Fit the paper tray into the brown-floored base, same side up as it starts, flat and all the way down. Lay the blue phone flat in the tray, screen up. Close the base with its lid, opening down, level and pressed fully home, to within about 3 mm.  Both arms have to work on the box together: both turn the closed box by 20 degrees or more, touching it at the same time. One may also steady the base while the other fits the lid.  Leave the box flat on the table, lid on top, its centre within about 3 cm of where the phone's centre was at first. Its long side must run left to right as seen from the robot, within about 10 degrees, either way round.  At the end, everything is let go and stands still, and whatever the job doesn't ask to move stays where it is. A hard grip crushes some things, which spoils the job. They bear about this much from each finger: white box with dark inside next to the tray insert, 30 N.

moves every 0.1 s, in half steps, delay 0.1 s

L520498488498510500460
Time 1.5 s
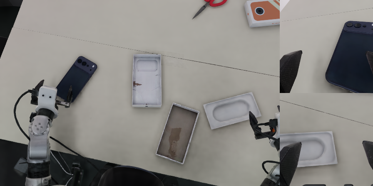C572 R598712304486545588598496517082e573689230 L438718326509539592597517483082e437704238

L542494475496520501460
L572490461494532501460
L589484454494540501460
L607484442492548502469
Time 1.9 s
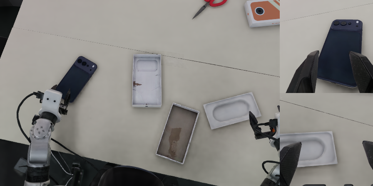C572 R598712304486545588598496517082e573689230 L444718322520541589594518471029e436703236

L618482436492554502486
L629482428490558502500
L632482423488560502500
L638486416486562501500
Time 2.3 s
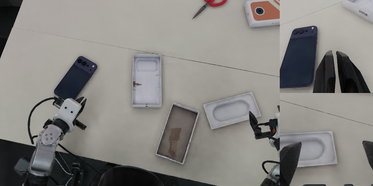C572 R598712304486545588598496517082e573689230 L464714312545546577580517443003e433700233

L642490411484564501500
L643494409484566501500
L642502405484566503500
L636512404482564503500
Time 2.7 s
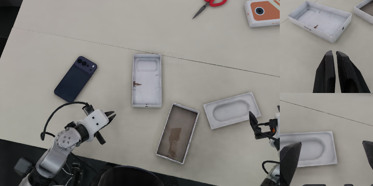C572 R598712304486545588598496517082e573689230 L488711298569550552553514416003e432699241

L630518405483564505500
L621522409483560505500e550506588
L617526412481558508500
L602530419481550508500
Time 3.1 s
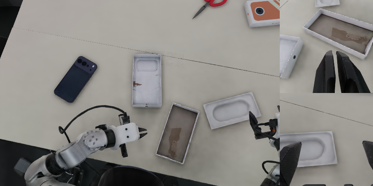C572 R598712304486545588598496517082e573689230 L512711285582553519517509402003e439700256

L592528427483546509500
L572526441487538509500
L562520453491532506500
L535514473493518505500
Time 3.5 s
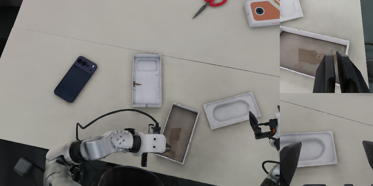C572 R598712304486545588598496517082e573689230 L527713274583556495492503400003e450701266

L516506489498508502500
L504502497
hold
hold
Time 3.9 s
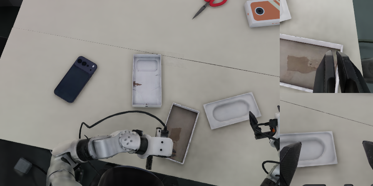C572 R598712304486545588598496517082e573689230 L531715271581558487485500401003e454701268

hold
hold
L513526506
L524552510
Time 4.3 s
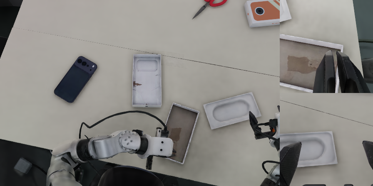C572 R598712304486545588598496517082e573689230 L531716271581558488485500401003e454701268

L530562506
L527558501
L529536492
L532518488
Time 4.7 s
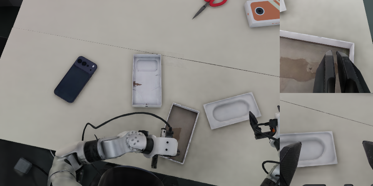C572 R598712304486545588598496517082e573689230 L535725272580558488485500401003e456702266

L543506490
L548502497
L549502501
L545504503
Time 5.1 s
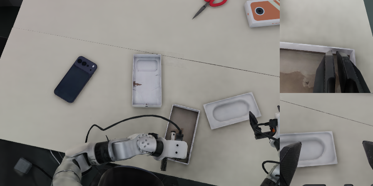C572 R598712304486545588598496517082e573689230 L543726270581557487484500401003e463703266

L544504508
L545502510
L541500510
L534500510
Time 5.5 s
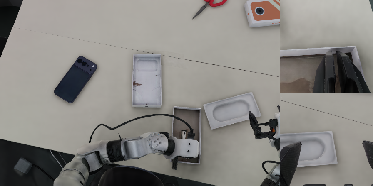C572 R598712304486545588598496517082e573689230 L551727271580558487484500401003e470702267

L537500511
L542498514
R496500499496514503460 L544498518
R491502498495528505460 L541498523
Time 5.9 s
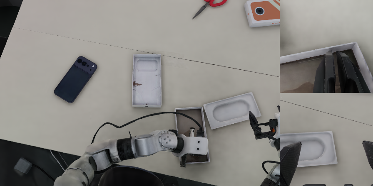C572 R598712304486545588598496517082e573689230 L556727273580559488484501401003e476700268

R485498499493538507462 L514494509
R480492504496538511481 L489490494
R480492502496540511493 L477460484
R481498498494540511500 L478432480
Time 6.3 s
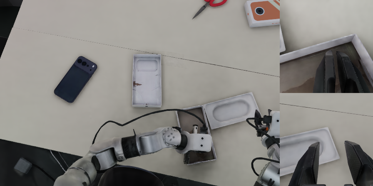C572 R597713303506550586600497495031e570693227 L558727275580559488485501401003e478699268

R481500496494540511500 L467440496497494496500
R483500495492538512500 L452460515498488498500
R481500496492538512500 L433474533496480499500
R481504496492538510500 L422474540496476501500
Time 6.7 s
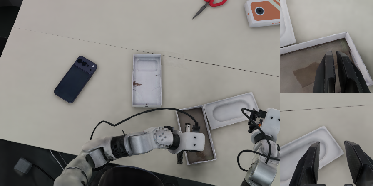C572 R595713303522553582596501473031e566697230 L553721276580560491489501401003e474700269

R478508494492538510500 L406472549498470500540
R478508494489538508500 L397470555498466500540
R482508491489538508500 L386468561498464498540
R486510491487538507500 L380468566498462498540
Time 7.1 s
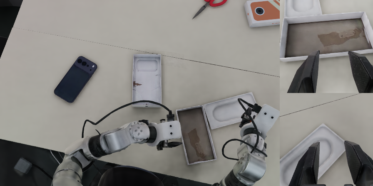C572 R591713303538559571586506449031e558702240 L533718285578562507509499400041e460701268

R491512487487540505500 L373474570500460500534
R490512490487540505500 L368478573498458500518
R488514490487540505500 L360486576498456502505
R488512490488540502500 L357488581500454500500
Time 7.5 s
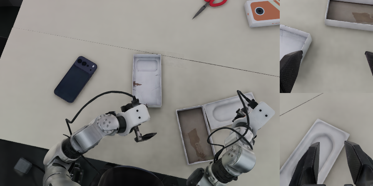C572 R589715302550565557571507430031e548702249 L510715298573564525534498406081e447701264

R486514491488540502500 L357494581500454502500
R485512495488538502500 L360496585502456500500
R485508497489538504500e458484527 L361498582500456502500
R484508499489538504500e464484523 L363500582502456502500
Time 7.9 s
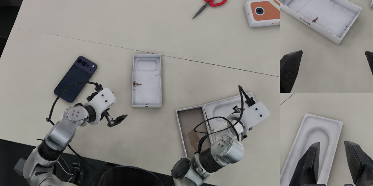C572 R588717300559570541553505415031e538700255 L488716309564566540555497417081e436698258

R479506506493536504500 L366502577503458504500
R469506516497532507500 L368504573501460504500
R478500514498518502500 L379504567501462504500
R488496511498506498500 L388502561501464504500
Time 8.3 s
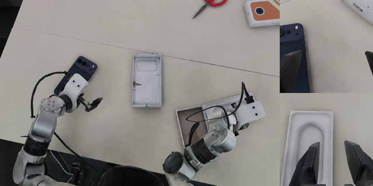C572 R585720299564575519528500404031e532697259 L464718322549568555575498434081e431694256

R494490509 L406500551503472504500
R492488512499496494500 L415498543501476504500
R492486514501494496500 L446496527502484502500
R491486516501494496500 L470494514502490502500
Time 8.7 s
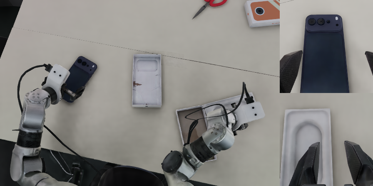C572 R585721298564575515524499403031e531697260 L450719330539569561585499447081e431692258

R492488514501494496500 L487492505
R496492509 L491492504
R497498505 L491492504
L491492504
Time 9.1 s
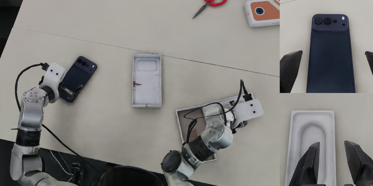C572 R584719300565574517526499404031e531696260 L448719331538569562586499448081e431691259

L493494504
L494496501
L496498501
hold
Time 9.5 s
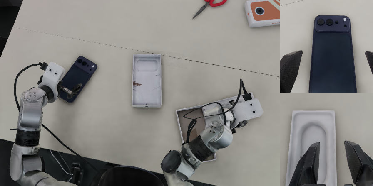C572 R584719300565574517526499404031e531696260 L447719331538568563586499449081e430691259

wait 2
R506516499
R510530498
R514534499
R511518502
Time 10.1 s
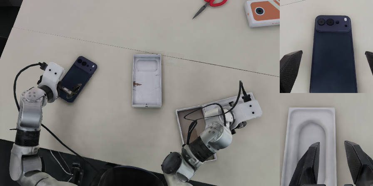C572 R585722300565574517527499404031e531697259 L447718331537568563586499449081e430691259

R506514501
R504516499
R504518499
R502516502
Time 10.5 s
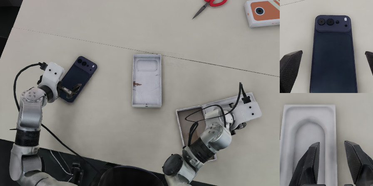C572 R586726300565574517527499404031e532699258 L447718331537568563586499449081e430691259

R504516499
R504516497
R504512499
R504506499
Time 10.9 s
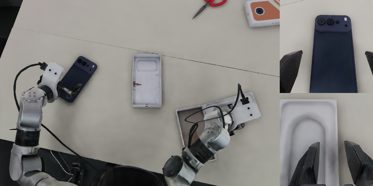C572 R586729300565574517527499404031e532700257 L447718331537568563586499449081e430691259

hold
R504500497
R504500497
R504500497
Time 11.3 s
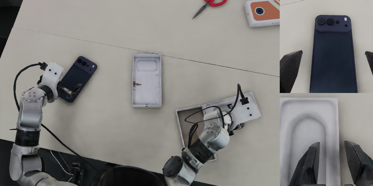C572 R586730300565574517527499404031e532700257 L447718331537568563586499449081e430691259

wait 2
R502500500500502500477
R502500500500502500477
R502500498500502500488
R500500500500502500493
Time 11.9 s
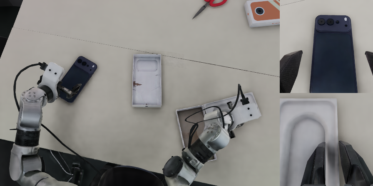C572 R586730300565574517526499403016e532700257 L447718331537568563586499449081e430691259

R500500500500500500493
R500500500500500500493
R502458500
R508416500500496500490
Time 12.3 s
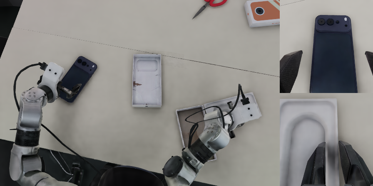C572 R586730300565574517526499403015e533700257 L447718331537568563586499449081e430691259

R499420494500482500490
R484452489498466502500
R467480490500454500500
R463484497506448497500
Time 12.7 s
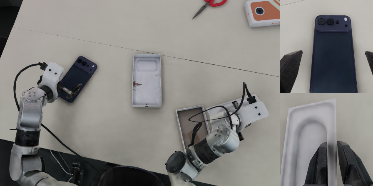C572 R587718297564574520534495406011e535698259 L447718331537568563586499449081e430691259

R459490498509448494505
R458488504511446496500
R451486510514442499500
R447488508515442501500
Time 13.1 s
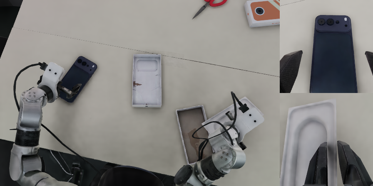C572 R584718293561571535557492418011e542704249 L447718331537568563586499449081e430691259

R446494504513444504500
R449494500511448504500
R452496495507448505500
R451498491505448507500
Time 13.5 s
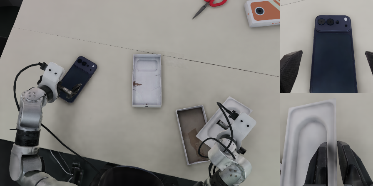C572 R578717292549569554578494438011e550706238 L447718331537568563586499449081e430691259

R453498489504450507500
R455498486504452507500
R457498486500452508500
R458500484498452509500
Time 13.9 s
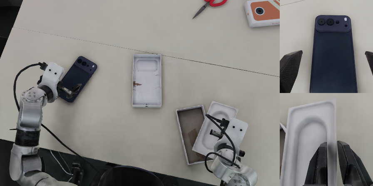C572 R571718290530569565593494463011e557705230 L447718331537568563586499449081e430691259

R462500481495454507500
R463502479495456507500
R475502478493460504500
R476502480492462502500e544452463
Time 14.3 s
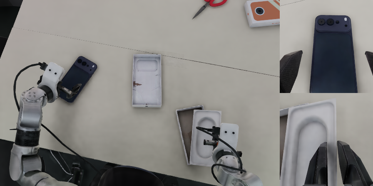C572 R564718287509572568599498489011e563701224 L447718331537568563586499449081e430691259

R487498488496478501500e537456468
R485498495498486502500
R482498501501492506500
R485500499499492504500
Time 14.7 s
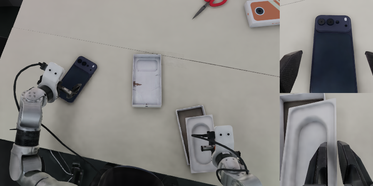C572 R560720284498576565600497508011e569694219 L447718331537568563586499449081e430691259

R487500498498494502500e516474489
R492498500500494500500e520468488
R487500498498496502500
R481502496498494509500
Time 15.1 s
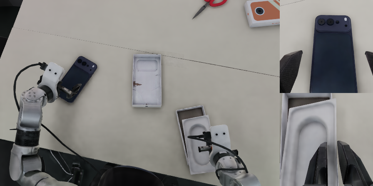C572 R558720284495577564599495514011e572690219 L447718331537568563586499449081e430691259

R487500494498496509500
R495498497499500506500e507488493
R504496499e507488493
R504494499
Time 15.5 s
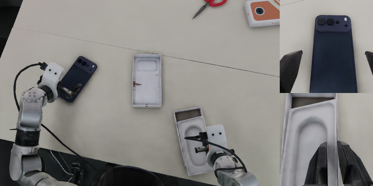C572 R556721284492578563598496517011e572690219 L447718331537568563586500449081e430691259

R502494498501504506500
R504494497501504506500
R504494499
R502494502
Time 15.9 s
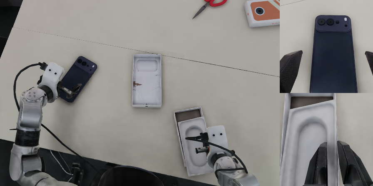C572 R556721283492578563599497516011e573689218 L447718331537568563586500449081e430691259

R500496502
hold
hold
hold
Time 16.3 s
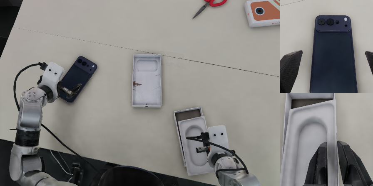C572 R556721283491577563599498516011e573689218 L447718331537568563586500449081e430691259

R501502516496496503500
R502502532491492506500
R501510536489492506500 L494522503491502485500
R503518528489498506500 L489544508482504473500
R504520520493502504500e504492520 L489548506485504474500
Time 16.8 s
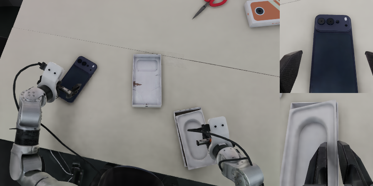C572 R554720289484578560598505520011e574687224 L447720332541568561586494449081e431691259

R506516519496502501500e503494516 L494544501489502486500
R503512518 L501530496495502495500
R500506518 L507520496
R509506513506502497500 L509510496
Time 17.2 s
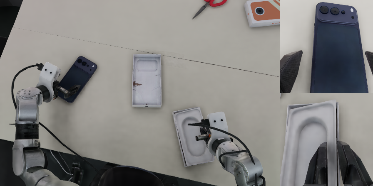C572 R554722291481579558598509520011e574687227 L445726332547568557585484449081e432691262

R510506508509502496500 L511510496
R509504506515502495500 L511508496501500504500
R506498511518500497500 L511506496503500506500
R506496511520500496500 L509508494506500511500
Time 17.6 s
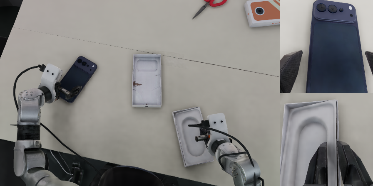C572 R554724291480577560598510519011e574688225 L447727332547568557585485449081e432692261

R506496511520500496500 L508506498509500513500
R502496508513502495500 L506504501511500514500
R497496507507500495500 L506504501511502514500
R497498505504500497500 L506504501508502511500
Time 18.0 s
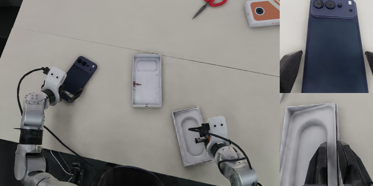C572 R553725292480572566598510519011e573689221 L447729331541569560585494448081e432694259

R498500502502500500500 L504502501506502509500
R498502502503500504500 L504502501
R500502502 L504502499
R505500503502500500514 L504504499
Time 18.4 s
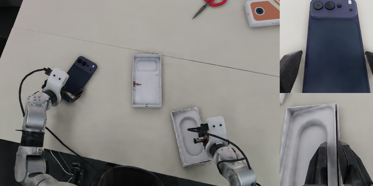C572 R552725292478572566597512519011e573690221 L447729331538568562585499448081e432694258

R507500505502500498513 L504504499
R509502504501502496508 L504502499
R511502504
R509502502
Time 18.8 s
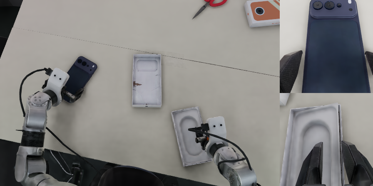C572 R552725292477571567597513520022e572690221 L448729331538569562585500448081e433694258

R506502501
R504486499
R502474498
R496464499
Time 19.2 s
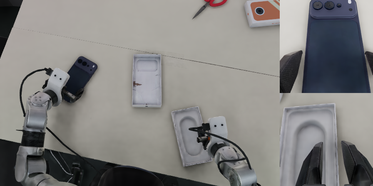C572 R554724292481572567598509518022e573690221 L448729331538569562585500448081e433694258

R484470499501496506500
R484478493500496500500
R485482487501498496500
R487482484501498494500
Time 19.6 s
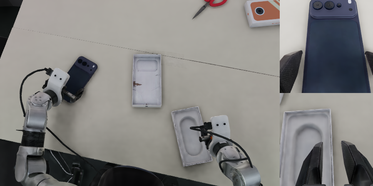C572 R555721292484572567598506517022e573688222 L448729331538569562585500448081e433695258

R486484482501498494500
R488486482501498494500
R487488484499500496500
R486490491
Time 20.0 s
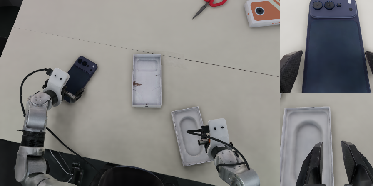C572 R555719289490573568599498516022e574687220 L448729331538569562585500448081e433695258

R484494493
R487496496501496506500
R487498496501496506500
R487498498501496506500
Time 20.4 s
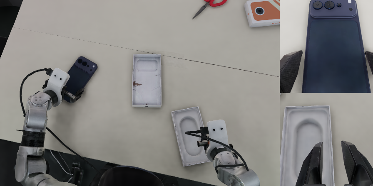C572 R555718288491573567599498516022e574687220 L448729331538569562585500448081e433695258

R492496502
R494496501
R496498501
hold
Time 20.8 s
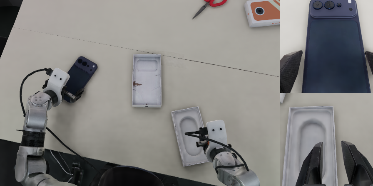C572 R554718288489573568599499517022e574687220 L448729331538569562585500448081e433695258

hold
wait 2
L500500500500500500460
L500500500500500500460
L500500500500500500460
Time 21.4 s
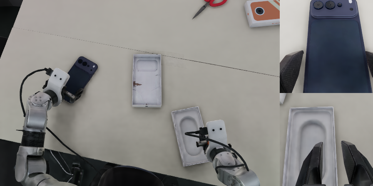C572 R554718288489573568599499517023e574687220 L448729331538569562585500448078e433695258

L500500500500500498460
L500500500500500500460
hold
hold
R495490507504500511540 L506476499499500494490
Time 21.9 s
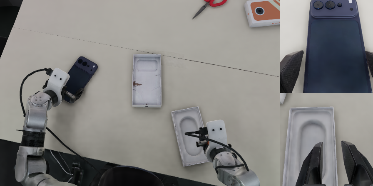C572 R554718288489573568599499517023e574687220 L448729331538569562585500448078e432694258

R492478514511498522540 L512450498500502490490
R490462524517500535540 L527416493500504480490
R490452531523500542527 L538390497505506473490
R491444538528500550515 L565398489503510455490
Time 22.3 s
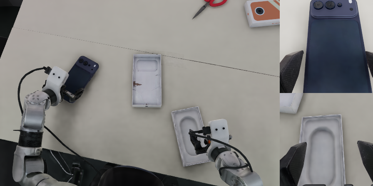C572 R550714290475566571597515520072e573688219 L450722329543568560585493447078e432693258

R490440541529500555505 L586414481501514441490
R490434545532500559500 L603430474498516427490
R486430545533500563500 L609432473499518423490
R476430545533498567500 L611434472499518421490
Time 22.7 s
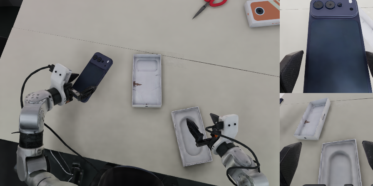C572 R547704297456540580586543526081e570693219 L466711326568549554573463442078e435695259

R468436545534496569500 L609434473499518421490
R450442546534494571500 L608434471501518420490
R436448547534494571500 L606436471501518420490
R428456547531494565500 L602438472501518424490
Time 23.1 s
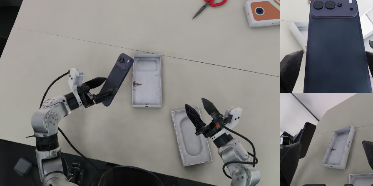C572 R540693306446502584562568538081e563701225 L485703321588513546542433439078e445703258

R425464545530494559500 L597438473502518426490
R429474542526494552500 L588444473501518433490
R432478540523496546500 L586448471502518436490
R439482532519496537500 L573456476502516447490
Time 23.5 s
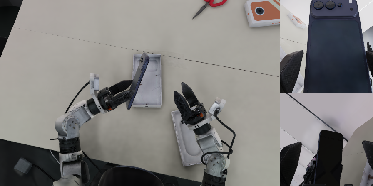C572 R529685314451465580531579553081e549708233 L502695317589477540507421439078e458708256

R444484527518496531500 L565460477503514455490
R460490516511494516500 L542470484503510473490
R473496505505494503500 L524478487505508485490
R482498500503496495500 L512482489505506493490
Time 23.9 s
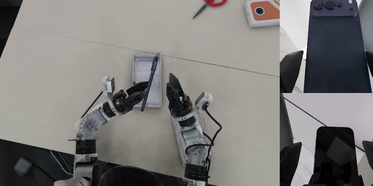C572 R523683319460450577517578560081e541709238 L510691315583459537487421440078e466709254

R481494498504496497500 L510482490505506493490
R481494498 L512482489505506495490
R479496498502494498500 L512482489505506495490
R485496499 L511486492503504495490
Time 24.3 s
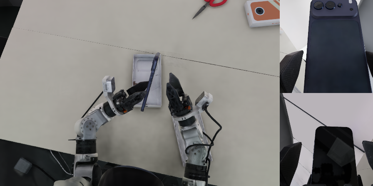C572 R523683319459450577517578560081e541709238 L510691315583457536486422440078e466709255

R489496498 L505490495
R494496499 L502494498
R498496498
hold
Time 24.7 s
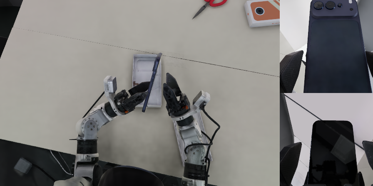C572 R521683318457450575517578561081e541709238 L511689314583456534484423439078e467709255

hold
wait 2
R491510506500490512500
R480518512503480524500
R484520513500482522500
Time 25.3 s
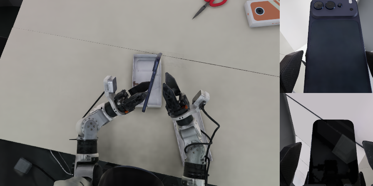C572 R520683319456448573513577562081e540709239 L511689314583456534484423439078e467709255

R485516509499490515500
R483506505500494510500
R487498505500498508500
R488498502
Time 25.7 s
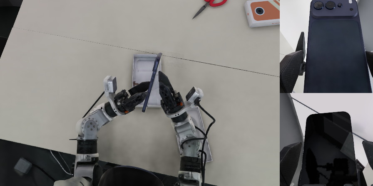C572 R516685320456444570503578563081e539708243 L511689314583456534484423439078e467709255

R494496499
R495492497
R497492496500502498500
R495494497499504496500
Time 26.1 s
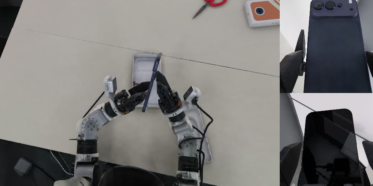C572 R515684320456445571503578563081e538708242 L511689314583456534484423439078e467709255

R495494497498508492500
R494496499496510491500
R492496500495512487500
R490498502495512487500
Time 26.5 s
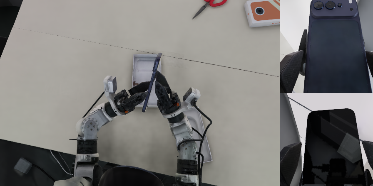C572 R514684320457448574509579561081e537709241 L511689314583456534484423439078e467709255

R494500503498508488500
R496504503498506492500
R498504502499502496460
R498502502500502498460
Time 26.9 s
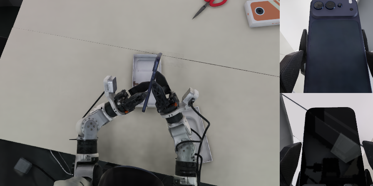C572 R513684321457452576516579559081e536709240 L511689314583455534484423439078e467709255

R498502500500502498460
R500502500500502500460
R498502500500500500460
hold
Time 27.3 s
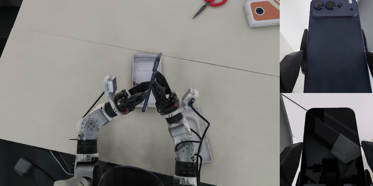C572 R513684321458452577516579559078e536709240 L511689314583455534484423439078e467709255

hold
hold
hold
L500500500500500500514
hold
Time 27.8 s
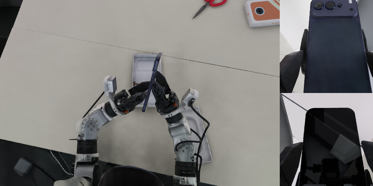C572 R513684321458452577516579559078e536709240 L511689314583455534484423439078e467709255

hold
hold
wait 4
L476498501
L452494503
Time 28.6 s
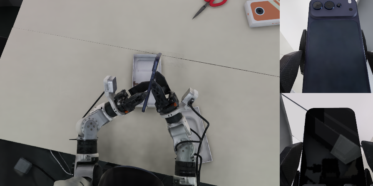C572 R513684321457452577517579559078e536709240 L511689314583455534484423439081e467709255

R511506494496504489490 L437498510496496513500
R524512487491508477490 L432504517493488526500
R531516473489506463490 L454526523485482548500
R528516468488502458490 L470534526481478557500
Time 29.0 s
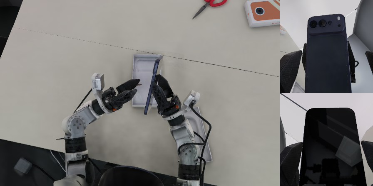C572 R515688319454461580525581554078e539709237 L502688316586465537493421439082e461708256

R535524462484504448490 L481538528478474565460
R539526460483504444490 L483540530477472570460
R544530455480506439490 L483544530476472574460
R548530454478506437490 L485550529474470576479
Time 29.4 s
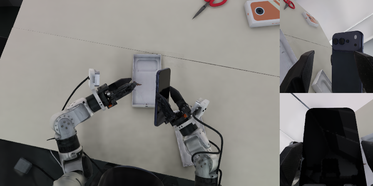C572 R521695313447489584553573543078e550708230 L500693321586503551532420450043e460707260

R550530452478506437490 L489556527475470578491e531474545
R550528452478506439490 L490564522473470581500e524474538
R552530451478508439490 L498562519475474578500
R554532451476508438490 L511560516474476574500
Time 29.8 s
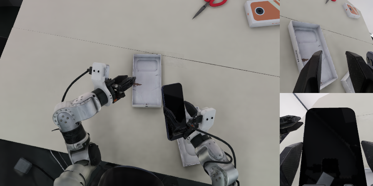C572 R530703304453525585581550531078e561703224 L498700326564545562573440468028e466702268

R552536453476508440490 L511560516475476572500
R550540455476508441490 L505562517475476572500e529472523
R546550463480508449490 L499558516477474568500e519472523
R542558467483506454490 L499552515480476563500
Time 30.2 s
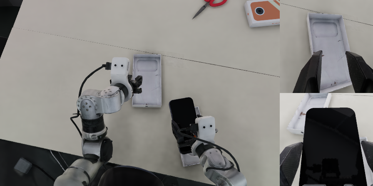C572 R539711295471553580596519522078e567697221 L502707329533572561594471484028e474697273

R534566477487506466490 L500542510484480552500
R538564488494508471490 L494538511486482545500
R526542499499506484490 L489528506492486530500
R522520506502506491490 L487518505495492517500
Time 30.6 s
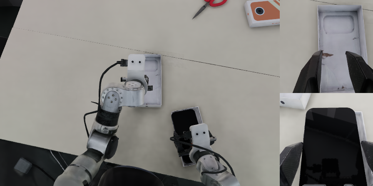C572 R542723290481564574598503521078e567696218 L504712331507583556600496494028e478692276

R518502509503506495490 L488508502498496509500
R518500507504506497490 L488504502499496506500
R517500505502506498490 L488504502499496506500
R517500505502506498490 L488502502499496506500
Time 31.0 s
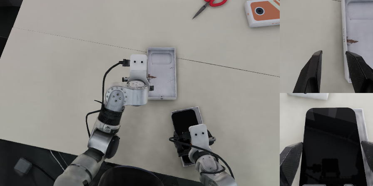C572 R542724290482564575598502521078e567696217 L503714331503584555600499496028e479691276

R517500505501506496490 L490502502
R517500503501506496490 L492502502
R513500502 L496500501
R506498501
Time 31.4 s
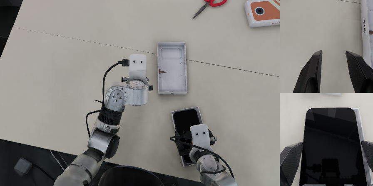C572 R543725290485564575598501519078e567696217 L502714331501584554600501497028e479691276

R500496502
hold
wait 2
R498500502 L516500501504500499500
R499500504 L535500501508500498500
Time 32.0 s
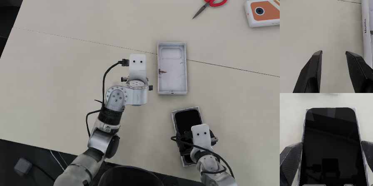C572 R544725291486564575598500518078e567696217 L502714331500584554600502497028e479691276

R501502504 L555500501514500499500
R500504502 L565500501516500499500
R500506500 L545500501512500500500
R500506498 L539498503512500500500
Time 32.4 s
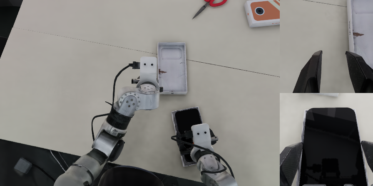C572 R544724291486563576598500518078e567696217 L511714331501580560600501497028e482691275

R500506498 L537498503510500500500
R500506498 L541498500510500500500
R500506500 L533500502508500500500
R500504498 L520502500
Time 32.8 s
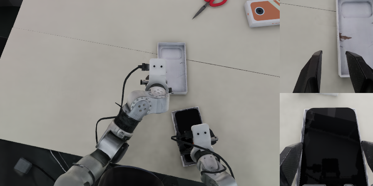C572 R544725291486563576598500518078e567696217 L516714331500577564600502498028e485690274

R500504498 L516500501504500501500e517498491
R500504498 L518500500504500499500e517498491
R500504498 L518500500506500499500
R500504498 L513500504
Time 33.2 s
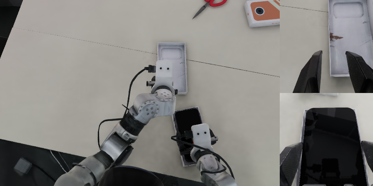C572 R544725291486563576598500518078e567696217 L520714331501575566600502497028e488689273

R500504498 L518498500
R500504498 L518500499504502499500
R500504498 L512500500
R500504498 L506500499
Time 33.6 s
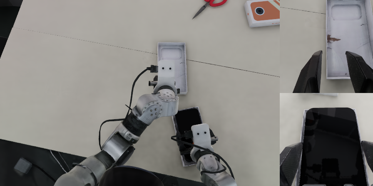C572 R544725291486563576598500518078e567696217 L522714331500574567600502498028e489688272

R500504498 L504502497
R500504498 L504502497
hold
hold
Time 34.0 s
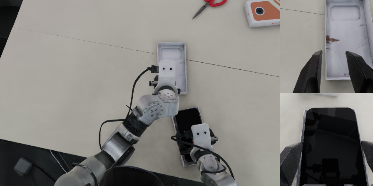C572 R544725291486563576598500518078e567696217 L523714331500573568600502497028e489688272

hold
hold
hold
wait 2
R500502498498498500514 L491510506
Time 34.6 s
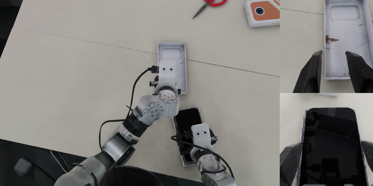C572 R544725291486563576598500518078e567696217 L523714331501573568600502497028e489689272

R500502498498498500505 L484522511
L480530514
R502504498 L478532514500498502500
R502490498 L483538509
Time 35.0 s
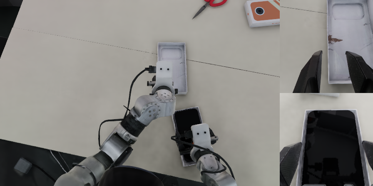C572 R544725292485563576598501519081e567696217 L521718333502573568600501497028e487690272

R501476496 L489540506
R501476496 L493528504
R493468497 L494520503
R492466500 L496514503
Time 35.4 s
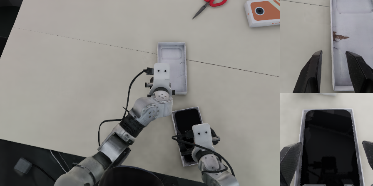C572 R545723291487565575598499518081e568696218 L520723333501573568600501497028e486691272

R492464500 L494516503
R492468500 L494514501
R492472500 L496512501
R492472500 L494512501
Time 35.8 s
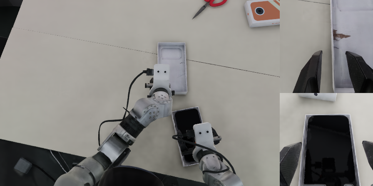C572 R545720291487565575598499518081e568695219 L520725334501573568600501497028e486691272

R494472499 L494512501
R493474497 L494512501
R494480499 L494508501
R492486500 L494506501
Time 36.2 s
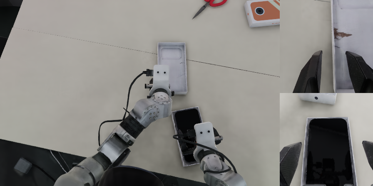C572 R545717290487565575598499518081e569694220 L520726334501573568600501497028e486692271

R492488502 L496504501
R492490502 L496504501
R492490502 L494504501
R492490502e508490498 L496502503
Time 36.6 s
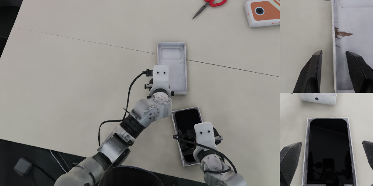C572 R545716290487564575598499518081e569694220 L519727334501573568600501497028e486692271

R494492501e507490496
R496494501
R496500499
hold
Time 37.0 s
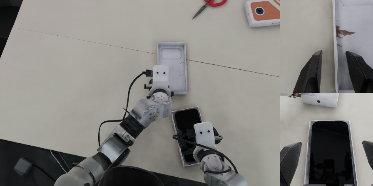C572 R544715290485564576598500519081e570693220 L519728333500573568600502498028e486692272

hold
hold
hold
hold
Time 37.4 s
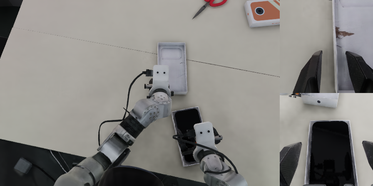C572 R544715290485563576598500519081e570693220 L519727334500573568600502497028e486692272

L500500500500500500472
L500500500500500500472
L500500500500500500485
hold
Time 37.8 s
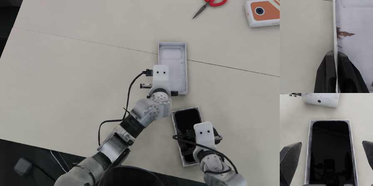C572 R544715290485564576598500519081e570693220 L519727334500573568600502498002e486692272

hold
hold
R502494502501498504471 L498478498502504500499
R502486502502494508471 L497454496504506501499
R507478503503492514483 L495422497510514500499
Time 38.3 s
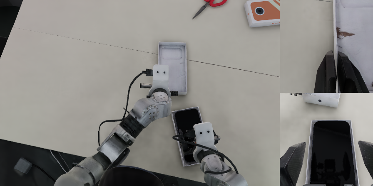C572 R544715290483563575598501521063e571692220 L519725334500572569600503496002e485692272

R507472505503490516500 L495406495512518500499
R507468505502488520500 L486414492521534502499
R507464505502486522500 L478428490529544504499
R507460505503484526500 L475444489538556505499
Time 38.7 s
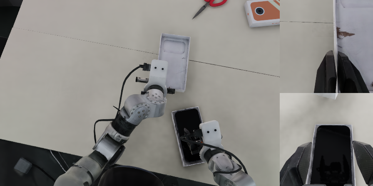C572 R545711290474561575596508527053e572690219 L517713334506567574599505487002e482693273

R507458505503484526500 L484452481538562505499
R509456506503484528500 L484458479540566504499
R510456508503482528500 L485460476540568504499
R506456511505482527500 L485458476544570504499
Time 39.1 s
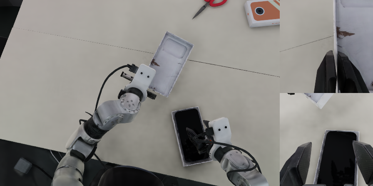C572 R544704290453554570588526539053e575686219 L508705333532550581587519454002e461695274

R504460511505482526500 L488452478545570503499
R500468512505484524500 L490450480547568501499
R494474511505484524500 L490446482547568501499
R490478510503484524500 L489444484547564501499
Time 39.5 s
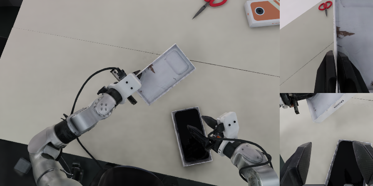C572 R542697291436543564577540551053e576684221 L505700330562534571560537429002e440690271

R488480511502484522500 L482448489545560503499
R488482511502484522500 L482450489543556502499
R488484511502486520500 L476454492543552502499
R490486510501488518500 L473454497541546500499
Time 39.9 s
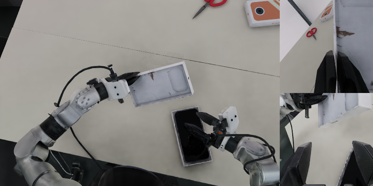C572 R539693292423531556563550559053e576684225 L504695326585522548530555422002e435686269

R490486510501488516500 L473454499537540501499
R494488509503490514500 L475462499531534500499
R496490509502492512500 L475466499526528499499
R499496506501498506500 L480474504516514497499
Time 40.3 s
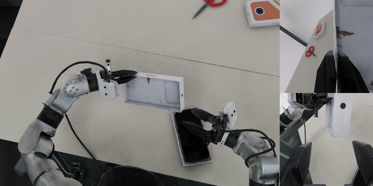C572 R536690293416522550552556565053e575685229 L502690324595518527507570429002e438685272

R503498506 L483480507509502494499
R505498505 L485480509503496493499
R505498505 L487478509502496491499
R505498505 L488480511502494491499
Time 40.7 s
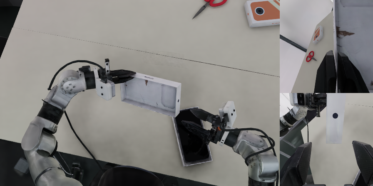C572 R535690293415520549550557565053e575685230 L501690324596518522501573432002e439685274

R505498505 L488478511502494491499
R505498505 L491484508501496494499
R503498504 L495490505
L496496503
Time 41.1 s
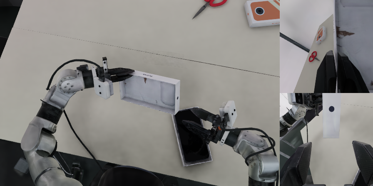C572 R536690294415520549551557565053e575685230 L500687325596515523505574432002e439685274

hold
hold
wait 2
R485506505500500500493
R471512510500500500493
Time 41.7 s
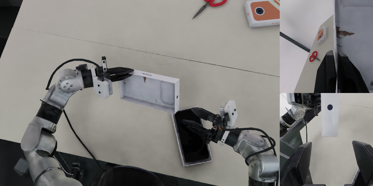C572 R536690294416520550552556565052e575685230 L500687325596515524505573432002e439685274

R465514511
R469512508
R475510509
R479506506
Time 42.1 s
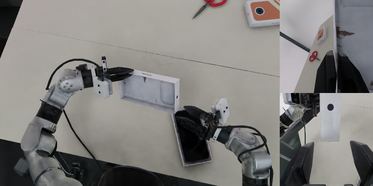C572 R531692296416520550552556565047e573688232 L500687325596515524505573432002e439685274

R481506506
R486504503
R484504503
R484504503
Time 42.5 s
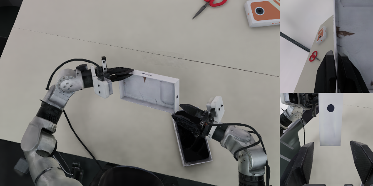C572 R529693298416520550552556565047e572689234 L500687325596515524505573432002e439685274

R484504503
R488502502
R492502500
R494502499498498500460
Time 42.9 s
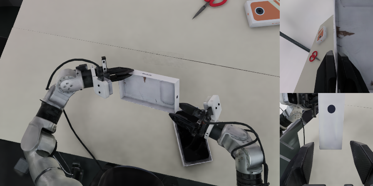C572 R527693299416520550552556565047e571690235 L500687325596515524505573432002e439685274

R495502497498498502460
R495502497498498502468
R498502498498500500474
R498502498498500500474
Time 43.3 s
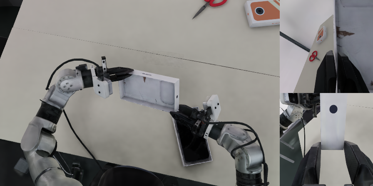C572 R527693299416520550552556565028e571690235 L500687325596515524505573432002e439685274

R498502498498500500474
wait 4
L500500500500500500521
L502500500500500500521
R500496498 L502500500500500500515
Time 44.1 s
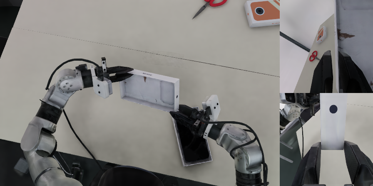C572 R527694299417523550554556563028e571690235 L500687325596515524505573432013e439685274

R498488500503498504490
R500490502
R500492502
R500494502
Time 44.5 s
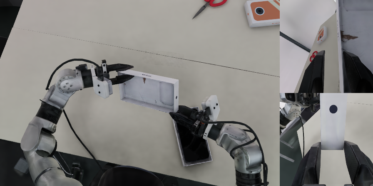C572 R527694298416522550553557564028e571690235 L500687325596514524506574433021e439685274

R500494502 L481492487
L462482475
L446472466
L448468463
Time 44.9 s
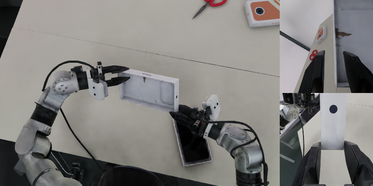C572 R527694299416522550552557564028e571690235 L496686322596516524505574432021e435683271

R507502495509500492490 L466482472495496497484
R512504487517500482490 L484496479491492498484
R521508482528498468490 L494512481483488497493
R525510483537500458490 L494518481480484500500
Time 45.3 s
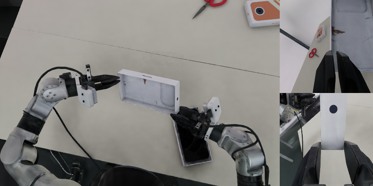C572 R527693297416521550553552567028e572689232 L490684317595517526507571430003e428680265

R531510480543500451490 L493524477476480501500
R532504477547500448490 L493528475474478501500
R538502476552500443490 L494532471469476500500
R540498476556498440490 L494532471469476500500
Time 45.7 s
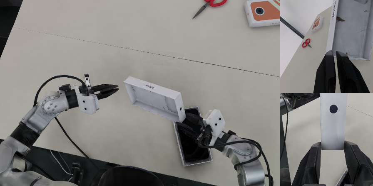C572 R532695292422530555562521576028e574687224 L489690313591522534515560421002e423677259

R542496473559498436490 L500534469467474500500
R544494473562498433490 L504538469465474501500
R545498471564498430490 L516544466464472503500
R547500470566498430490 L524550465462472503500
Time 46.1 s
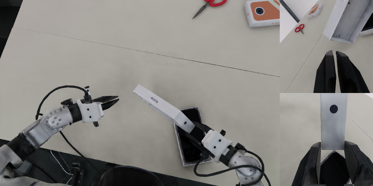C572 R539695286432535565560476576028e573685212 L489696307585530543527544414002e421673254

R547510468563498428490 L539560460460472506500
R545518469561498427490 L545568459460472506500
R542530467556498430490 L551568457460476506500
R542540467552498433490 L549572458461476508500
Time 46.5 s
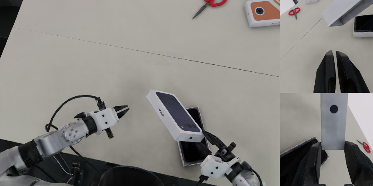C572 R545695281443532576546436561028e567688201 L496702303579537549540529413002e421675255

R538550466547498438490 L545570459463478509500
R534558465543498441490 L543570457465480511500
R530564466536498446490 L537564460469482510500
R526566466531498449490 L535558462471484510500
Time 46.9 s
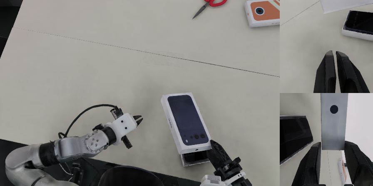C572 R553699277454522586519408534028e559694197 L506710297572548551552512416002e429687261

R521562469523498459490 L527550470475488509500
R517560472518498466490 L522544477479488508500
R508544478506498478490 L509532484487492507500
R503534483496498489490 L502520489493498504500
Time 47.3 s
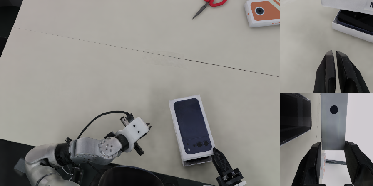C572 R557707273459513590492401511028e552702202 L513717292566557550559502420002e438696263

R498520488491498498490 L495514495
R497518494492500500490 L499512494
R497516494494500501490 L501510494
R495516497494500501490 L501508494
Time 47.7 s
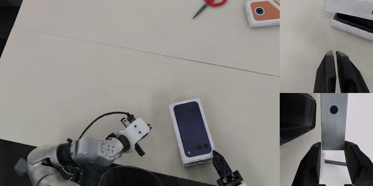C572 R558708272459515590489401511028e551703203 L512718292565558549560502420002e439696263

R495512497 L499506496
R497508496 L499504496
hold
hold
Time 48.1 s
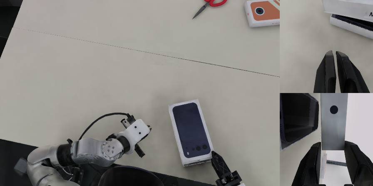C572 R557710272458516589489401513028e551703203 L512719291564559549560501420002e439697263

hold
hold
R502508502
R505516503
R504524501
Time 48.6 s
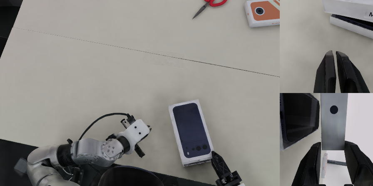C572 R557711272458516590490401513028e551703203 L512719291564559549560501420002e439697263

R504528499e499504504
R504522497e503496495
R504518497
R507506496
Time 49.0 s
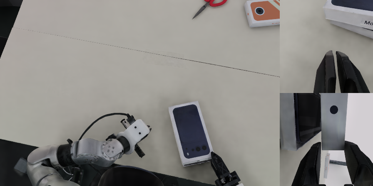C572 R558715271459517589490401514028e551704204 L512719291564559549560501420002e439697263

R513502493
R517500491e519482484
R517498491e520478478
R509502496
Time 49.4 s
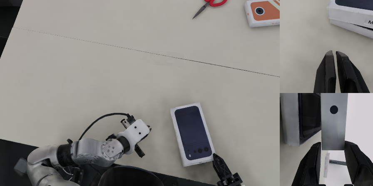C572 R560715270458516589490401513028e552703204 L512719291564559549560501420002e439697263

R503504504498500500490
R502506502
R504508501494502503490e515482485
R504506499e517476480
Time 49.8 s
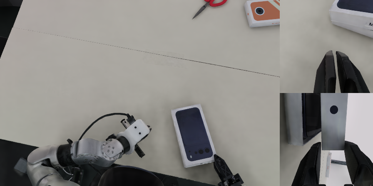C572 R560717270458518589490402515028e554701202 L512719291564559549560501420002e439697263

R502502502496502503490
R499494506503502504516
R501492504502500502516
R501492504502500502513
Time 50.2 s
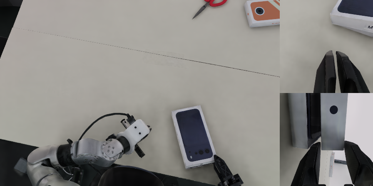C572 R561718269459520589491402518034e556698199 L512719291564559549560501420002e439697263

R503492504
R503492504
R502492502
R502492502
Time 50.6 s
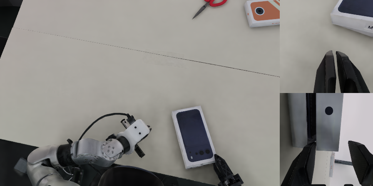C572 R561718270458520589492402518042e556698199 L512719291564559549560501420002e439697263

R506492491
R510492480
R518492466
R520494457e517460470
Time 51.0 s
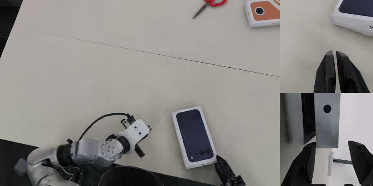C572 R562716268459517589493401516042e557697198 L512719291564559549560501420002e439697263

R518504476487504505465e524458475
R513512502476506513465
R508500529471514528478 Le498492509
R513498534462516534500 Le498492509
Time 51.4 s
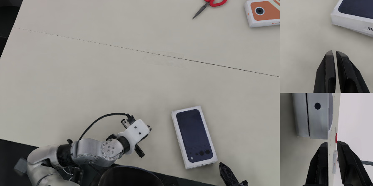C572 R564716264459522588495403522010e560691195 L512719291564559549560501420002e439697263

R514498540456520543500 L513504495
R513498544452522548500 L524508489
R511500547447524551500 L530510486
R511502547443526552500 L528514486
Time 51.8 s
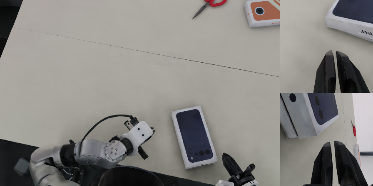C572 R567716272461539584521415549003e568683198 L516719289566558548559499419002e441698264

R505510546439526553500 L528514488
R499514545439526555500 L528514488
R485526540441526552500 L530514488
R478534535443524550500 L530514488
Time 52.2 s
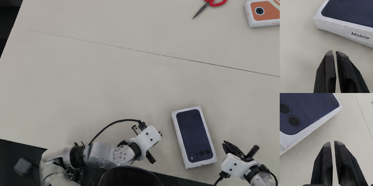C572 R568717281458554573550447568003e575677206 L521721286565558548559499420002e447701264

R473540528445520543500 L530514488
R474540523448518539500 L530514488
R480538514453518532500 L532512488
R484534511460514526500 L530512488
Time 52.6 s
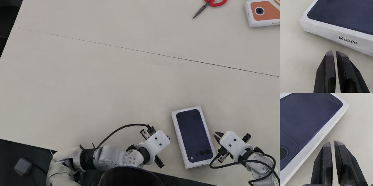C572 R562722287450562560568485572003e577679216 L527723283565558548560500420002e453704263

R495520505476510515500 L519510492
R503510504489506506500 L508506498
R506502501
R507496505
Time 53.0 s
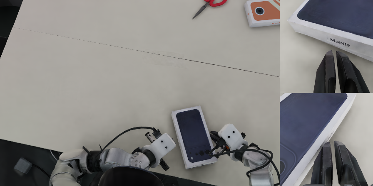C572 R560726287446565554572502569003e577681220 L530724282564559548560501420002e457705263

R505494507
R505494507
R505494507
R505496505
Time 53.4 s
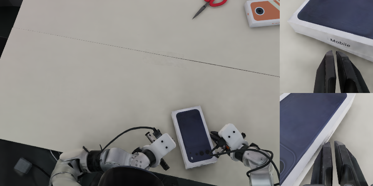C572 R560726287446565554572502569003e577681220 L530724282564559549560501420002e457705263

R503498504
hold
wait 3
R494500501 L513500504
R486498503 L524500508
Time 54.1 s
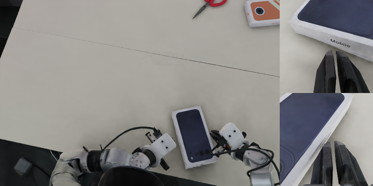C572 R561726288446564555572502569003e577681220 L531724282564559549560502420002e458705263

R480498500500498500500 L524500506
R479498498500496502500 L515500503498500500500
R480498494501494504500 L510496498
R478500492499492506500 L509494496497502496500
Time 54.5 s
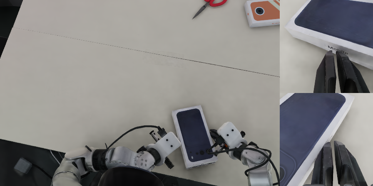C572 R560725289448565556574500568002e577681220 L533724284564559550560503420002e461705264

R480498490505492507500 L509492494503502495500
R479496488510492508500 L509490492509502496500
R481496485516492507505 L510488488514502499500
R482496483516490507505 L511488484516502499500
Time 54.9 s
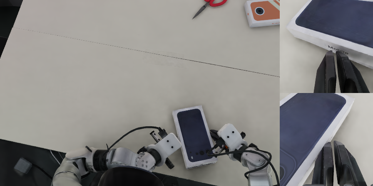C572 R560725288448562559574498567002e576681218 L534724284562558552560507421002e461705263

R484498483516490507505 L512488479514504497500
R486502480513490506505 L514492477511504496500
R486508480507492505505 L514498477505504495500
R486514480503492504505 L514502479501504494500
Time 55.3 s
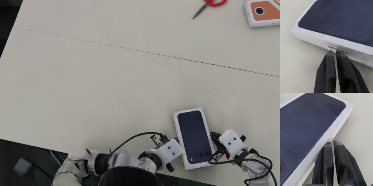C572 R560725287446556564574494567002e575683215 L534724282561555558560515422002e462705263

R487520486498492502505 L511508486497504494500
R487522488496492501505 L512510487495504493500
R486520489494492501505 L510508490493504493500
R488516490496494501505 L509506492495504495500
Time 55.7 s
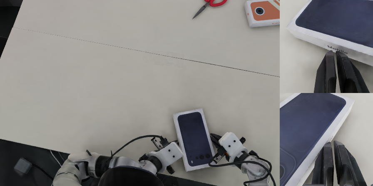C572 R560727286446555564574493567002e574684215 L534727281561554558560515422002e462706261

R489514494496496501505 L507504495
R493510493498496500505 L501504494498502498500
R495506495498496500505 L498502492
R495504493 L498500492
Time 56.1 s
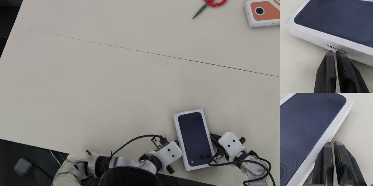C572 R560728286447556564574493567002e574685215 L534727281562554557560514421002e461706261

R495506493 L498500492
R495506495 L500500492
R495506495 L501500494
R495506495 L501500494
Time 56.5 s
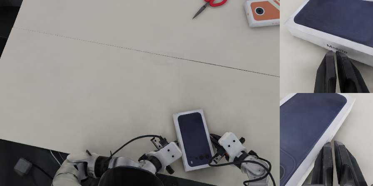C572 R560728286446555563573494568002e574685215 L534727281562554557560514421002e461706261

R495504495 L501500494
R495504495 L501500494
R497504494 L501500496
R497504496
R497502496
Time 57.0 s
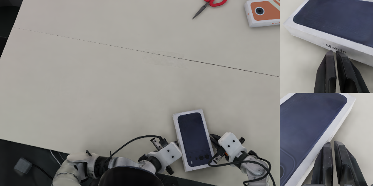C572 R560728286446556563573493568002e574685215 L534727280562554557560513421002e461706261

R497502496
R497502496
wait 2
R499498506493504505500 L502494491490492492500
R501494516488510513500 L503486485480484483500
R490494512491506514500 L510480488482488483500
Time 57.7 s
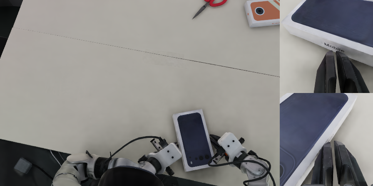C572 R560729285446556562573494569002e574685215 L534728280562554556560512421002e461706260

R479492506495502515500 L516478497491494485500
R462492512500492512500 L501486506498500492500
R447494523500484508500 L486488511501502494500
R430494530497474507500 L471488516501504494500
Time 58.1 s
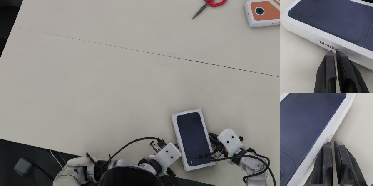C572 R558729287445559559573501568002e574685218 L533727278562556555564503424002e460707258

R424500527496468503500 L465488517500504492500
R418504526494464501500 L457486521500504492500
R415508525492464500500 L454484527503502493500
R415510525489464498500 L451480532505500493500
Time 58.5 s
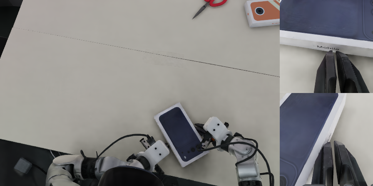C572 R547728295435558549561501579002e573688228 L525728279565557551561502421002e451705259

R418512526489464496500 L454480534505500493500
R443512513491476498500 L471478530505498493500
R445512513493476497500 L474476532507498493500
R436508517493472497500 L468476535507500493500
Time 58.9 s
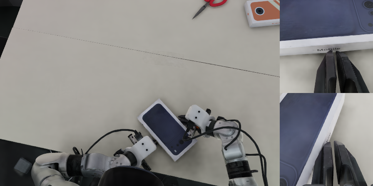C572 R535728300430562536547502588002e569690240 L517729281566558548558501419002e441700259

R419504526493466497500 L457476541509500492500
R423506523493468497500 L459476543509500492500
R434508519495472495500 L466474543511498492500
R440506518497474494500 L468474545513498493500
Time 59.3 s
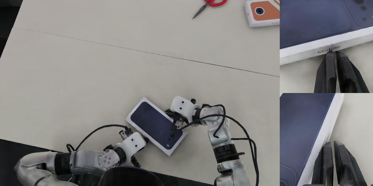C572 R524729305427565523532503595002e564690250 L510729283568559544555499416002e434695259

R478498521501486496500 L471478528511496494500
R513490526505496495500 L470484514507496496500
R548484507506502497500 L458482523507496496500
R566478493507506496500 L441486534
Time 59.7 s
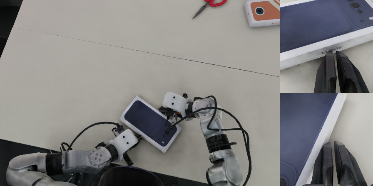C572 R522730307427567515524504597002e560689254 L505727285569557544555499416002e429690257

R566474485508506500500 L441486542506498501500
R550468476509508506500 L443486550
R550468472510512510500 L441490554
R544464473511514512500 L442490556504498501500
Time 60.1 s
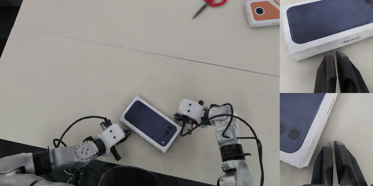C572 R535730300430570517527504596003e567688247 L496726289570556544554499416002e423681255

R537464472513518514500 L442490560504500501500
R534466465515522515500 L439490565
R528466468515520513500 L442492560505500503500
R491466475517522513500 L460494567505504505500
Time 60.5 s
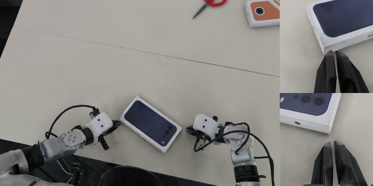C572 R542730291430567522535505594003e572688236 L488725296571556542552498415002e421676255

R465472478516524511500 L475496570505508505500e512514518
R452478475514524511500 L481500571504508507500e515522524
R469476496514518508500e506484468 L477502551502504510500
R474478501511516506500e506486480 L488502545504504511500
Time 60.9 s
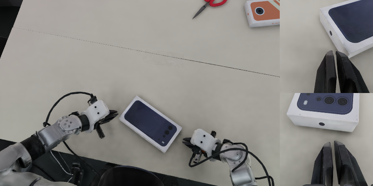C572 R538729281430563534546503589003e574686222 L486725304575556536545496411002e423678258

R476486501507516507500 L499502539504504509500
R468492492506514509500 L505504538504502507500
R477490498505514505500 L498508531502500510500
R482488501505512505500 L495506527504500507500
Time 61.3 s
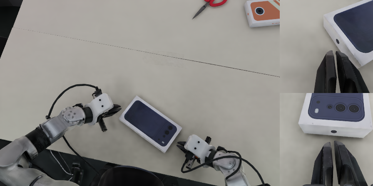C572 R534729279431561540551501586003e575685218 L489725308575558531540497409002e426680262

R486488503505510505500 L493504528504500507500
R489490504505510503500 L493502528505500507500
R488492502505510503500 L494500530505498507500
R488492502503510504500 L493500528505498505500
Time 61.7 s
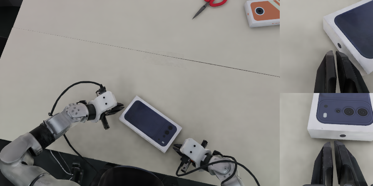C572 R531728277432560543554501584003e574685216 L491726310576559528537497407002e428682264

R493494504503510504500 L491498526503498506500
R495492507503508504500 L489498525505496505500
R500492508503506504500 L486496523505494505500
R502492510503506504500 L486496521505494503500
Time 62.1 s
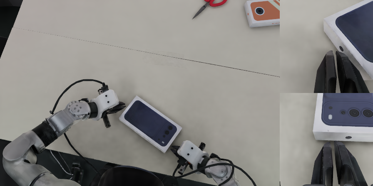C572 R530728276433560544555500583003e574685215 L492727310576560526535497406002e429682265

R502494510503506504500 L484494522505494503500
R502492512503506504500 L484494523507494503500
R502494508 L489492518507496503500
R501496506 L492492514504496501500
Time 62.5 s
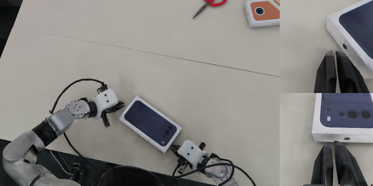C572 R530728277433559546557500582003e574685215 L491727312575561528536498407002e429682265

R501498504 L498494509
L497496505
hold
hold
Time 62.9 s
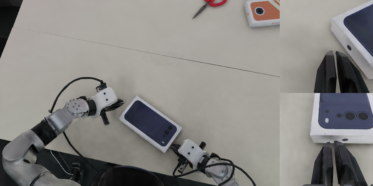C572 R530728277433558547557500582003e574685215 L490726313574560530537500407002e429682265

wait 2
R500500502 L501502484
R501498506 L502502467
R501498506 L504500460
R499498504 L508496466
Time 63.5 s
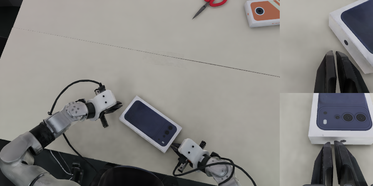C572 R530727278433558547558500582003e574685215 L489727310573561530538500408002e428681264

R493496504500498502500 L518496468497506494500
R485490505503498506500 L528496464494510491500
R472494512 L508500480495502493500
R463498519 L486504492495496495500
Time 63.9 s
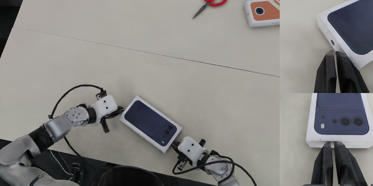C572 R529726279433557548558500582003e574686217 L490726307574560530538500407002e426680262

R449498528 L470504502495490495500
R441498532503498504500 L463504507495488493500
R434498535503500504500 L456502513496486493500
R430496538 L452500515496486493500
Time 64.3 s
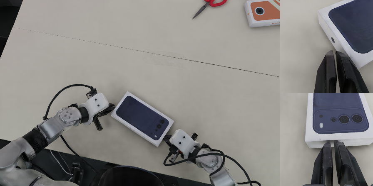C572 R522727285433557548560501580003e572691223 L482727310570561537547500412001e425679260

R425496543505498503500 L449498518496484493500
R423496546505498503500 L445498519496482491504
R447496533 L469498508496490491504
R447494533506500501500 L471498508496492491505
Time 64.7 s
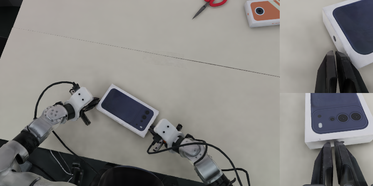C572 R512727292433556549561503580003e567697232 L471727315564561546558501419001e423677258

R441492542506500501500 L463500511496488493506
R444492537506500501500 L467502508496490493506
R443492540508498500500 L467502510496490493505e500512490
R437492545508500500500 L460502514496488491505
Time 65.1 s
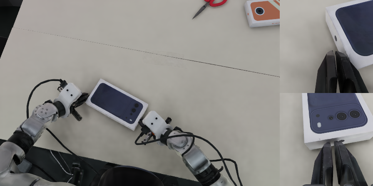C572 R503728298434556549562505578003e560700240 L461727320558561554567500426001e422676257

R441490540508498500500 L465504511496490493505
R438490539508498500500 L463504511497490494505
R434488546508498500500 L460506514496486493506
R438488539509498502500 L467506510496490493506
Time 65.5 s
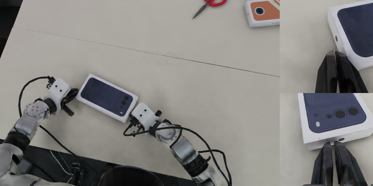C572 R495729305435557551564504577003e552701247 L451727324552560560575500434000e422678256

R436486539509498502500 L468506512496490493505
R429484542511498504500 L461506518496486493505
R435484533509496502500 L470506512496490493505
R435482533511494504500 L472508512496490493505
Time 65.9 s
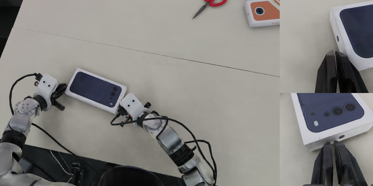C572 R487730312437557553566505575003e544700254 L441727329545560566582500443001e423679257

R430480536511494504500 L468508514497488494505
R436480529511494504500 L476510511497492494505
R440478524511494504500 L481510508497494494505
R441478524511492504500 L485510507497496494505
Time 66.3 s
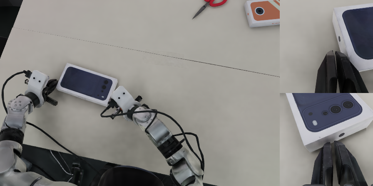C572 R481730318438556554568504573003e536698258 L434727332539559570588500452000e424680259

R439478522511492504500 L483512507497496494505
R445478519511492504500 L491512504497498494505
R450476514511492502500 L494514501495500497505
R451476510509490502500 L498512500495502497505
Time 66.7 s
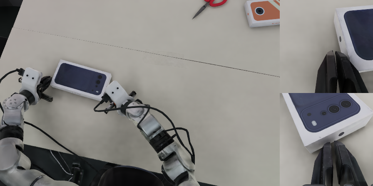C572 R476730322439556556569504572003e530695261 L428727335535558573591499458000e426681261

R454476507509490502500 L502512500495502497505
R458478504511490502500 L507514495495504497505
R467482500511490502500 L509514492496504499506
R477484498510490500500 L509516494496504499506
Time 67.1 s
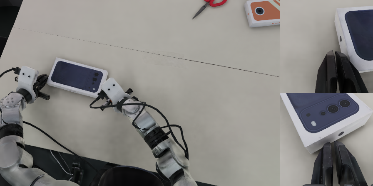C572 R473730324439555557570505571003e527693263 L425727336532558575592499461000e427682262

R484488499510492498500 L507514495496504501505
R484490499509492496500 L507514495496504501505
R483490497509492496500 L507512493498506500505
R483490497507492496500 L509512492496506501505
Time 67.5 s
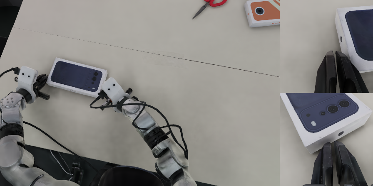C572 R473730325438554557570505571003e526693263 L425727336532558575592499462001e427682263

R483488497507492496500 L509512492496506501505
R483488497507492496500 L509512492496504501500
R483490497507492496500 L509512492496504501500
R483488497507492496500 L509512492
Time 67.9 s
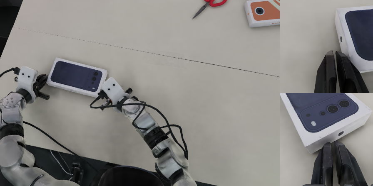C572 R473730325438554557570505571003e526693263 L425727337532558575592499461001e428682263

R483488495506492497500 L509512492
R485490495504494499500 L509510494
R485490497504494501500 L509510494
R485490497504494501500 L509510492
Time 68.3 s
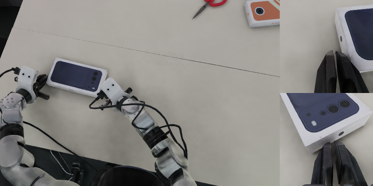C572 R473730325439555557569502572003e526692263 L425727337532558575592500461001e428682263

R485490495504494501500 L509510494
R487490496502494502500 L509510494
R503494493500498502500 L495504497498498498500
R521498492498502502500 L482500500500494500500
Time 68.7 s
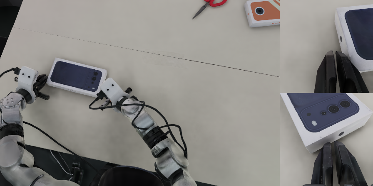C572 R473730325439555557569501573003e527693262 L425727336532558575592500461001e427682263

R542484484500506502500 L464488493502486500500
R561472480502510502500 L449474488504480501500
R568460474505516505500 L445456488510476498500
R559450470506518511500 L454446495516478497500
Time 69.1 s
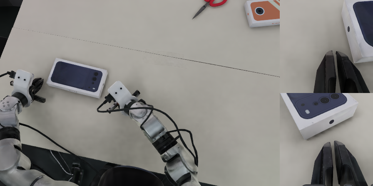C572 R481728322441554560571500570003e534697259 L420727333528560575594500466002e425681260

R558452474508520511540 L461448497518480497540
R553458479508520509540 L465450501518482497540
R546466485507518507540 L470454504518484497540
R531478490503512506540 L474464505514488499540
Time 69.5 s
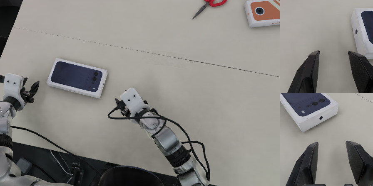C572 R490721317445548568578500563041e542702252 L415722331522555581597499474041e422678255

R527486493501510504534 L477468507512488500534
R527490493501508504519 L476470505510488500518
R529492492501508504506 L476470503508490500505
R525492493501508504500 L476472503509490502500
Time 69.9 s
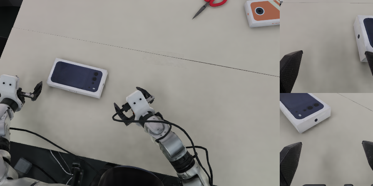C572 R494718316447545572581500559081e544704249 L414719330519551584598498478080e421677253

R521492492501508504500 L476474503509490502500
R523494491498508502500 L478476502509490502500
R523496493498508502500 L478474504508492500500
R521496494498506502500 L478474504509492502500
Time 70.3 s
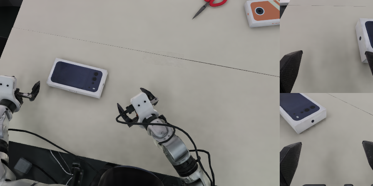C572 R496716315449542575583501556081e545704247 L412718330517549585598499481081e420676252

R515500495 L480478504507492503500
R511502496 L482482503505494503500
R509506496 L485484505504494501500
R507506496 L482486503505494503500
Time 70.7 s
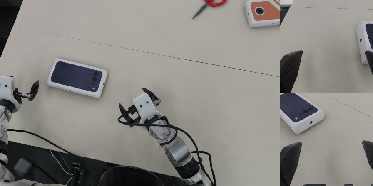C572 R498715315450541576584501555081e546705246 L412717330517548586598499482081e420675251

R508508498 L485484505505494503500
R508506498 L486488503
R506506499 L492494502
R504504499 L496498501
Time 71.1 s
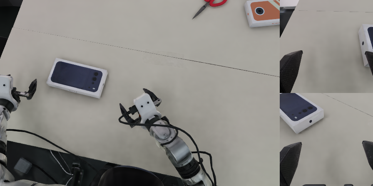C572 R498715314450542576584501554081e546705246 L410715330515547587599500483081e420675251

hold
hold
hold
hold
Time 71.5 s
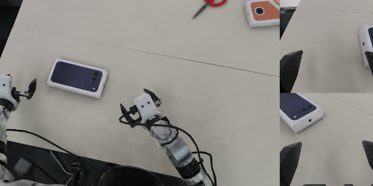C572 R498716314450542576584502554081e546705246 L410715330514547587599500484081e420675251

hold
hold
hold
hold
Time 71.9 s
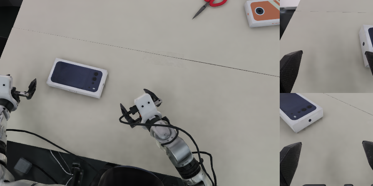C572 R499716314450542576584502554081e546705246 L410715330514547587599500484081e420675251

hold
hold
hold
hold
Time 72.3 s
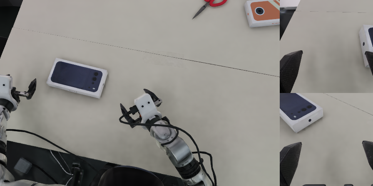C572 R499716314450542576584502554081e546705246 L410715330514547587599500484081e420675251

hold
hold
hold
hold
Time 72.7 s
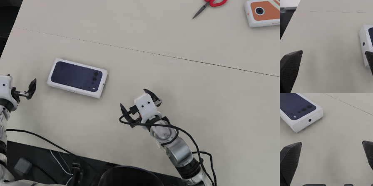C572 R499716314450542576584502554081e546705246 L410715330514547587599500484081e420675251

done
